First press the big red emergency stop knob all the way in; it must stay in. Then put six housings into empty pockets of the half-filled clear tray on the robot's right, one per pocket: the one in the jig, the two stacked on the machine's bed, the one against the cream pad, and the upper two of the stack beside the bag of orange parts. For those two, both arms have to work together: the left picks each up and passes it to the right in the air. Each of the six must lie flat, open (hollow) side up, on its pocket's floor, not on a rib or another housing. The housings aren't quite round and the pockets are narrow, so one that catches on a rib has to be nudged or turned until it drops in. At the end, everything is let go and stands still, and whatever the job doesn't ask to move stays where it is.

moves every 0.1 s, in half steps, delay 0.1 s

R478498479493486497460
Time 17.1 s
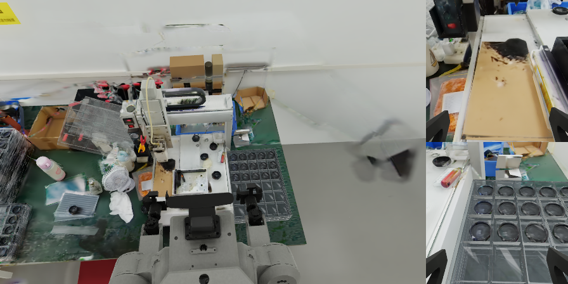C556 R544818394493537593600499508089e552806235 L425815385497535594600501503089e437805226

R462496458486474493460 L503496501
R445492436479460487460 L501496502
R444494424477456484460 L500496500
R433498415476452482462
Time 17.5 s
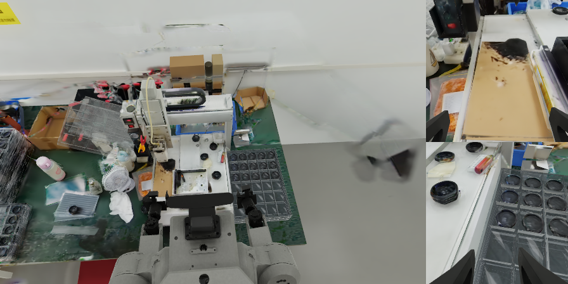C556 R531816384473549583594498533023e563803233 L425815385497535594600501503089e437805226

R431502412476452482478
R429516406479454483500
R429524403480458485500
R438534409482466488500
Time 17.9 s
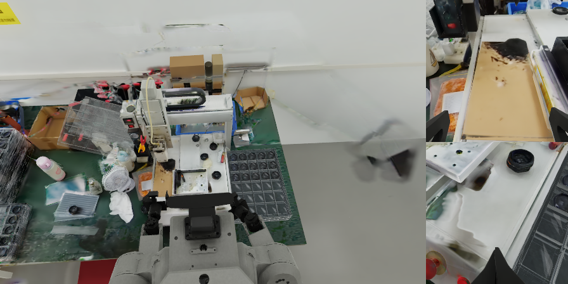C556 R515818365454564561578498562000e581798233 L425815385497535594600501503089e437805226

R446534420486472490500
R455532434489476491500
R460528440490478492500
R477530472494486492500
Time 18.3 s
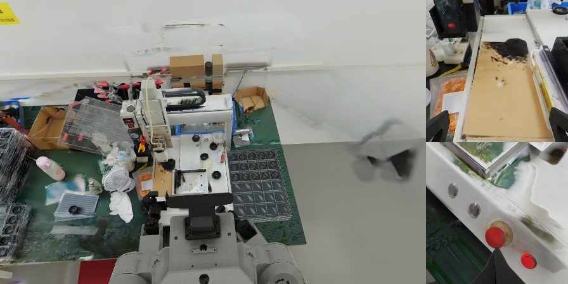C556 R503825349447572545566502575000e589795235 L425815385497535594600501503089e437805226

R486536497498490494500
R498532516501496494500
R503524519
R506512513
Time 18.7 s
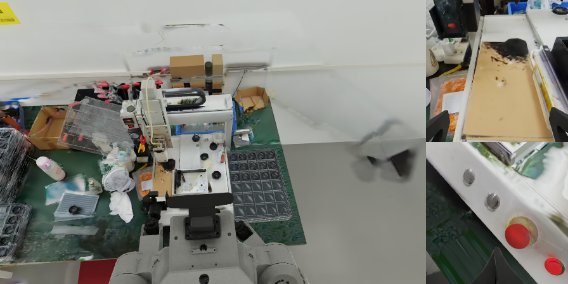C556 R500831349447575541562502578000e591796238 L425815385497535594600501503089e437805226

R504504507
R505502504
R504502502
R504504502
R505504504
R504502502
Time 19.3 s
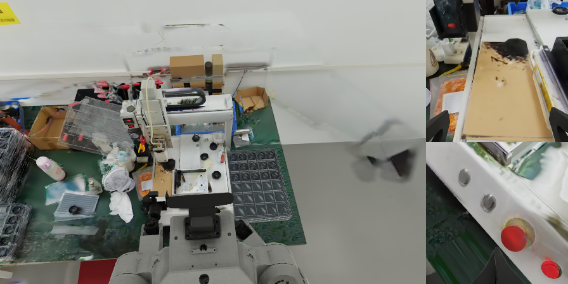C556 R500831350447574541562501578000e591796239 L425815385497535594600501503089e437805226

hold
R502504506
R501510512
R500514517
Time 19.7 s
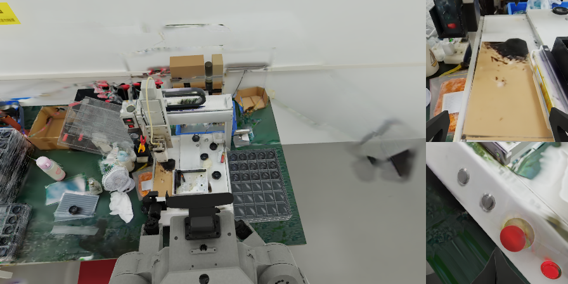C556 R501831351447574541562501578000e591797239 L425815385497535594600501503089e437805226

R498512518
R497510517
R496510515
R496512512
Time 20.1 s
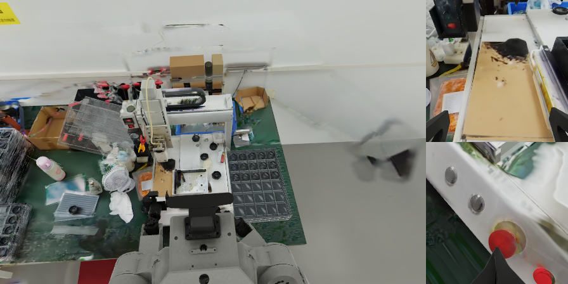C556 R501834354448575542563500578000e591798242 L425815385497535594600501503089e437805226

R496510512
R495510511
R495512511e484508501
R495512513e482510502
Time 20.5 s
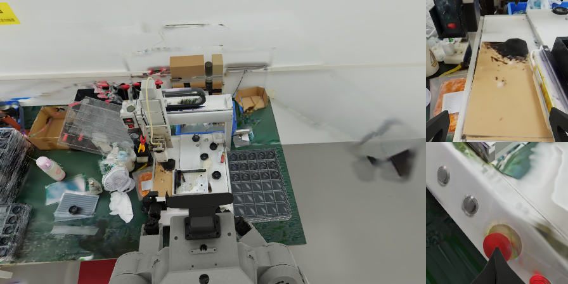C556 R501836356448575541562500578000e590799243 L425815385497535594600501503089e437805226

R495512513
R500500500500500500500
hold
hold
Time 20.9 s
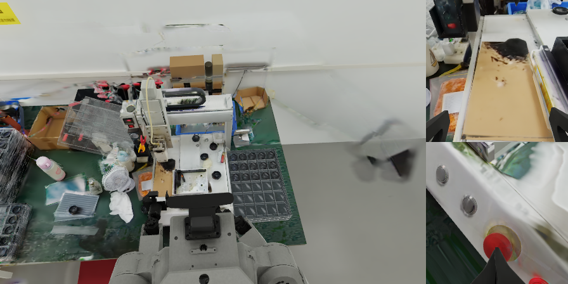C556 R501836356448575540562501579000e589799243 L425815385497535594600501503089e437805226

hold
R500482483
R501460466
R518434490499490498500
R534424525497478495500
R554424584502472492540
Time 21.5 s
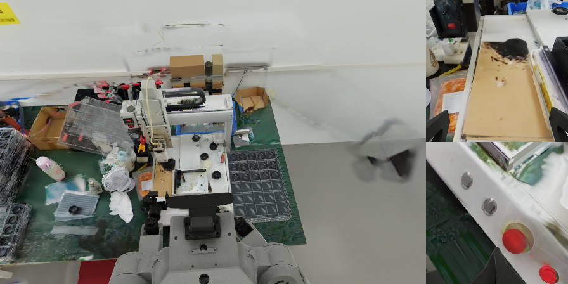C556 R501827352443576533555505583000e595797247 L425815385497535594600501503089e437805226

R561424618508470490540
R551434625502462492540e589468696
R553438643500456490540e585450718
R551442668499448488531e577436745
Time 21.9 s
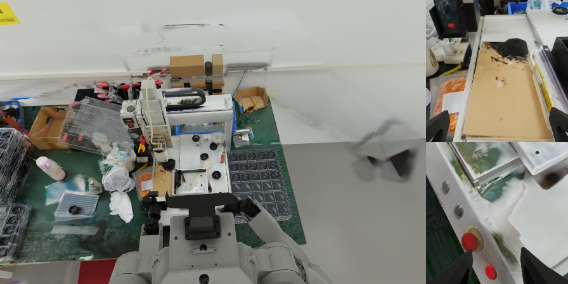C556 R509818367443577527543500590058e606795269 L425815385497535594600501503089e437805226

R550440695498440487517e563422771
R551442722498434487500e544414789
R554442744499426484500e523406805
R558440758498422482500e503402812
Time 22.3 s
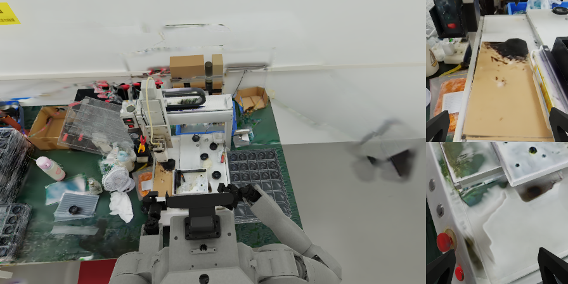C556 R509816378440578518528500596074e611792287 L425815385497535594600501503089e437805226

R561440765499420481500e487398809
R563440747499426481500e482400785
R557454744498428479500e466406774
R549466740498430479500e452410764
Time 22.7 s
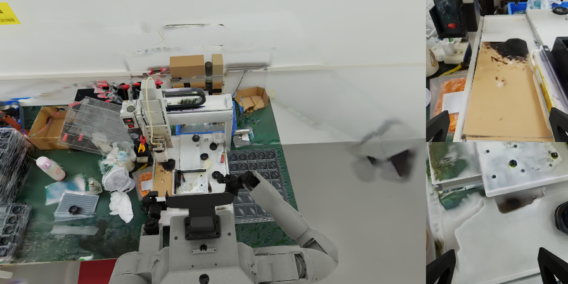C556 R509816391438578508513500599074e610789303 L425815385497535594600501503089e437805226

R538482713498438479500e448420733
R527496687499446481500e445434704
R514504657500454483500e443446673
R505512629500462486500e445458641
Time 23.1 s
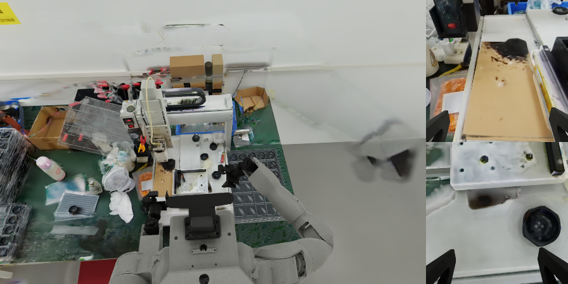C556 R511817405441581499498500600074e607786319 L425815385497535594600501503089e437805226

R499516602501472487500e453468609
R494516574502480492500e461480577
R490512546501490494500e471492546
R485506517
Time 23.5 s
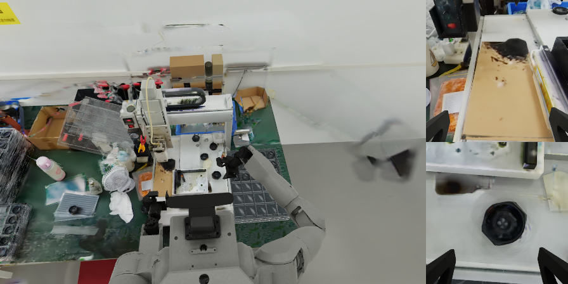C556 R511821418446584492486500599074e602783331 L425815385497535594600501503089e437805226

R486506497
R491512494
R494508494
R495506496
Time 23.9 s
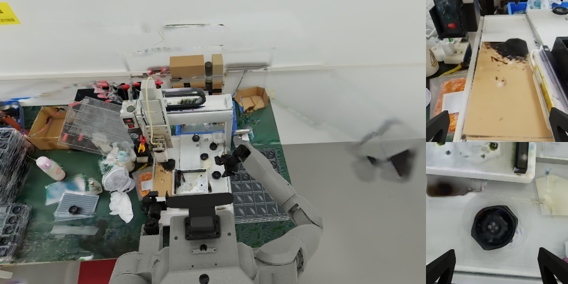C556 R509821418446584492485500599074e600782333 L425815385497535594600501503089e437805226

R496504498
R498504497
R498504497
R496504498
R496504498
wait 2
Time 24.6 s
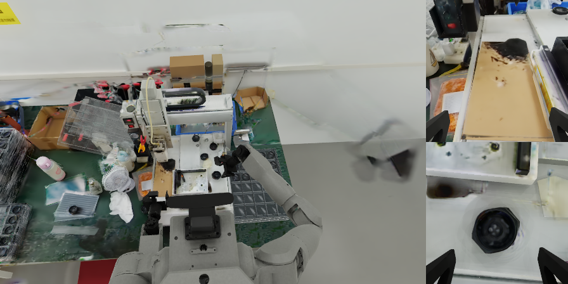C556 R508821417446584491485500599074e599783334 L425815385497535594600501503089e437805226

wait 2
R499502503500484500500
R498502504500468500500
R494500509500462500500
R491488518502462503500
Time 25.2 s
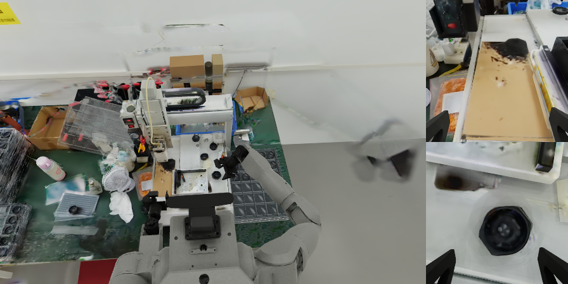C556 R509825416449584481468502595074e597782337 L425815385497535594600501503089e437805226

R491488518504462502500
R491494516501462502500e480468550
R491496511500462500500e481464551
R495492518503462501500
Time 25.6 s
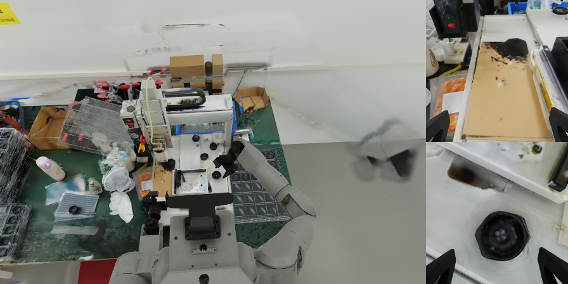C556 R507826416456583466442502582074e592778345 L425815385497535594600501503089e437805226

R494484523504464502500
R490490514501464502500
R484506501500478500500e492466534
R481514496501492502500e508466523
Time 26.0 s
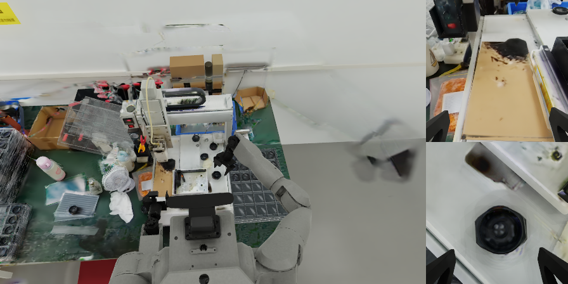C556 R505826418464583458425501566074e588774352 L425815385497535594600501503089e437805226

R496514498
R503506505
R499514498
R493516493e508484509
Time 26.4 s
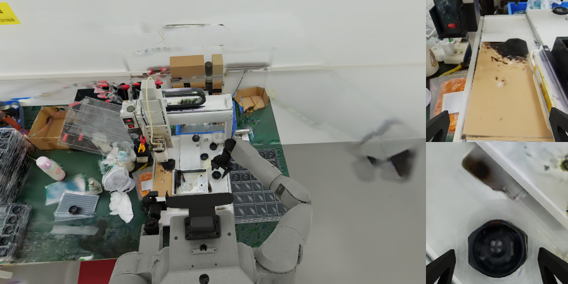C556 R504829417464584458425500566074e588771354 L425815385497535594600501503089e437805226

R496510493e510482510
hold
R505488511
R504494507
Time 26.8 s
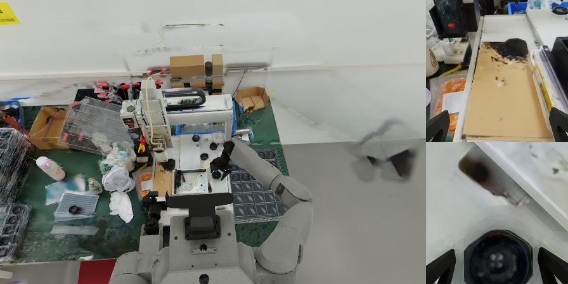C556 R503832416464583458425501566074e589770354 L425815385497535594600501503089e437805226

R502494506
R503494505
R502496503
hold
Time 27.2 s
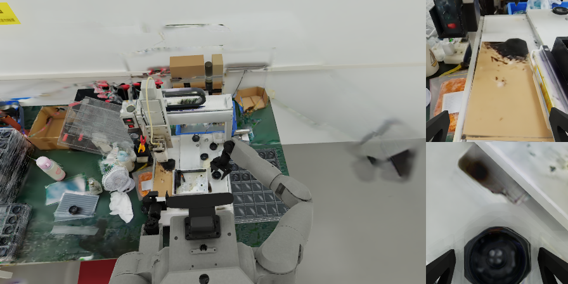C556 R503831416464583459425500566074e589770354 L425815385497535594600501503089e437805226

hold
hold
hold
R497496499500500500487 L486500497497516502484
R498496501500500500487 L481500496497520502484
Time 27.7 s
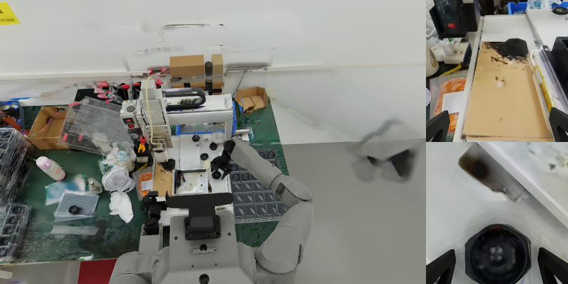C556 R503831416464584459425500566068e589769355 L426815385501535594600499499082e433805226

R497494502500500500493 L461498495494526506492
R497494502e508478512 L471500496496522505500
R497496499500500500484e509476513 L472500495493528504500
R503494505502502499484 L474502494495524503500
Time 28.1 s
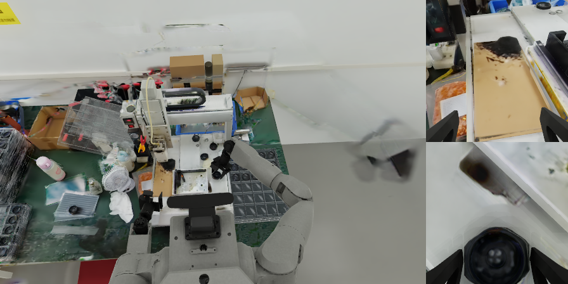C556 R503831416464583458425501566053e590768356 L420814384516537591598501482073e419803227

R504494507500502500492 L467500494493528504500
R501500502500500500492 L472500495496524505500
R497502499500500500492e506484508 L468500495494528506500
Re507480510 L472500495495524503500
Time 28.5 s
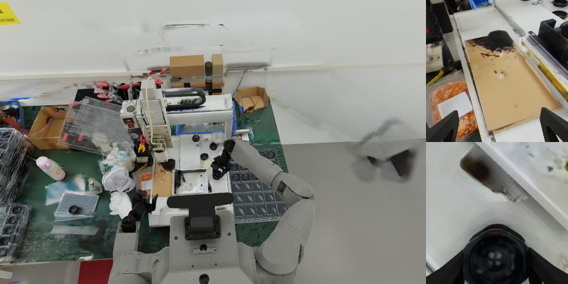C556 R503831416464583458425500566052e591766356 L415814383531541586593502465073e403800228

R502496503 L465502495493528504500
R503496505 L472498497496522505500
R503478498 L466500496494528506500
R501480494 L472498497498524504500
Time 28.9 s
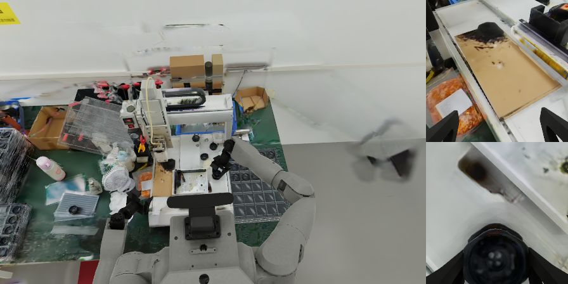C556 R503829417464584459425500566052e592763358 L409814381545545577586502448073e389794231

R502462499500502500490e521466510 L463500496496528505500
R500472500e517468510 L467498498496522505500
R529474493500520500490 L463502496493528504500
R524484493501520502490 L470500499497524502500
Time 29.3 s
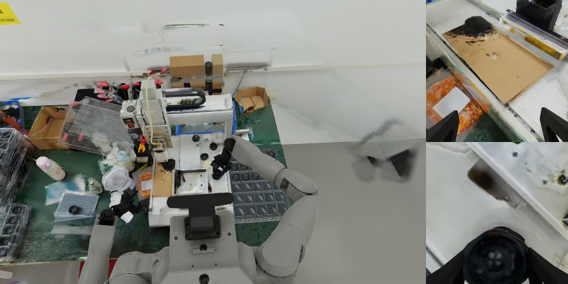C556 R503823417462584461428500570052e596760357 L404814380558548566574502433073e377788235

R550490478500526500490 L460504498496530505500
R539504483498520497490 L468502500496522505500
R545510470497528499490 L454516497494530506500
R557514474498542501490 L444528489492542506500
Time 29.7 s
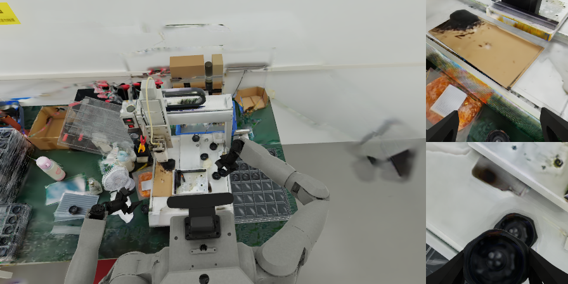C556 R511821415456584468441500581052e608758349 L398816378569550552559501420073e366782242

R572516461498548501490 L439566488493534507500
R590526458496550498490 L440584497497522507500
R586530459496550498490 L466592496499510503500
R575528457496548501490 L486596490
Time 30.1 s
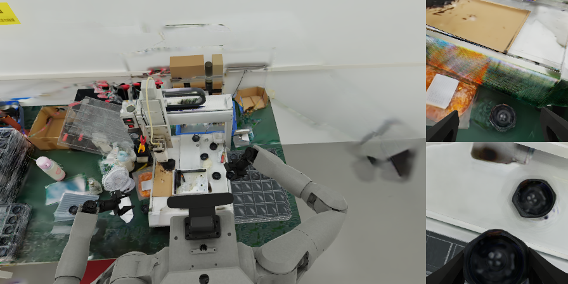C556 R525823409447584486473499596052e621756336 L388831376576554536543500410073e360779250

R556540462497536499490 L496578498
R545552467496526498490 L505566504
R519552478497514499490 L510550510
R503546486496504501490 L511540512
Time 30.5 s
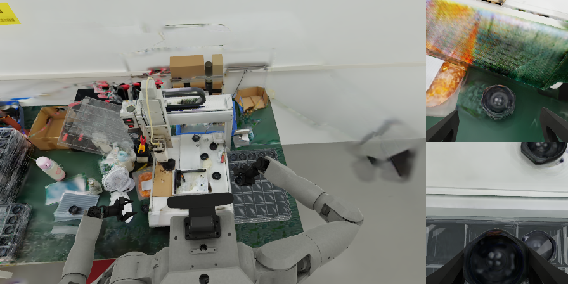C556 R534831404446584497493500600052e629755326 L388846375576555536543499410073e364784253

R496540493 L512532511
R493540497e486524497 L511530509
R492534496e489522495 L510526508
R492536488 L507522507
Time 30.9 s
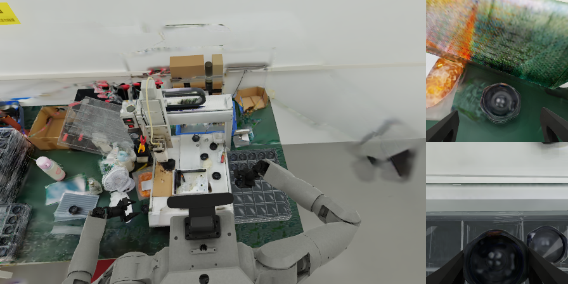C556 R535837405446584497494500600052e628758325 L391852376576554536543499410073e366787255

R494532487 L507518507
R496524493 L506516506
R495518496 L506512506
R497518495 L507510503
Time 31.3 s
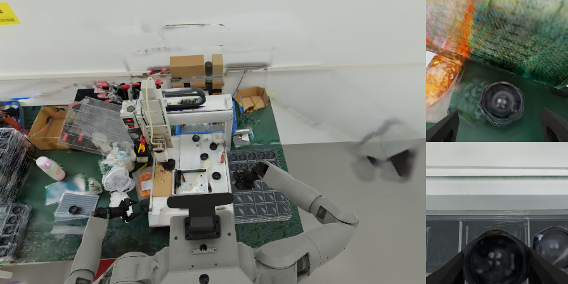C556 R535840405446584496494501600052e626760325 L392855377576554536543499410073e368788257

R494514492 L504506502
R494510492 L501504502
R494508494
R494508494
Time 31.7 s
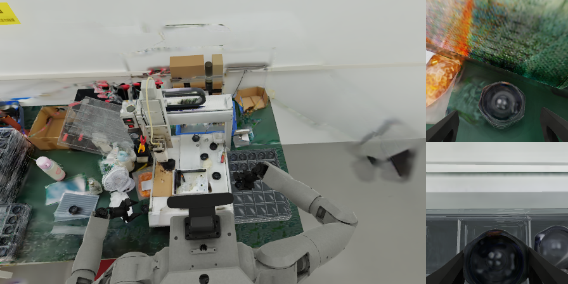C556 R535841405446584496494501600052e626760325 L392855377576554536543499410073e368789257

R494508494
R495504496
hold
hold
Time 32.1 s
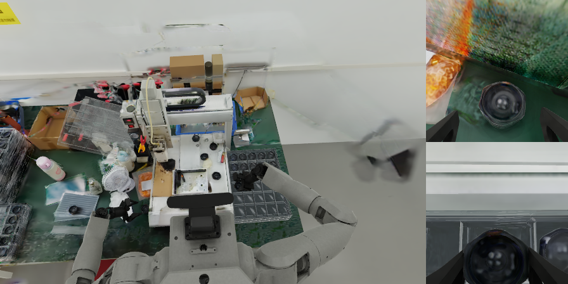C556 R534843403445584495494501600052e626761325 L392856377576554536543500410073e368789257

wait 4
R498498501
R494498502
R494498502
R491498501
R494498502
R497498502
R497498502
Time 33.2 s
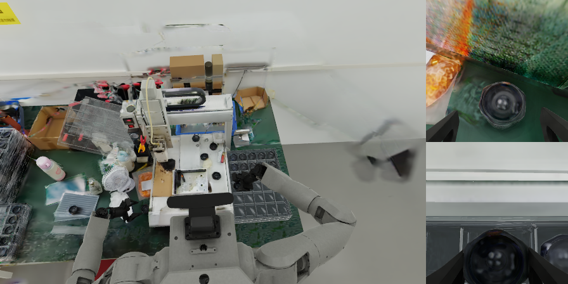C556 R532843403445583495493501600052e625761325 L392856377576554536543500410073e368789257

hold
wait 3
R501504502
R503510501
R502514499
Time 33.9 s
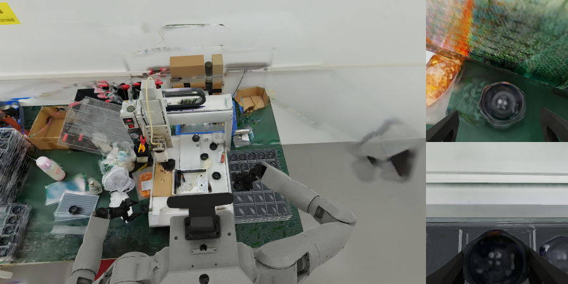C556 R532843404445583496493501600052e625761325 L392856377576554536543500410073e368789257

R502516499
R502514499
R499512498
R499506498
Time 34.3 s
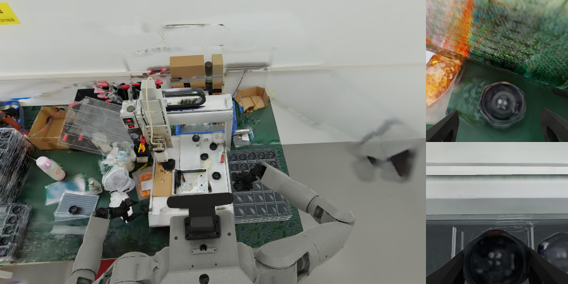C556 R533844405445584496494501600052e625762326 L392856377576554536543500410073e368789257

R501506497
R501506497500500500514
R499506496500500500505
R500500500
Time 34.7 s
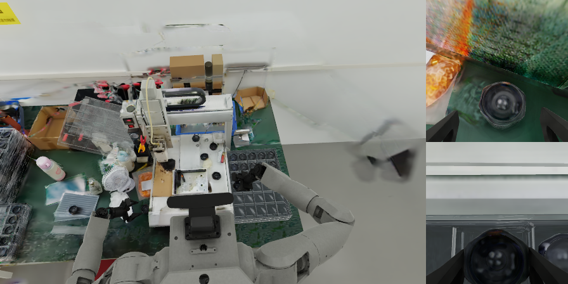C556 R533845404445584495493502600059e624762326 L392856377576554536543500410073e368789257

R500500500500500500500
hold
hold
R501494497 L503498501500512500500
R501486497 L506498501500522500500
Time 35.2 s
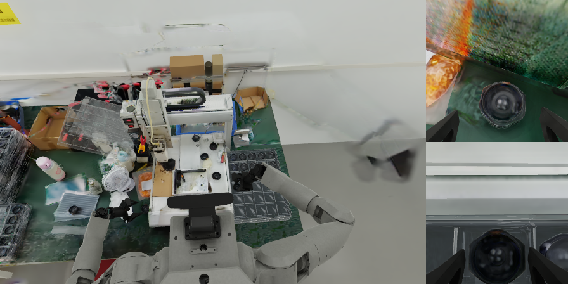C556 R532845404445584495494502600056e625762326 L393856377577554534541499409073e368789259

R502466499 L502494506500528500500
R502450499 L493488512501526502500
R489442519500484500500 L493498514501514502500
R475442541503466501500 L499512513
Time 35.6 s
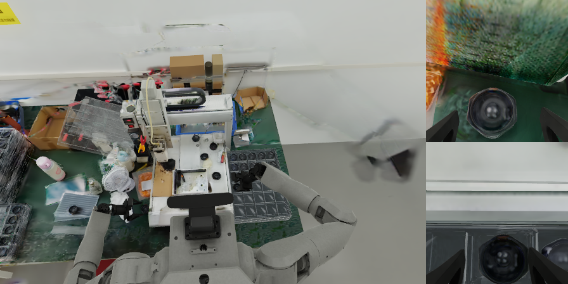C556 R532838402446584491489504599056e624760329 L394856378582554521525500403073e368790265

R455440562506456501518 L508524504
R439436560504452502518 L513534498
R438436559502452503510 L514526500
R442436561504452502500 L511518505
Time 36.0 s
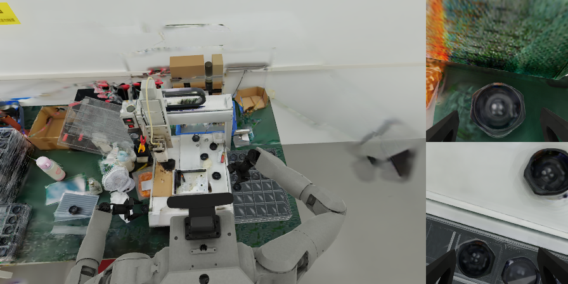C556 R523827413451583474457503590073e614759342 L396862377582554520524498403073e369791268

R448440559503454501500 L503506505
R448442555503454501500e419490577 L499500506
R445466540504460502500
R443488526502466503500
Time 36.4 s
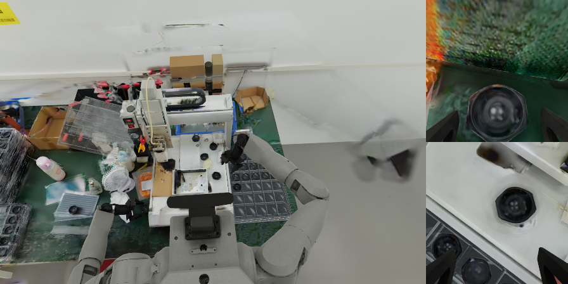C556 R514817423461584462431501573073e601757355 L397863378582554520525499403073e370792268

R460512505500480500500
R476530490499494498500e485494513
R489534481e502492503
R498526487
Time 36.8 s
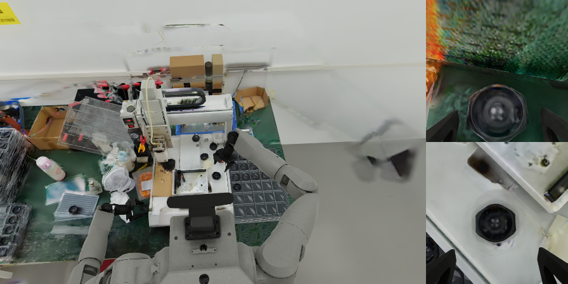C556 R507823420465583457424502565073e593758360 L397863378582554520525499403073e370792268

R498514497
R495516496
R494518492
R494518492e502492503
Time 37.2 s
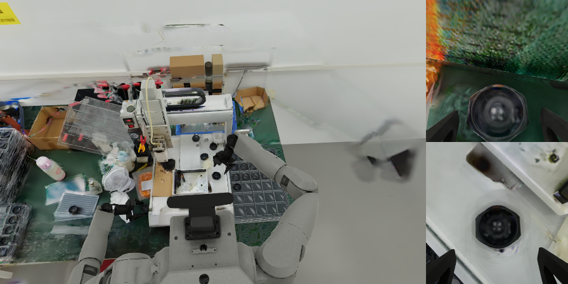C556 R507824421464584459425500566073e593757360 L397863378582554520525499403073e370792268

R496516491e502488506
R498508494
R497494507
R499494506
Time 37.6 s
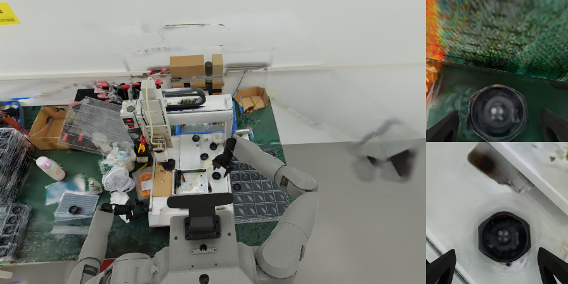C556 R506828418465584458425502566073e594757361 L397863378582554520525499403073e370792268

R499496503
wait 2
R492506498
R485514496
R482520491
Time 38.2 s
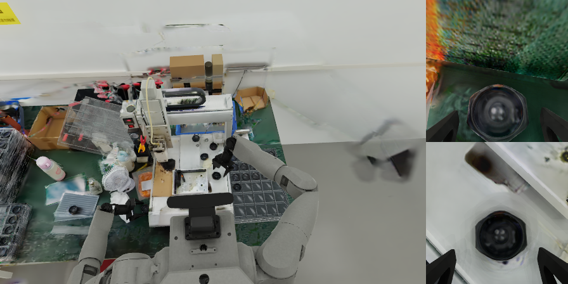C556 R505828419464584459425501566073e593757361 L397863378582554520525499403073e370792268

R482522491501500502500
R490522490
R497522488
R500514493
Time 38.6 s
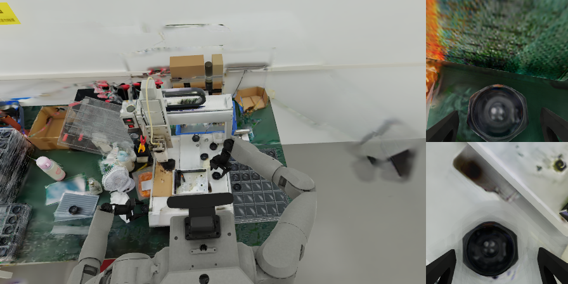C556 R502830418463584459425499566073e592758361 L397863378582554520525499403073e370792268

R499506496
R501504497
R501504497
R501504497
R501504497
R501504497
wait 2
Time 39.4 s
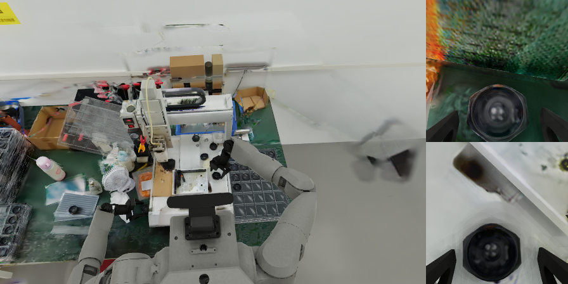C556 R502831417463584459425500566073e592759361 L397863378582554520525499403073e370792268

hold
hold
hold
R502506496 L497500499500500500487
R503512493 L496498501500500500487
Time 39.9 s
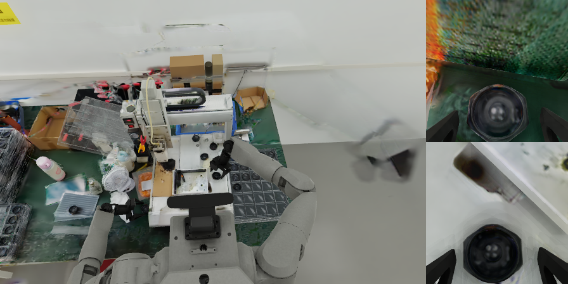C556 R502832417463584459425500566073e592759360 L396863378582554520525499403068e370792269

R504510492500500500488 L497498502500500500476
R504506495500500500488 L498498501500500500484
R502502499500500500476 L500500500500500500491
R502502499500500500483 L500500500500500500492
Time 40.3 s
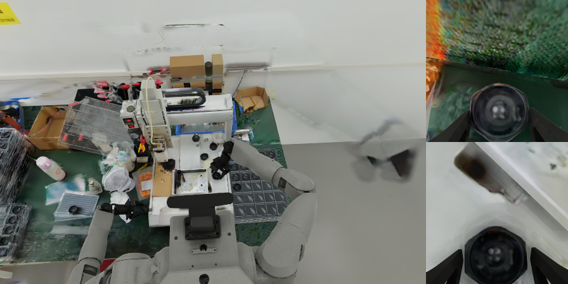C556 R503833416464584459425500566053e592760360 L396863378582554520525499403052e370792268

R500502500500500500492 L497476499500500500492
R503502501500500500493 L496450498
R504476499500502500493 L494416499501506502490
R506450498 L491400494501510502490
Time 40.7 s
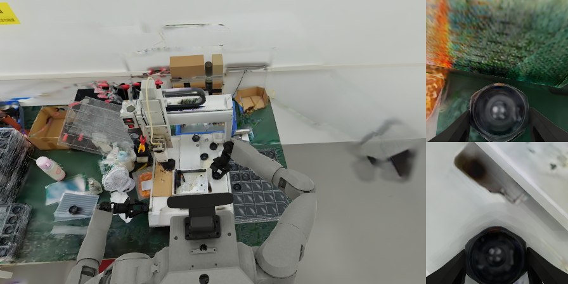C556 R502833416464584459425500566052e593759360 L396856379582554520524499403052e368790267

R545444491500520500490 L491386494501514502490
R575452493502536499490 L494380494500518500490
R577470496502532499490e584476453 L497428495498512501490
R593490491501534497490e584482443 L500434500499510503490
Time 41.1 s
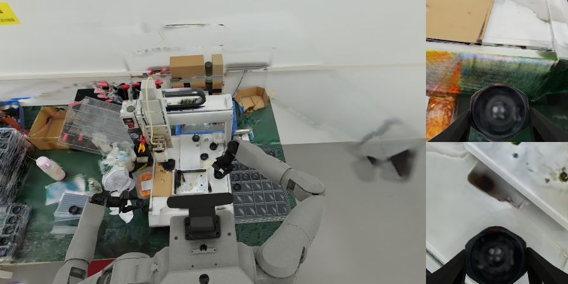C556 R511824414458584466436499577052e604756354 L394832378584553512514500401052e360782266

R563500486499526498490 L506460498
R564500473497528502490 L514438495500510500490
R548498485498524501490 L506454498e471466503
R568494483500530500490 L517448500500504500490e469462504
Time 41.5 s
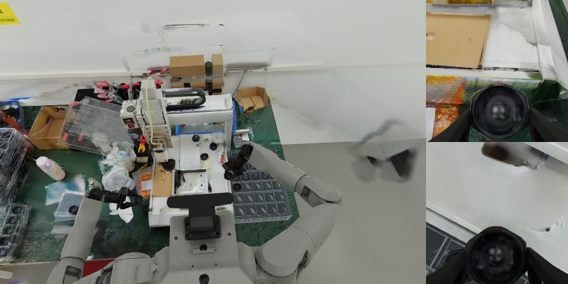C556 R521824410451583474452499588052e616753344 L397823378584553507509500400052e356778267

R559496491499524498490 L513468501
R573496482498530501490 L531456499500506500490
R555498489500524500490 L526472499
R564498481500528500490 L534472501
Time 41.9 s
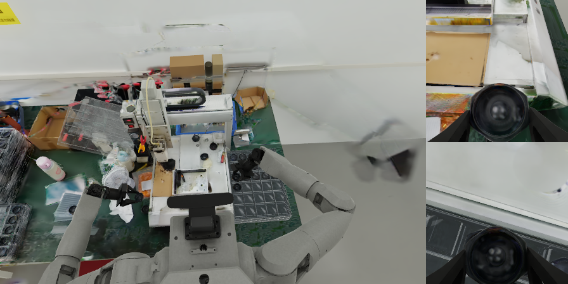C556 R533824409447583484470499595052e626750334 L400816378584554506506500400052e352774267

R581500481499536498490 L546470503e489486505
R576514480497534499490 L549470501e490486507
R573534482499528498490e531496443 L543472500
R539542490499516498490e510512469 L528482503
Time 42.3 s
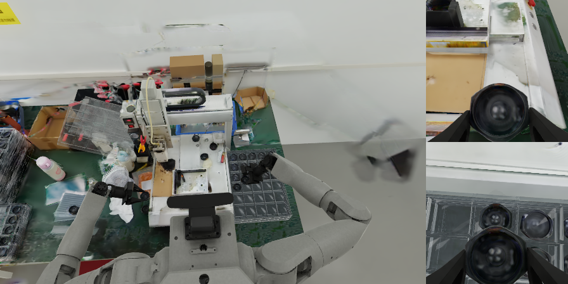C556 R547827406446584496491499600052e633747324 L409811378584554505506500400052e352772268

R509546489 L521488503
R499544491 L513496501
R494534502 L509500499
R495526503
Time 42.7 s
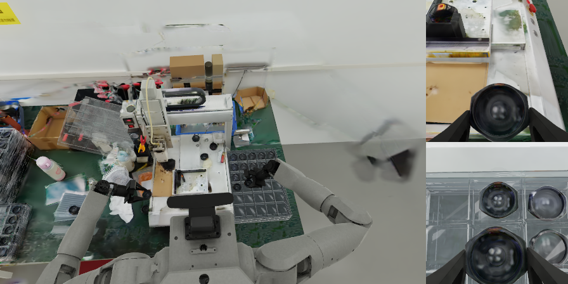C556 R548835405446584497494500600052e633750322 L411809379584554505506500400052e351772268

R497522502
R498518501
R498514501
R497512502
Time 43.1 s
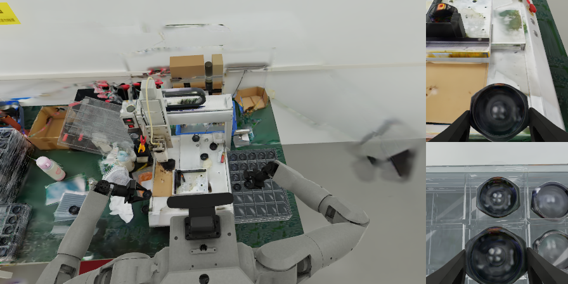C556 R549839405446584497494500600052e632752322 L411809379584554505506500400052e351772268

R497510502
R497504502
hold
hold
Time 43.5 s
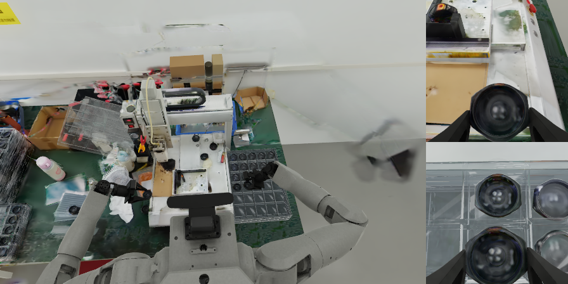C556 R548841405446584497494501600052e632753323 L411809379584554505506500400052e351772268

hold
R498504501
R498510501
R497516499
R496514498
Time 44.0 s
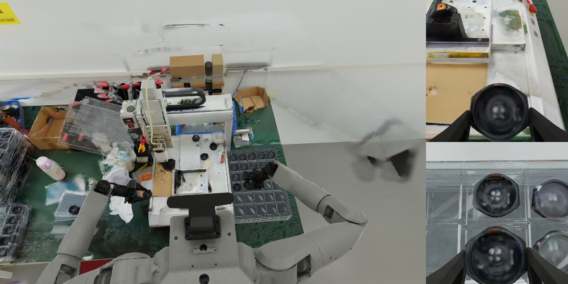C556 R548842405446584497494500600052e631753323 L411809379584554505506500400052e351772268

R498514497
R497514499
R500514500
R499514498
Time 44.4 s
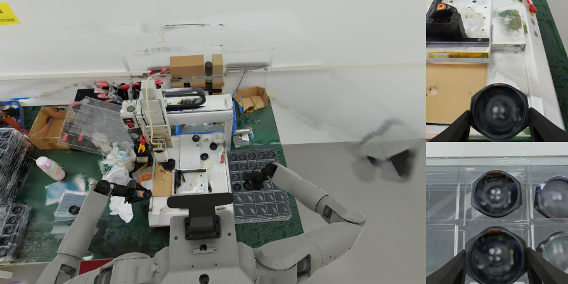C556 R548844405446584497494500600052e631754323 L411809379584554505506500400052e351772268

R498512497
R499510498
R499506498
R500502500500500500514
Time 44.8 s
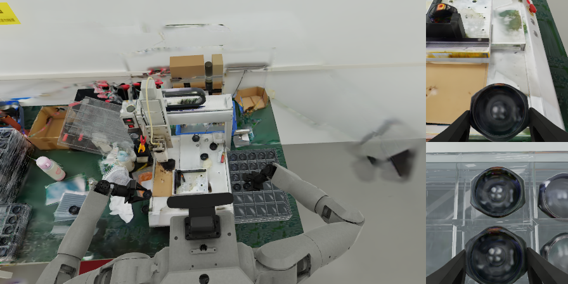C556 R548846405446584497494500600052e630755323 L411809379584554505506500400052e351772268

R498500501500500500505
hold
hold
hold
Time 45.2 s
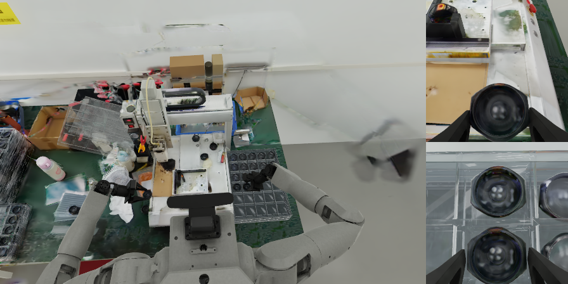C556 R548846405446584496494500600056e630755323 L411809379584554505506500400052e352773269

R500500500
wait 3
R500492500 L527500501
R500484500 L555500504
R500464500 L588498506
R500448500 L605498506
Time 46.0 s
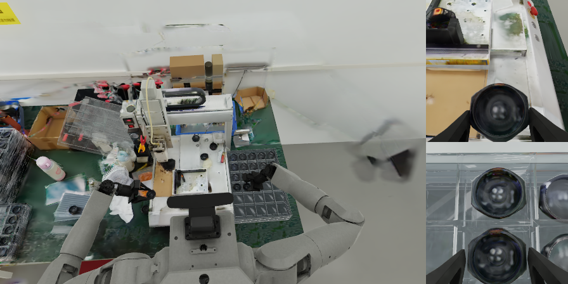C556 R547845404446584497494500600056e631754323 L420810379584554505507499400052e354776270

R483432490499500506500 L617494508
R467426484500500507500 L620494510
R446414467500500510519 L622494512
R434406460499500513519 L621492515
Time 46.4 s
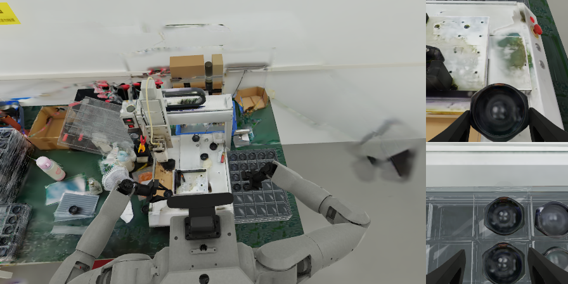C556 R540831400442581495494501600064e634750321 L444811380584554505507498400052e362784275

R429396459500500514510 L620490513
R433396461500500514500 L617490513
R434400460500500514500e510494486 L607492512
R435406462500500514500e505498489 L599494510
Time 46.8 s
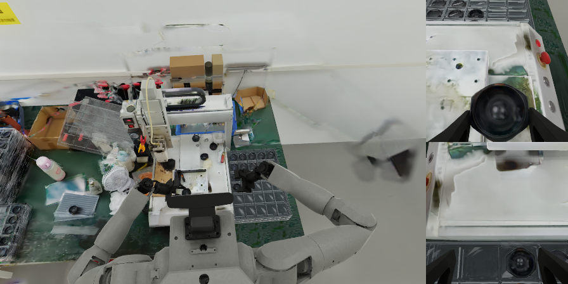C556 R526810393434575496494500600074e636747319 L467811381584554504506499400052e372793283

R440422458499500513500 L584494511
R446440452496498508500 L576492509
R447456468498498508500 L563494508
R443472480500500507500 L553494507
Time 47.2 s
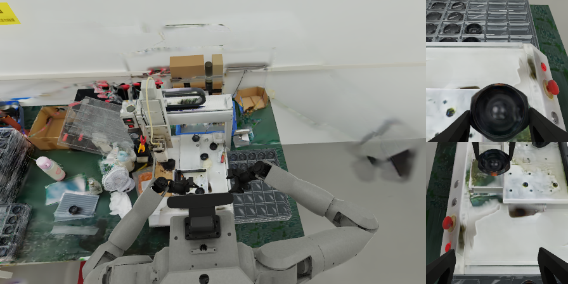C556 R515798386428570495493501600074e636747319 L481811382584554504506499400052e381798288

R449502486 L543496507
R454516490 L539498508
R464524493 L522500504
R472526495 L507500503
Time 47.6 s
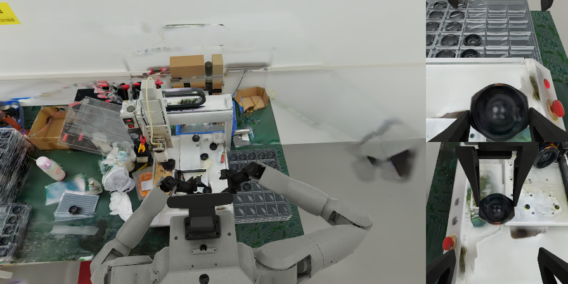C556 R505798384427568495493500600074e633751322 L491810383585553504506499400052e386801291

R480520499
R483518500 L497504502
R486514497e488522501 L498504501
R489514498e490520500 L497504502
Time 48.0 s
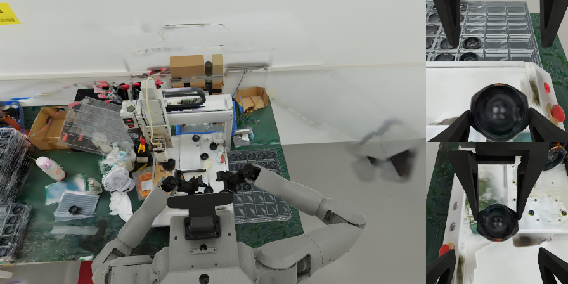C556 R502801384427568495494500600074e630754324 L491810383585553504505499400052e387801291

R489512495
R493510497
R497504499
hold
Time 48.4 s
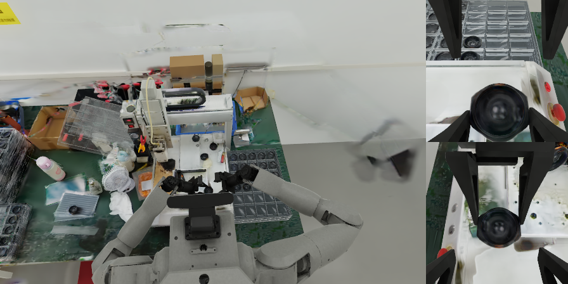C556 R500803383426568495493500600074e629757324 L491810383584553504506499400052e387801291

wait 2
R493512500
R487522502
R479528502
R477526498
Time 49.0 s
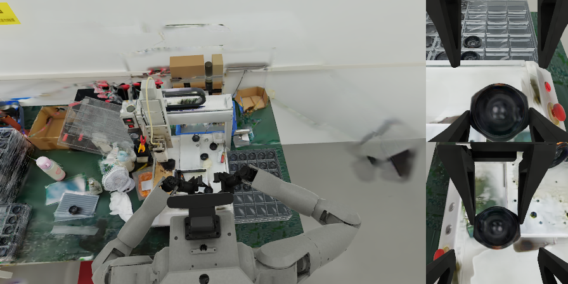C556 R498806384427568495494501600074e627759325 L491810383584553504506499400052e387801291

R478522500
R478520500
R481516501
R484512498
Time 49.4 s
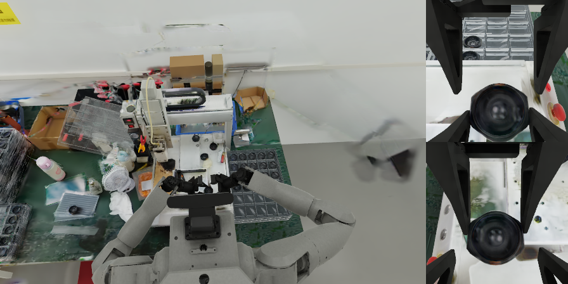C556 R495811384427568495494501600074e624762326 L491810383584553504506499400052e387801291

R492506498
hold
hold
hold
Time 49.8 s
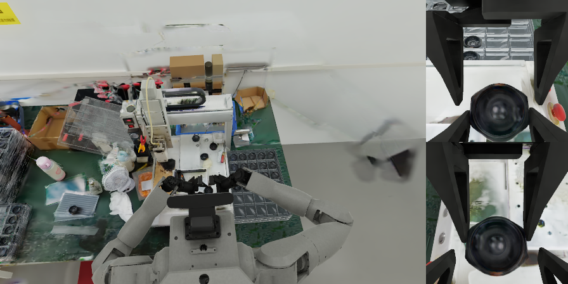C556 R494812384427568495494501600074e623763327 L491810383584553504506499400052e387801291

R498496501500498500487
R497492502500498500487
R496492501500500500477
R496496501501500502484
R498496501501500502492
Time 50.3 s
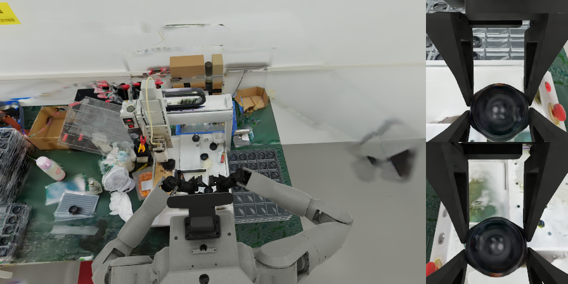C556 R493812384427568495494501600052e623763327 L491810383584553505506499400052e387801291

R499496498500498500493
R499496498500500500493
R498496501
hold
L500498500500500500517
L500500500500500500517
L500498500500500500513
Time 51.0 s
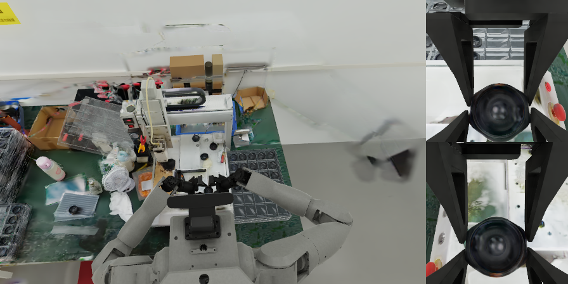C556 R493812384427568495493501600052e623763327 L491810383584553505506499400065e387801291

hold
R526494502 L477486498500500500507
R550488502 L454472497500500500507
R588492515 L417470496
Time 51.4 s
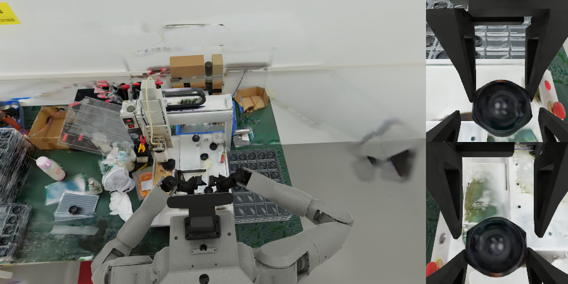C556 R496810383427568494493501600052e626761325 L487808384584553505506500400073e384799290

R612500526 L396478493499496503500
R623518535 L383500487498494501500
R626532540 L378514484498494501500
R625538541 L377522482497494502500
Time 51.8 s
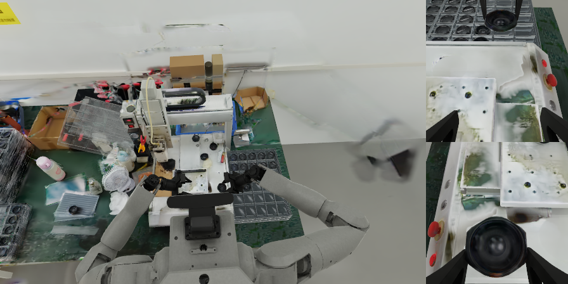C556 R517811389427568495493500600052e633753319 L465804383584553509510501401073e372792283

R621536539 L377524482497494502500
R619534540e515488473 L376522485498494501500
R619534540e513494477 L376520485497494499500
R613540535 L377522482496494501500
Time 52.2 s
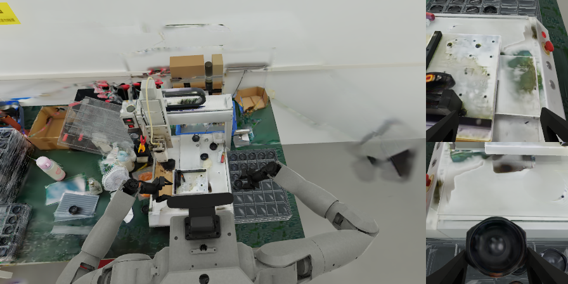C556 R539816398426567496494499600052e637749314 L440806382584553513515501401073e361784272

R608542528 L376522485496492501500
R597534529 L376520485497492502500
R587532528 L379520485498494501500
R565540521 L381526484497494499500
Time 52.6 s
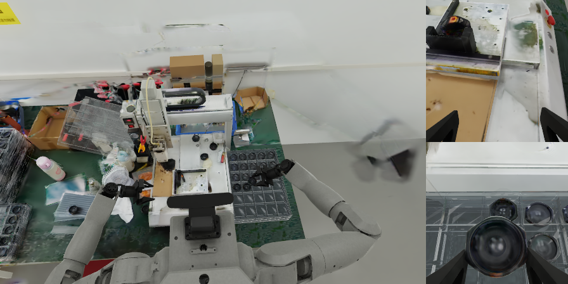C556 R558824404427568496494500600052e638749313 L415809380582554517520501402073e355776264

R546550515 L380532487497492499500
R519552504 L396560486497494499500
R502550496 L411584486497496499500
R497542495 L443604488
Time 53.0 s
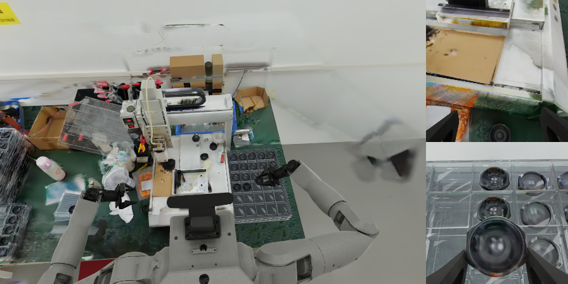C556 R565832406427568496495500600052e636751314 L392818378581554520524501403073e353773260

R497538499 L471608493
R502534499 L492600498
R501530497 L497588502
R499524496 L502572506
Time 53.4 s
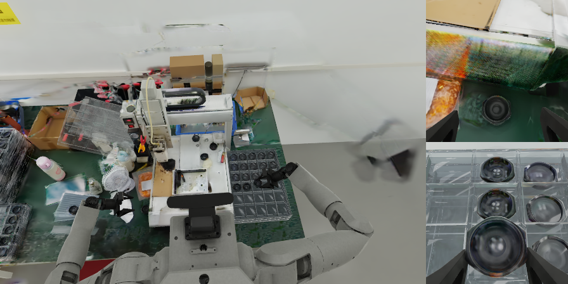C556 R565838406427568495494501600052e634755315 L388840376582554520524499403073e357779262

R501520497 L510564508
R502518499e493516497 L516550509
R502516499e493516497 L518540509
R498512497 L517532508
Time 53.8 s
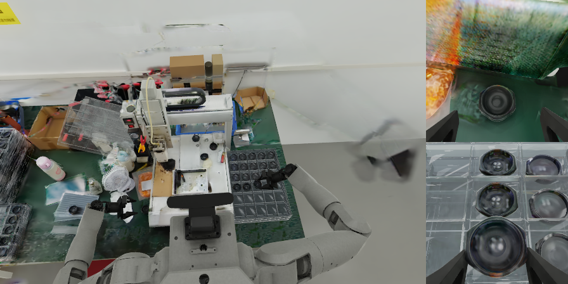C556 R565841406427568496495500600052e633756315 L390851376582554520524499403073e361784265

R499508496 L514530507
R502504499 L514526507
R503502501 L513522505
L513518505
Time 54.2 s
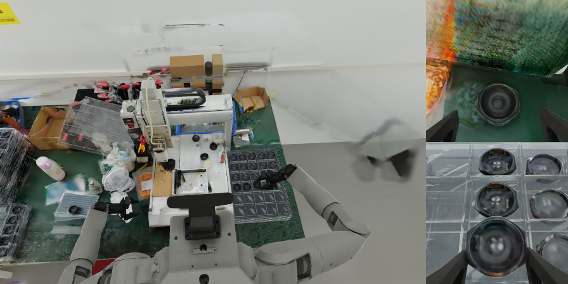C556 R564841406427568496494500600052e633757314 L392856377582554520524499403073e364787267

L511516505
L509514503
L509510503
L507506503
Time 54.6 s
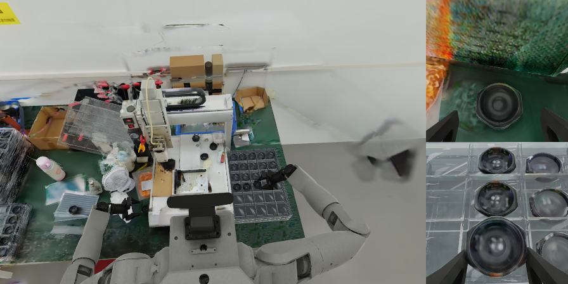C556 R565841406427568496495500600052e633757314 L393859378582554520524499403073e366788268

L507502503
L504502502
L506502501
L506502501
L506502501
L504500499
hold
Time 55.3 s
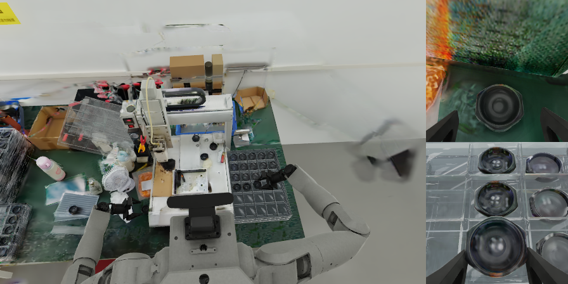C556 R565842406427568496494500600052e633757315 L393859378582554520524499403073e366788268

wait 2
R502506499
R502512499
R501514497
R498514497
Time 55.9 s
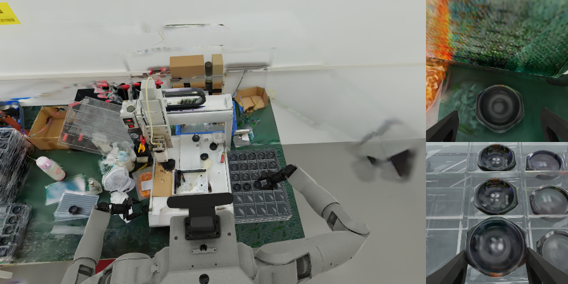C556 R565843406427568496494500600052e633758315 L393859378582554520524499403073e366788268

R498516497
R499512498
R499508498
R500506500
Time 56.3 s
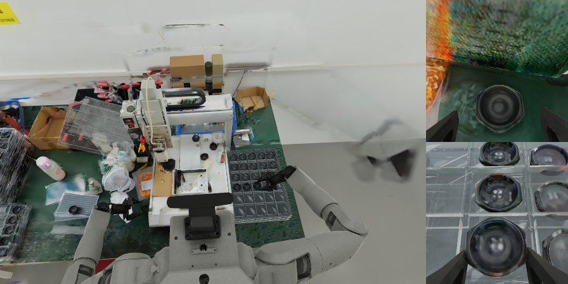C556 R565845405427568495494501600052e632759315 L393859378582554520524499403073e366788268

R502506499
R502506499
R502504499500500500514
R502504499499500498506
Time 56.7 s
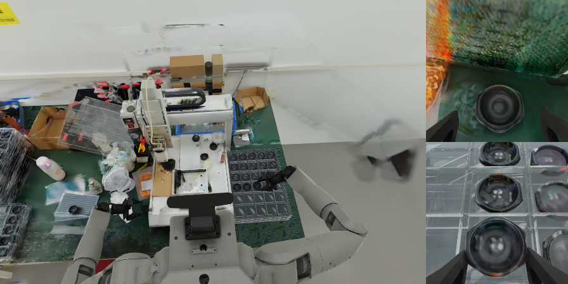C556 R565845405426568495494500600053e632759315 L393859378582554520524499403073e366788268

R501506497
R501506497
R501504497
R501504497
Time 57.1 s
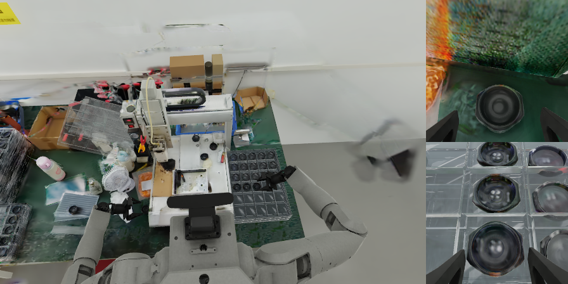C556 R565845406426567496494499600056e632759315 L393859378582554520524499403073e366788268

R501504497
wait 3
R502494499 L506510501
R500486500 L508520502
R502466499 L514526500
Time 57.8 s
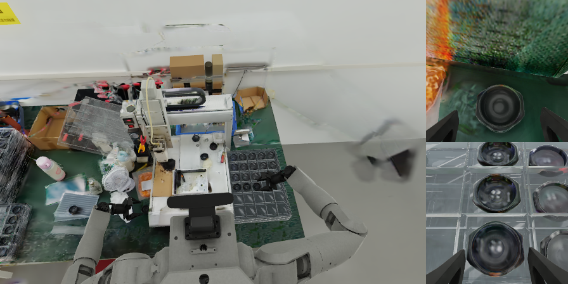C556 R565845406427568496494500600056e632759315 L394860378582554520524500403073e367789268

R500446500 L516526502
R467440505500496507500 L513522501
R434448516501494512500 L508516504
R394442528500492517518 L504508502
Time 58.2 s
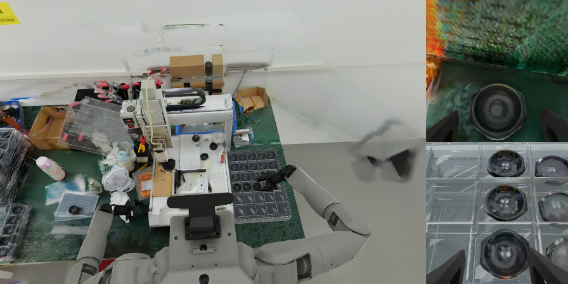C556 R561839404427568493492502600056e632758316 L396865378582554520524499403073e369791269

R364438527499488520518
R358434529500486522510
R360432529500488522500e442550546
R366434530500488522500e438550547
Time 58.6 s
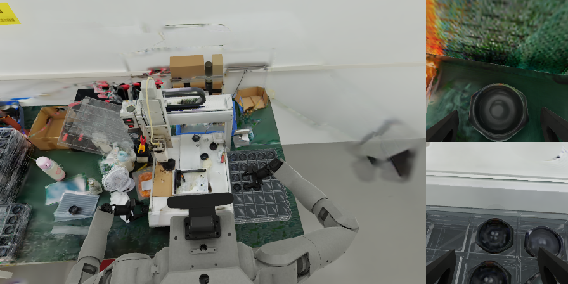C556 R536830408420558484483503598073e624765324 L396865378582554520524499403073e369791270

R365440526497488521500
R365446519495486521500
R366440523497488521500
R369434528499488520500
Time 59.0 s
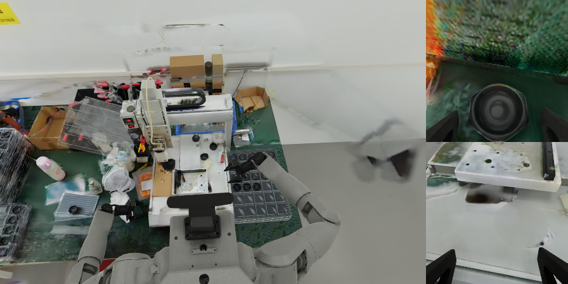C556 R510821411415547475473503596073e610773333 L396865378582554520524499403073e369791270

R374434527499488520500
R385442527500490517500e416530547
R394450518498490516500e418528539
R406464508497494514500
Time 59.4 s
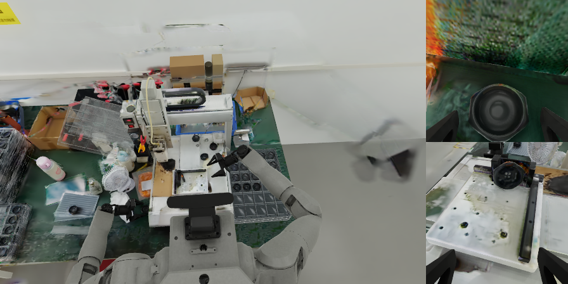C556 R487811416413538468466500594073e596778342 L396865378582554520524499403073e369791270

R420482499497496509500
R441492494499498506500
R457500493
R468500495
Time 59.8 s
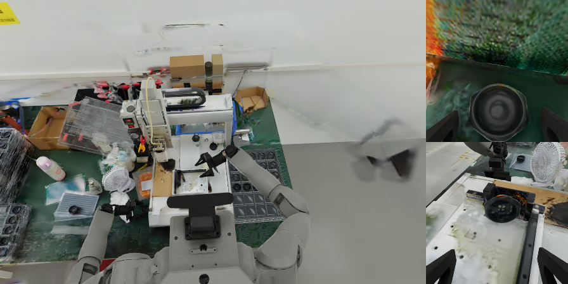C556 R474812413413535465462501593073e586781345 L396865378582554520524499403073e369791270

R472500497
R476498497
R478496496
R483496497
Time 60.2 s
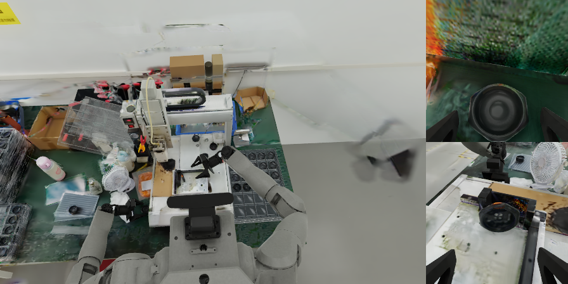C556 R469813412413535465463500593073e583783346 L396865378582554520524499403073e369791270

R486496497
R490496500
R491494501
R495492503
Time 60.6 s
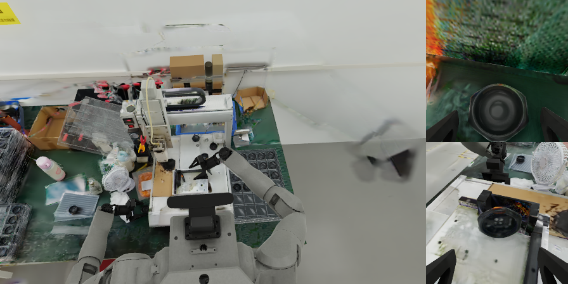C556 R467814410413535465463500593073e582783346 L396865378582554520524499403073e369791270

R498490504
R501490504
R503492505
R502492503
R501492504
R502492506
R502494503
R502494503
R501496502
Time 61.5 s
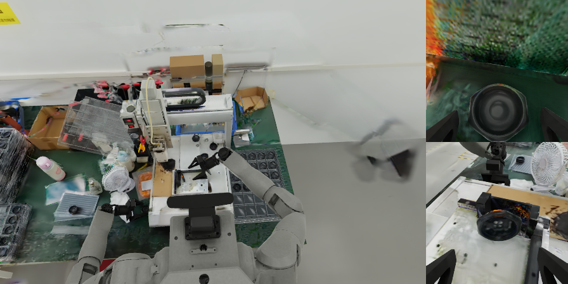C556 R466814411413534465463500593073e582783346 L396865378582554520524499403073e369791270

hold
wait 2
R492506498500500500491
R479510495500498500491
R473514492500496500495
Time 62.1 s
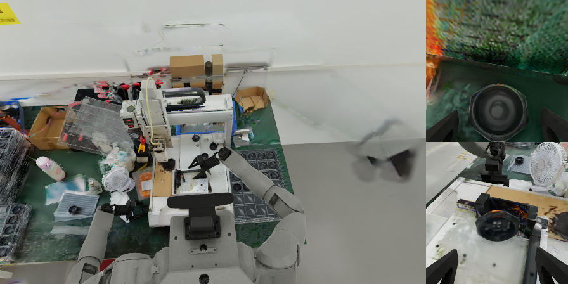C556 R466814411413534466463500593064e581784346 L396865378582554520524499403073e369791270

R465516487
R464514486
R468512488501496502500
R477512491
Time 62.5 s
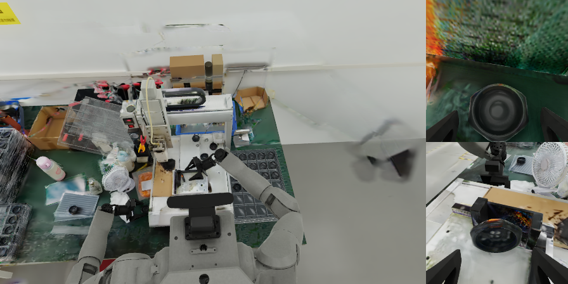C556 R460816409413534464462500593064e577785346 L396865378582554520524499403073e369791270

R482510491
R488504493
R492504496
R495504496
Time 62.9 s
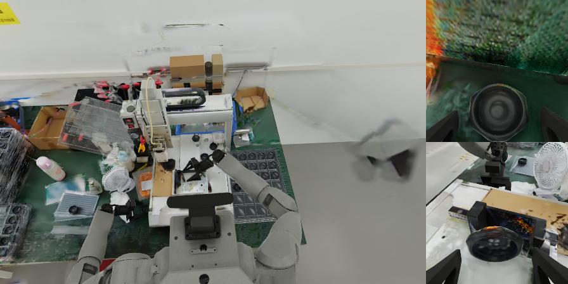C556 R458817408413534464461500592064e576785347 L396865378582554520524499403073e369791270

R495504496
R495504496
R495504496
R498502497
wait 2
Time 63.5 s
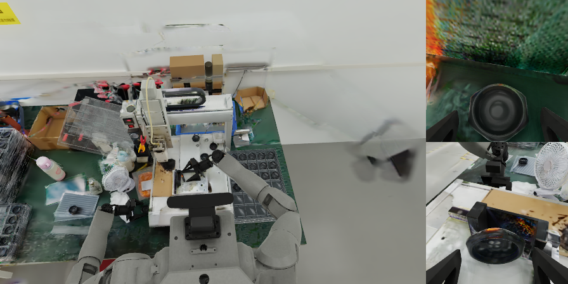C556 R457817408413534463461500592064e575786347 L396865378582554520524499403073e369791270

hold
R496504498
R493504497
R492504496
R489504495500498500500
R489504495
R489504495
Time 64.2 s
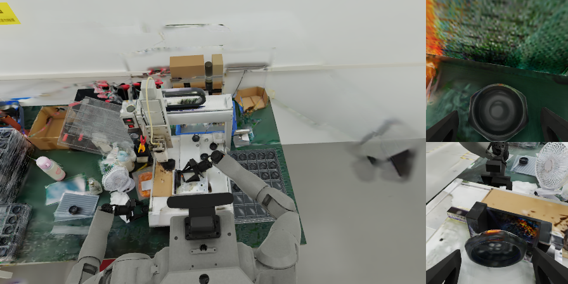C556 R456819407414534463461500592064e574786347 L396865378582554520524499403073e369791270

R493500497
hold
hold
hold
R498496501 L501500502500500500487
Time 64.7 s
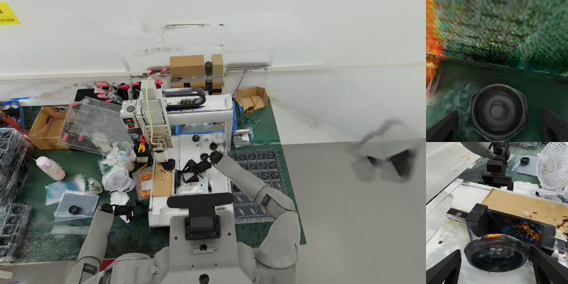C556 R455819407414534462460500592064e574786347 L396865378582554520524499403073e369791270

R498494501 L501500502500500500487
R498494501500500500480 L501502502500500500475
R498496501500500500480 L500502500500500500484
R500496500500498500490 L500502500500500500491
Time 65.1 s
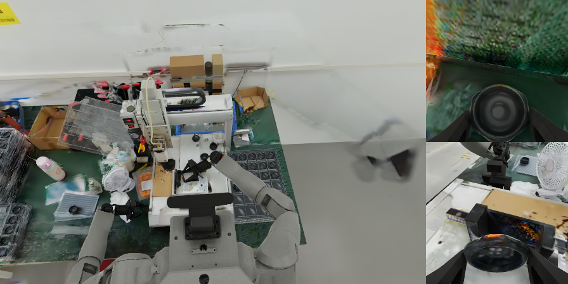C556 R455819407414534463460500592052e574786347 L396865378582554520524500403052e369791270

R500498500500498500493 L500502500500500500492
R511474505500500500493 L497476499500500500492
R526450509499500498493 L494450499
R568446512503502486490 L493414497500506500490
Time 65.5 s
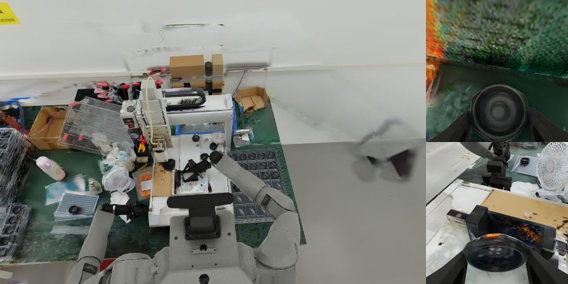C556 R455816406414534462459501591052e577784347 L398862378582553520524499403052e367789269

R607456519508506473490 L484388498501510502490
R639488517514510459490 L483374500499514503490
R650512512514510452490 L486370500501516502490
R651520502512510451490 L493376497501516502490
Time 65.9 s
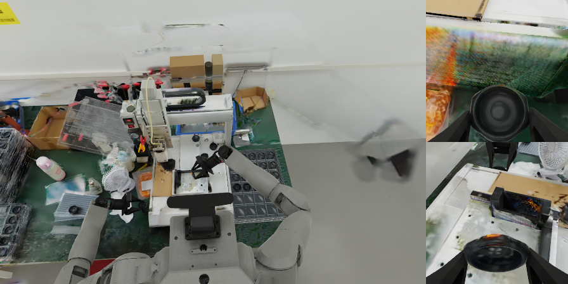C556 R478812408423556468465504593052e592777346 L395839378584553513516500401052e360782267

R647518500512508451490e592452472 L499382496501516502490
R645514501514508452490e582452471 L520402494498512501490
R641514498512510453490 L538416499498508501490
R641514494509510453490 L550436500
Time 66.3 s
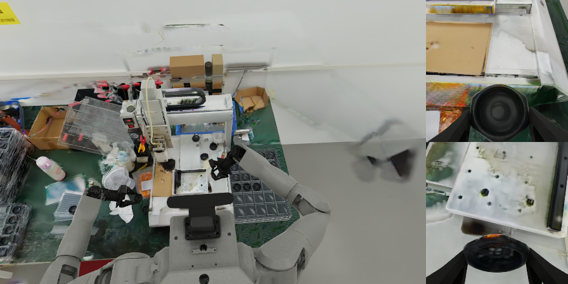C556 R504817407445581479472506596052e609767341 L398818379584554507508500400052e353774267

R644514499511510452490 L555452499e487484506
R644510502514510452490 L549464501e492488506
R641508501512508453490 L540472499
R641508498511508452490 L528480503
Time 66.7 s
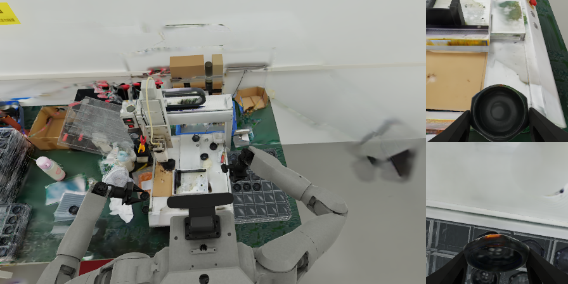C556 R532821406475596488480507598052e621757336 L408812378584554506507499400052e352773268

R640508500512510453490 L522482504
R634506499511510456490e536468471 L513490501
R631508498511510456490e531474471 L504494499
R619512497509510460490
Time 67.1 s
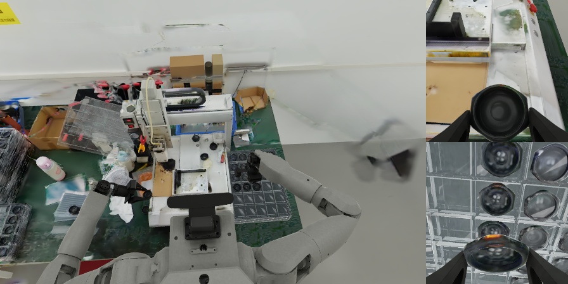C556 R559823407508600499489502599052e628750332 L411810379584554505507499400052e352773268

R607516490507508464490
R582522496505506472490
R562530502505506479490
R534538501502504489490
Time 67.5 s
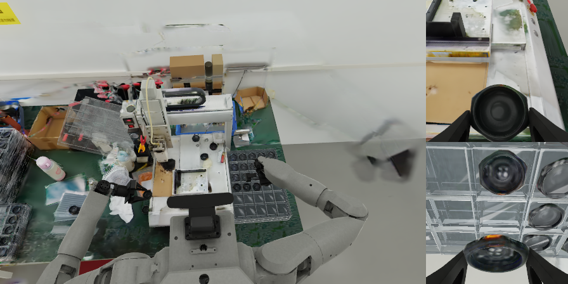C556 R576829405528596501493501600052e631748328 L411810379584554505507499400052e352773268

R513544498
R502540499
R498540494
R499532496
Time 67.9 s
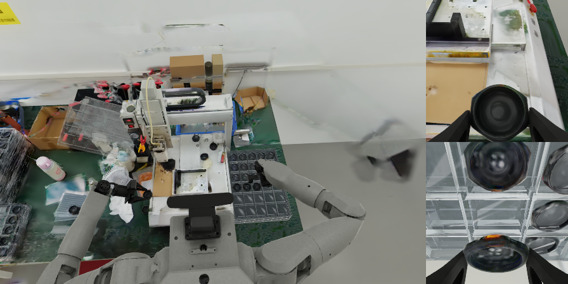C556 R578836406530595502494500600052e630750328 L411809379584554505507499400052e352773268

R501528497
R501522497e491522494
R501520497e493522493
R501520494
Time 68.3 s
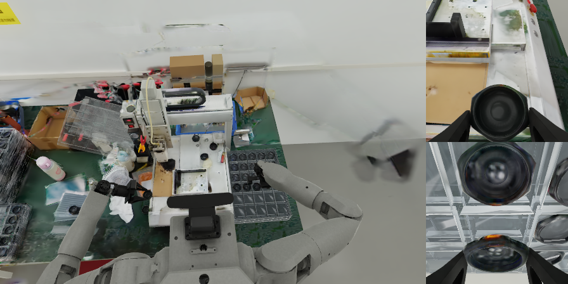C556 R578840407530595503495499600052e629753328 L411809379584554505507499400052e352773268

R502518492
R501508497
hold
hold
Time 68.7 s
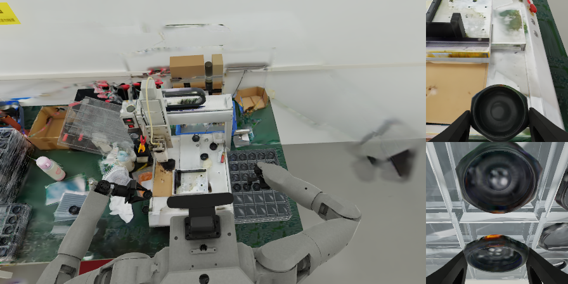C556 R578842406530595502495500600052e628754328 L411809379584554505507499400052e352773268

hold
R502506499
R503512501
R501512502
R500514500
R500514500
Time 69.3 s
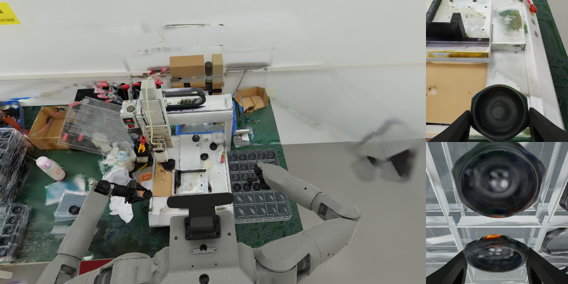C556 R578844406530595501495500600052e628755328 L411809379584554505507499400052e352773268

R500510500
R502510499
R501508502e494516492
R500506500e494516492
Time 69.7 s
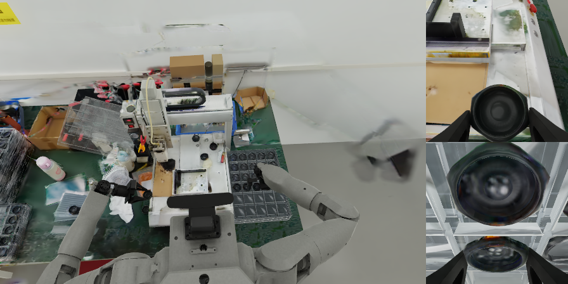C556 R579846407530595502495500600052e627756328 L411809379584554505507499400052e352773268

R499508496
R500506493499500498514
R500500500500500500506
hold
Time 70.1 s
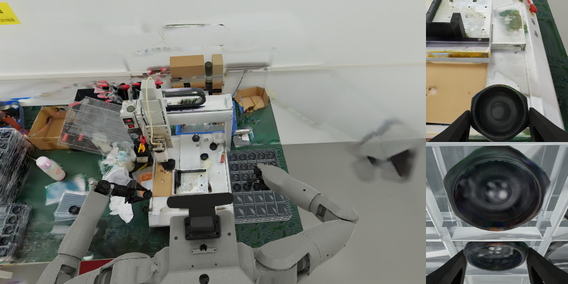C556 R578847406530595502494500600056e627758327 L411809379584554505507499400052e352773268

hold
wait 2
R501492502 L528500503
R501484502 L555500504
R502464499 L590498504
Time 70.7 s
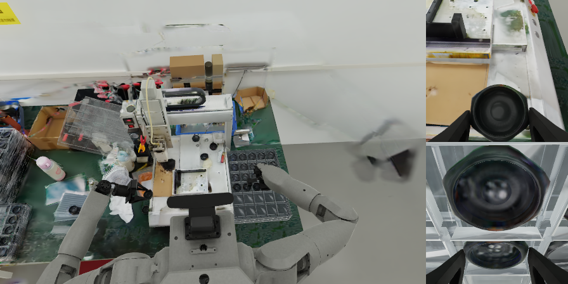C556 R578847406530595502494500600056e627757327 L415810379583555506507499400052e353774269

R502448496 L610498505
R474442491499500513500 L622494509
R448444491501500526500 L623492511
R422442478499500537518 L624490512
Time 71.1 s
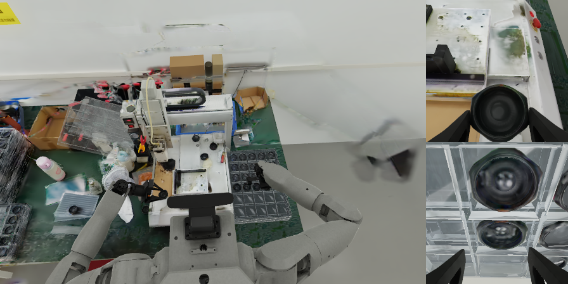C556 R573836405521598500495501600056e629755325 L438811380583555505507498400052e359782274

R411442468498500543518e515504468 L624490512
R407444459497500546510e514510464 L624490512
R402446455496498548500 L622490512
R403446452495498547500 L610490513
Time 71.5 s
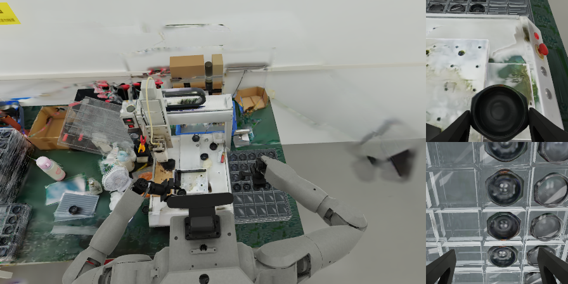C556 R552822399488599499495500600073e631755321 L461811381583555505507498400052e369791281

R405442460496500544500 L603490513
R405440463497500546500 L590490512
R402440462497498546500 L582490510
R407446462496498544500 L568492507
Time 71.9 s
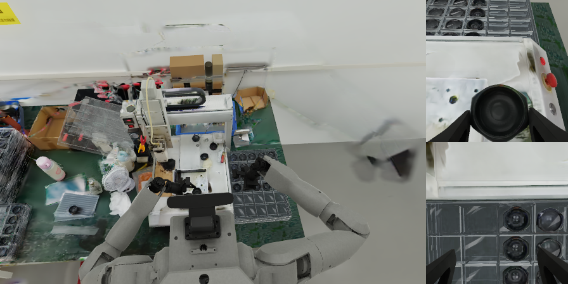C556 R533809393456590498495500600073e632758317 L479810382584555505507498400052e379797287

R408446463496498544500 L557494505
R413454467497498538500 L547494505
R421462469496498534500 L542496505
R428482476498500526500e472550490 L528496505
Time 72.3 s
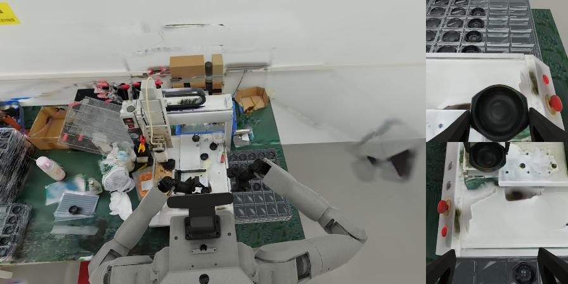C556 R516799387434575495494501600073e629763314 L489810383584554505507499400052e385800290

R433500483499500520500e467554494 L512498504
R442518486500500510500
R456524489
R469522497
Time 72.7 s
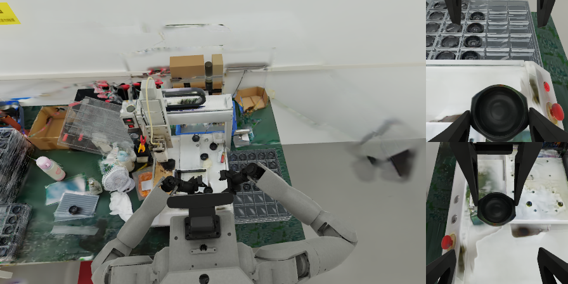C556 R505801384427568494493501600073e624771313 L491809383584554505506499400052e387801291

R475520502
R479520502
R480516499
R484512501
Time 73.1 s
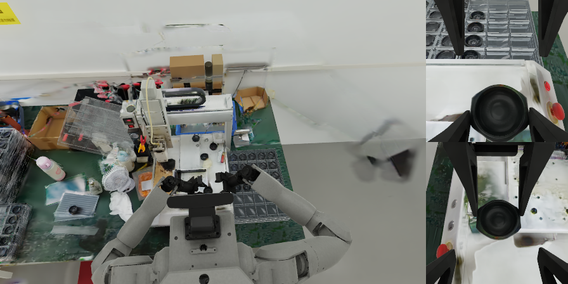C556 R501804383427568494493501600073e621774314 L491810383584554505506499400052e387801291

R488512503
R491510501
R491506501
R496504501
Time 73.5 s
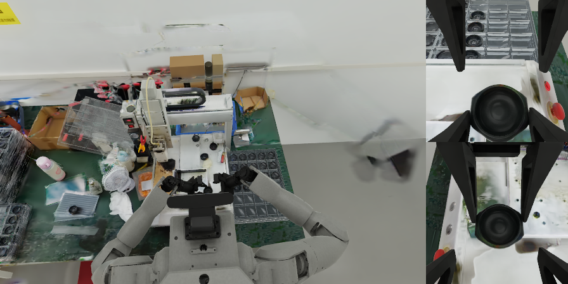C556 R499806383427568494493501600073e620776315 L490810383584554505506499400052e387801291

hold
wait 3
R491508504
R481516503
R475518502
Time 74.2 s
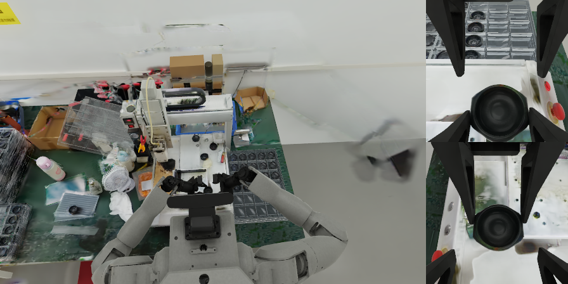C556 R497809384427569495494501600073e618777315 L491810383584554505506499400052e387801291

R474514501
R482510502
R487508502
R492502503
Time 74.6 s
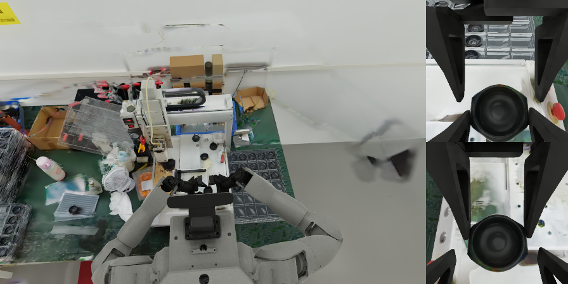C556 R493811383427568495493501600073e615780316 L491810383584554505506499400052e387801291

hold
hold
hold
hold
R499498503501500502488
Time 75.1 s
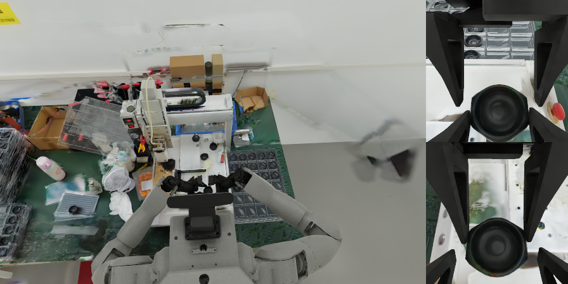C556 R493811384427568495493501600073e615780316 L491810383584554505506499400052e387801291

R499496503499500503488
R498496501498500501476
R499498498500500500484
R498498501501500502492
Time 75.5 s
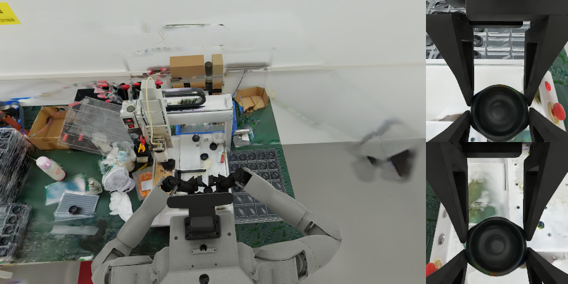C556 R493812384427568495493501600051e615780316 L491810383584554505507499400052e387801291

R498498501501500502493
R500498500500500500493
hold
L500500500500502500517
L500500500500502500517
L500498500500500500513
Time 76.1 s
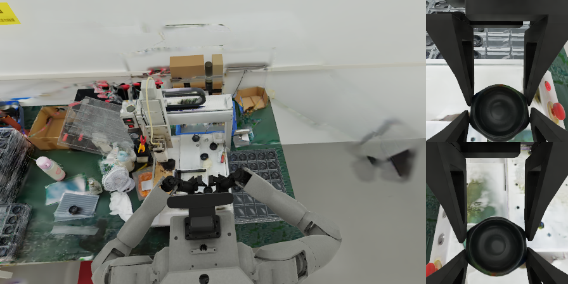C556 R493812384427568495494501600051e615780316 L490810384584554505506499400065e387801291

hold
R523494502 L478486496
R547488502 L454472497
R585492505 L418468493
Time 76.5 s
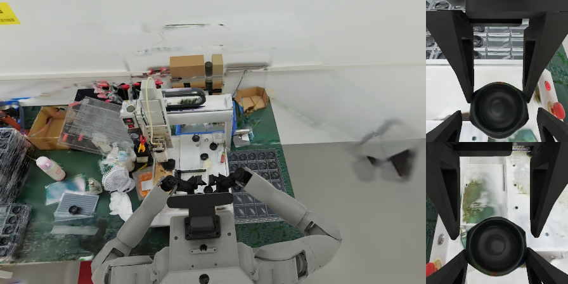C556 R494810385427568495494500600051e616779315 L489808383584554505506499400067e385800291

R612504501 L392476491
R624524498 L377492482
R627538499 L373506477
R629544497 L375510476
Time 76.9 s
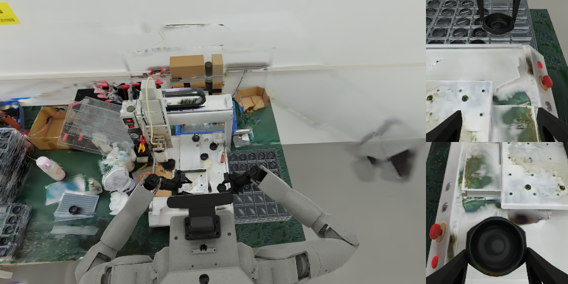C556 R514809387426567496494499600051e627769309 L468802383585553506507500400067e373793285

R628542496 L377512475
R626540497 L386510478
R627540499e533454463 L394510480
R620538499e526460468 L410508481
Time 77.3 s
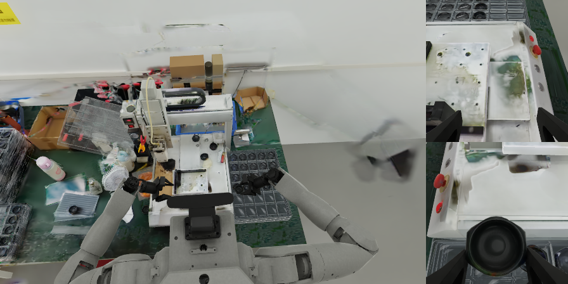C556 R541817388426568496494499600051e637757301 L443802379584553506507500400067e360783274

R612540494 L421508483
R597540490 L435508486
R592536496 L446506488
R568538500 L457504490
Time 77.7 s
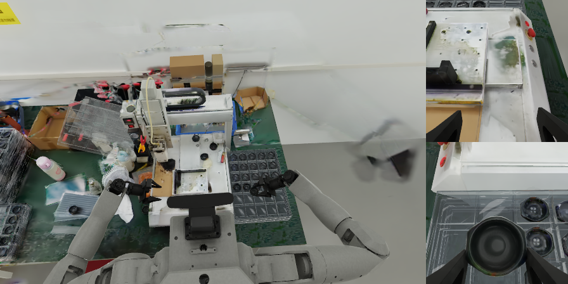C556 R560824388427568496494500600051e641752296 L429803377584554506507500400067e355777269

R549546498 L463502491
R523548494 L479502495
R504548492 L491502497
R497544492
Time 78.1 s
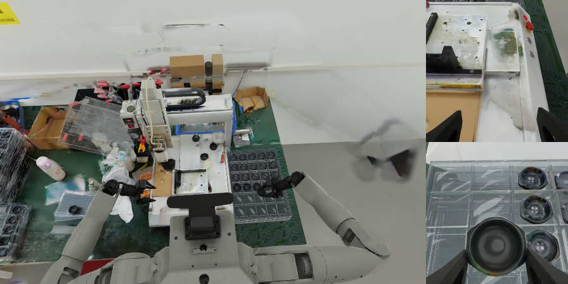C556 R567832389427569497495500600051e640753296 L424803376584554506507500400067e353775268

R496540493
R499532496
R499528496
R499522496
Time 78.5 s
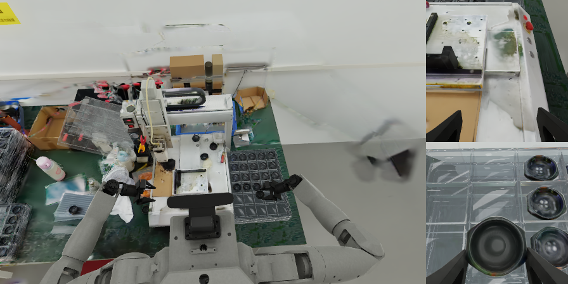C556 R566838388427568496495500600051e638757296 L424803376584554506507500400067e353775268

R499520496
R499516496
R501514497
R499510496
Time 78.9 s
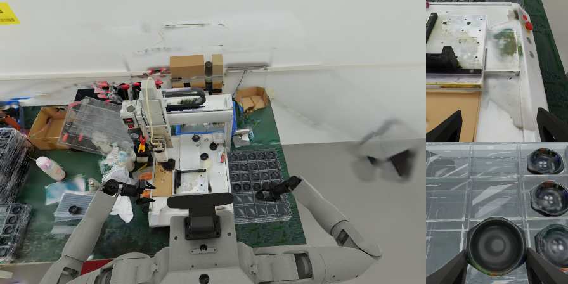C556 R566841388427568496495500600051e637759296 L424803376584554505507500400067e353774268

R501506494
R501504494
R502504496
R501502497
R501502497
R501504497
hold
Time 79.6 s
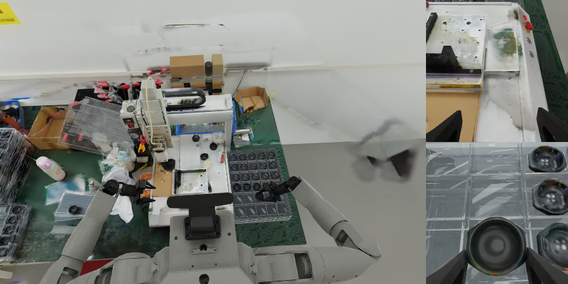C556 R566841388427568496495501600051e637760296 L424803376584554505507500400067e353774268

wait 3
R499506498
R500512500
R498512501
R498512501
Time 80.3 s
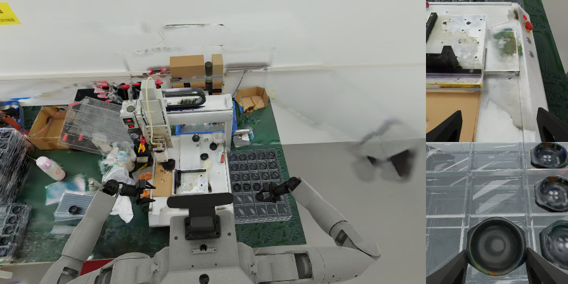C556 R567844387427568496495501600051e637761296 L424803376584554505507500400067e353774268

R497512502
R499508503
R499506503
R498506501
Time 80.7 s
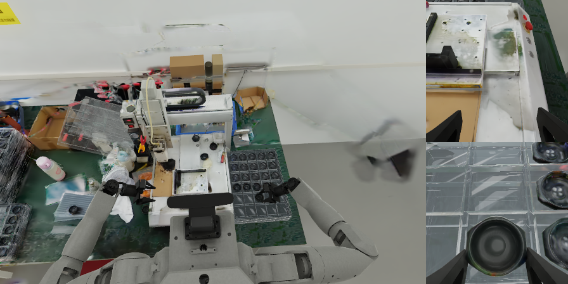C556 R566845388427568495494501600051e636762296 L424803376584554505507500400067e353774268

R498506501
R499508498
R500506500500498500514
R498506501500498500506
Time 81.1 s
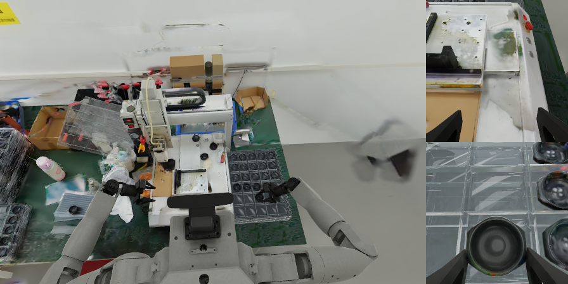C556 R566845388427568495494501600054e636762296 L424803376584554505507500400067e353774268

R499506498
R499508498
R497504499
hold
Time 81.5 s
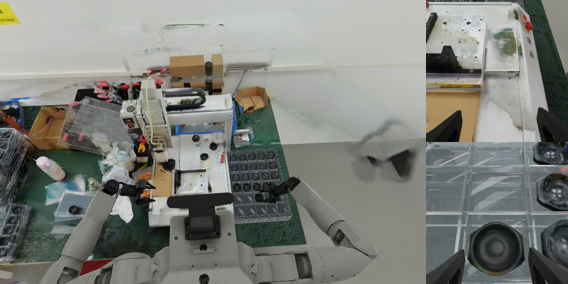C556 R566845388427568494493500600057e636762297 L424803376584554505507500400067e353774268

R500500500
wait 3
R500492500
R500484500
R503464501
R504446499
R484450523499504496500
R461460546500508493500
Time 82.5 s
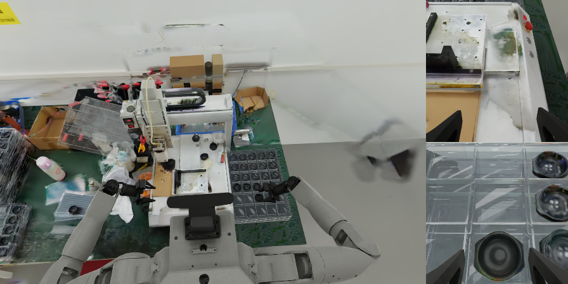C556 R566839388428569495494502600057e636761298 L424803376584554505507500400067e353774268

R424462566501510494518
R401454574501510497518
R397452579502510496510
R402450583502512496500
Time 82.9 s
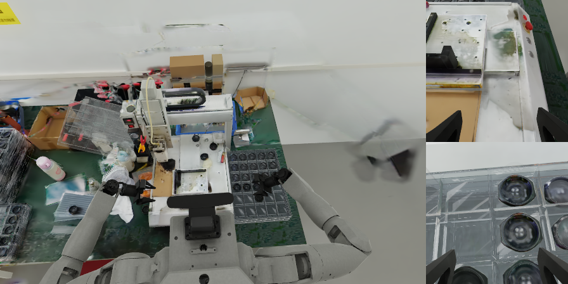C556 R550834401432573500503503600074e630767305 L424803376584554505507500400067e353774268

R403448585501512494500
R402448583501512494500e431550569
R400446584501512494500e426546572
R399450583501514494500
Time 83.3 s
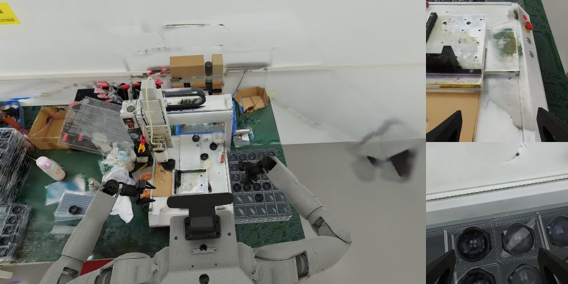C556 R532826417437578507513502599074e618775318 L424803376584554505507500400067e353774268

R400450580501512494500
R402446583501512494500
R410448580501512494500
R415450577502512496500
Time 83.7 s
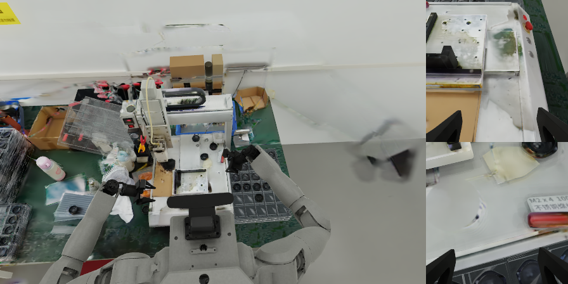C556 R514819431443581511522502598074e603780333 L424803376584554505507500400067e353774268

R421458565501510497500
R428466561499510496500
R436486548501506497500
R445502540500504500500
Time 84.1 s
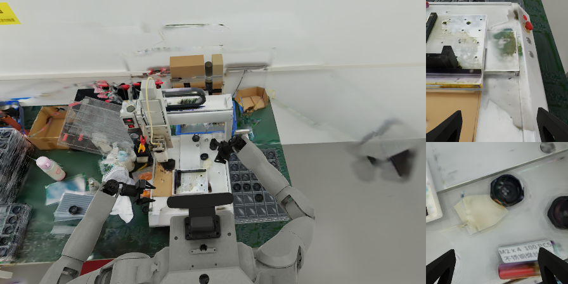C556 R500815443447583515528500596074e590780344 L424803376584554505507500400067e353774268

R460518522
R472530512
R482530505
R486526507
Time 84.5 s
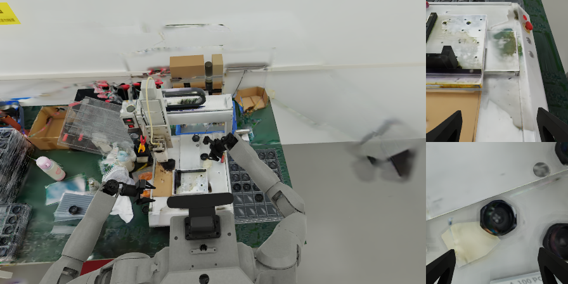C556 R493819446448584516530501595074e582781348 L424803376584554505507500400067e353774268

R486520505
R487518502
R488514501
R494512502
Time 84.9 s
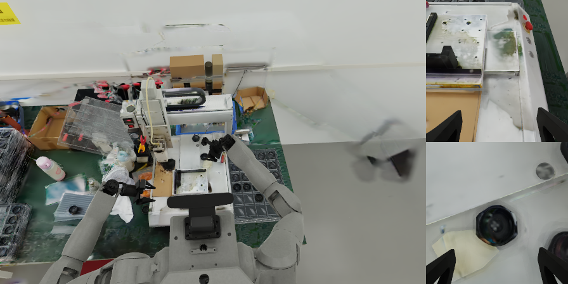C556 R490823447448584516530501595074e579782348 L424803376584554505507500400067e353774268

R497510502
R496508501
R497506499
hold
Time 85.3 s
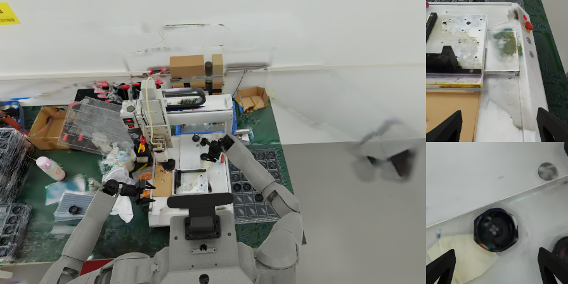C556 R489825448448584516530501595074e577783348 L424803376584554505507500400067e353774268

hold
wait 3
R497508502
R492516506
R487520506500502500500
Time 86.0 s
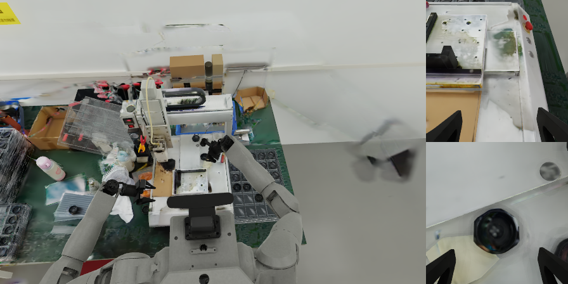C556 R489827448447584516530501595074e576783348 L424803376584554505507500400067e353774268

R482522505
R479522502
R482522502
R485518503
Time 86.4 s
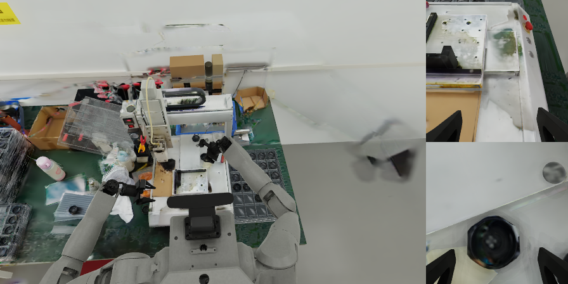C556 R486831449447584516531501595074e573784349 L424803376584554505507500400067e353774268

R489514502
R493506500
R496502501
hold
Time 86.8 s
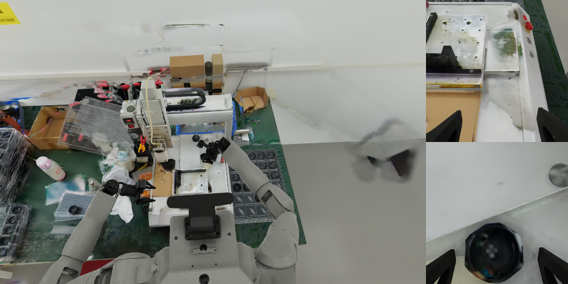C556 R485833450447584516531501595074e571785349 L424803376584554505507500400067e353774268

hold
R494500499500500500485
R492502498500500500485
R496502501501500497475
R497502499501500497484
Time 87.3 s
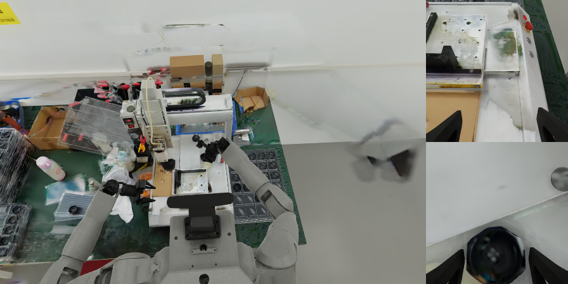C556 R484833449447583515530502595050e571785349 L424803376584554505507500400067e353774268

R501502502502502499492
R501502502500500500493
R502474499500500500493
R503446501
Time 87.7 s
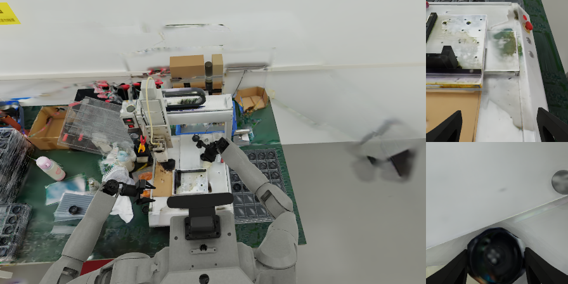C556 R484833449448584516531500595050e572784349 L424803376584554505507500400067e353774268

R537434487500496500490
R575436478503492501490
R620464470502492499490
R643492466501494497490
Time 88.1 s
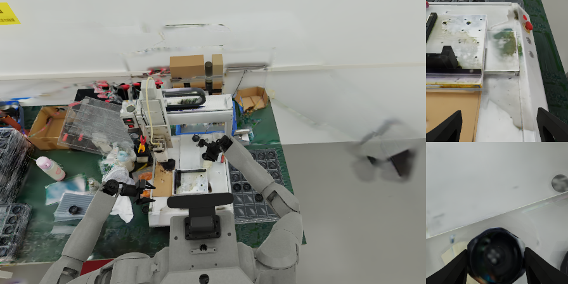C556 R493820445446583514526500597050e583782346 L424803376584554505507500400067e353774268

R647512454499492498490
R637516446499490498490
R633510446499488498490
R633502451499488498490
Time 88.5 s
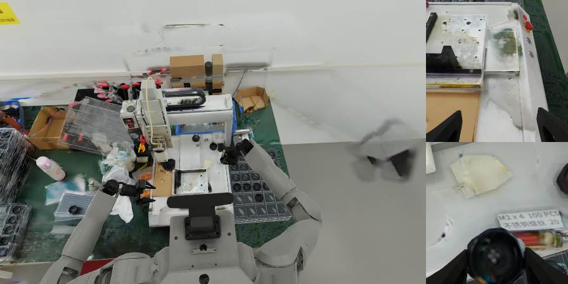C556 R519824435446584510518501598050e603777336 L424803376584554505507500400067e353774268

R634500453499490498490
R636500454502490499490
R633504451499490498490e572466435
R633508446499490498490e566466436
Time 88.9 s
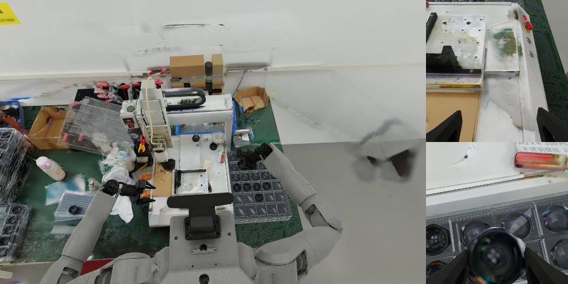C556 R545823426445584506510500599050e618770325 L424803376584554505507500400067e353774268

R630510446499488498490
R628510443499488498490
R629506449499490498490
R628502454499490498490
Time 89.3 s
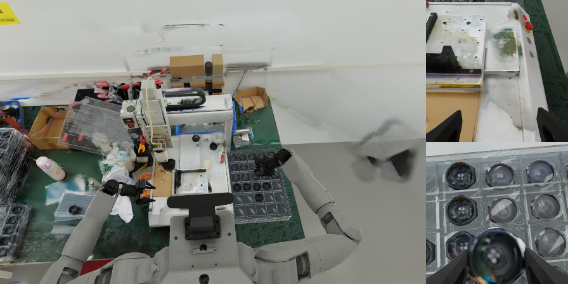C556 R568825416444583501501499600050e630763314 L424803376584554505507500400067e353774268

R617504459498492497490
R604504461499494498490
R580516468499494498490
R563532475
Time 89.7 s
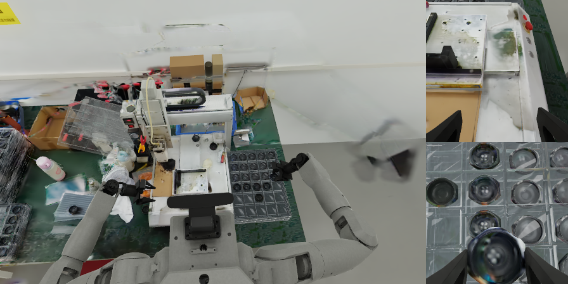C556 R589826409445584498496500600050e636756307 L424803376584554505507500400067e353774268

R533542488500498500490
R509546492
R497542495
R492536498e482530502
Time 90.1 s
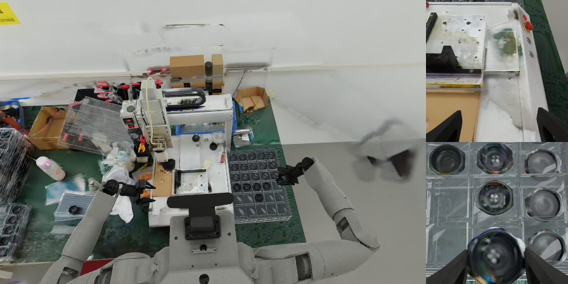C556 R594835407446584497495501600050e636757306 L424803376584554505507500400067e353774268

R496528501e484526501
R497526499
R497520499
R498514501
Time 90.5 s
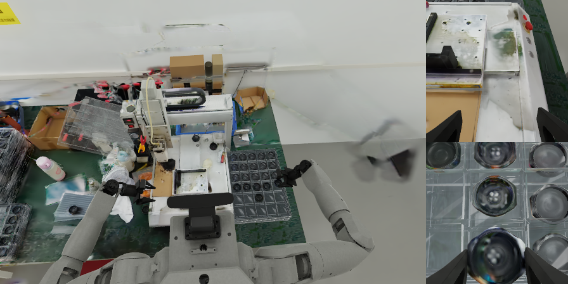C556 R593840407446584497495500600050e634761306 L424803376584554505507500400067e353774268

R498512501
R498510501
R498504501
hold
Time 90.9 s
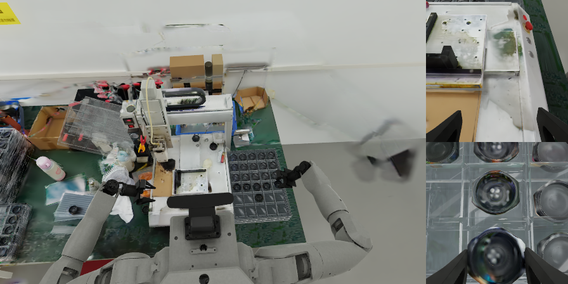C556 R593842407446584496495501600050e633762306 L424803376584554505507500400067e353774268

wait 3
R497506502
R497510502
R496512501
R496512498
R497512499
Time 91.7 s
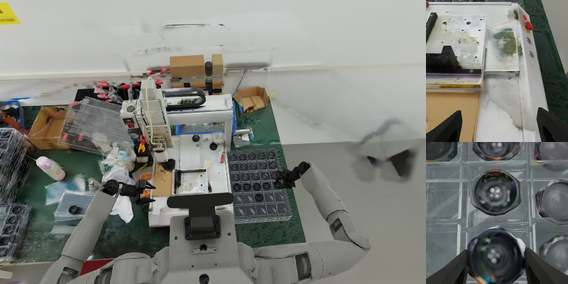C556 R592844407445584497494500600050e632763307 L424803376584554505507500400067e353774268

R497512499
R497510499
R497506499
hold
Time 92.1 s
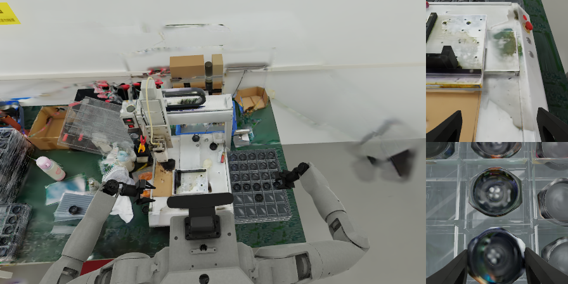C556 R592845407445584497494500600050e632764307 L424803376584554505507500400067e353774268

R501502502500500500514
R500502500500500500507
hold
hold
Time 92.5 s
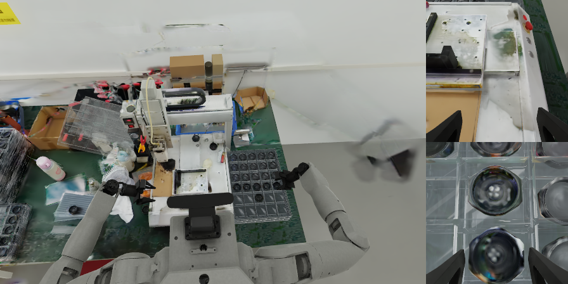C556 R592846407445584497495500600056e632764307 L424803376584554505507500400067e353774268

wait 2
R498492501
R500484500
R501464502
R503448501
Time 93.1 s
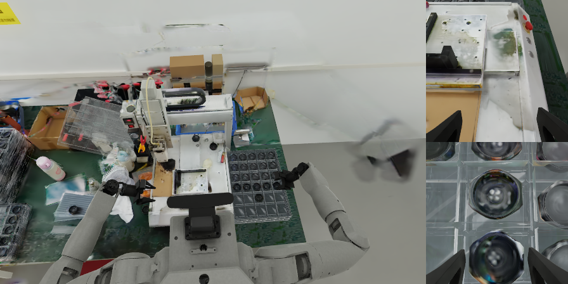C556 R591845407445583497494500600056e632763307 L424803376584554505507500400067e353774268

R502430499
R497422495
R489414488499498498513
R485408486499498498513
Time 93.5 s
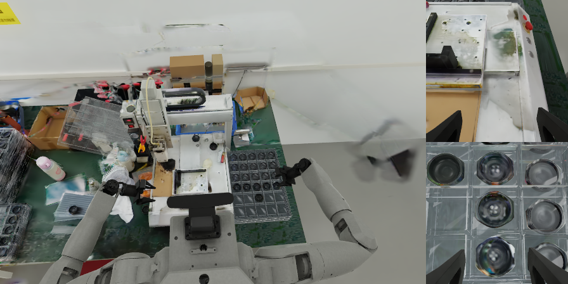C556 R590831407445583497494499600058e636757305 L424803376584554505507500400067e353774268

R487406487499500498507
R490412490
R493426490
R490434490
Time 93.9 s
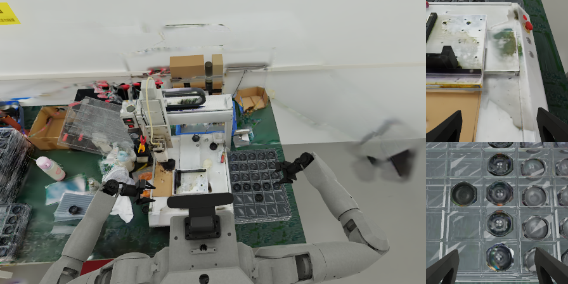C556 R586813404445584497494500600068e641747303 L424803376584554505507500400067e353774268

R492444491
R494450494
R497460495
R497468495
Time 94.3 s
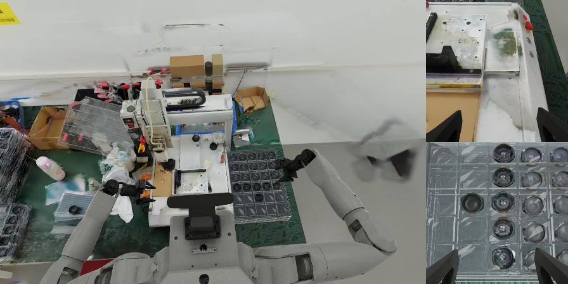C556 R584804403445584496494501600068e643743302 L424803376584554505507500400067e353774268

R499478498e502498496
R503488501
hold
R497510492
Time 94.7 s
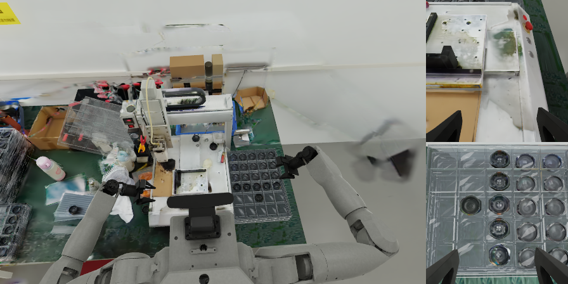C556 R584800404445584498494499600068e644741302 L424803376584554505507500400067e353774268

R498506494
hold
hold
hold
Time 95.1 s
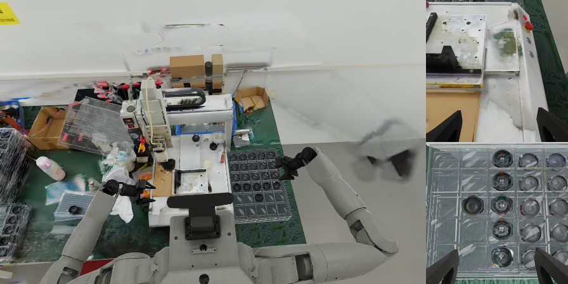C556 R584801403445584497494500600068e644742302 L424803376584554505507500400067e353774268

hold
hold
hold
hold
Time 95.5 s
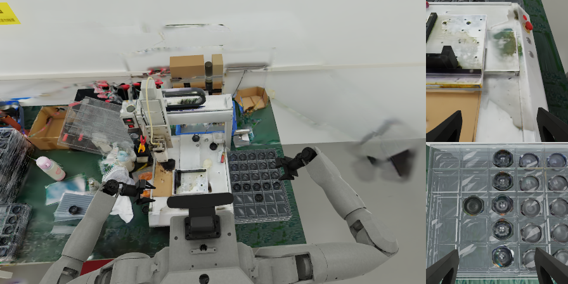C556 R584801403445584497494500600068e644742302 L424803376584554505507500400067e353774268

hold
hold
hold
hold
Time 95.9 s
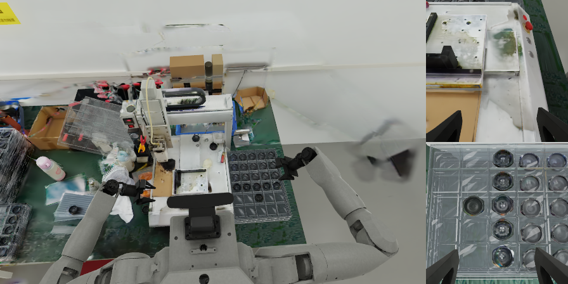C556 R584801403445584497494500600068e644742302 L424803376584554505507500400067e353774268

hold
hold
hold
hold
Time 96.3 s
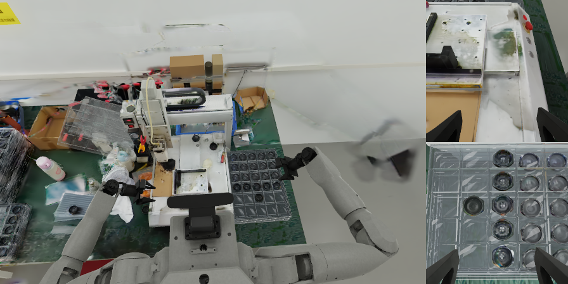C556 R584801403445584497494500600068e644742302 L424803376584554505507500400067e353774268

done
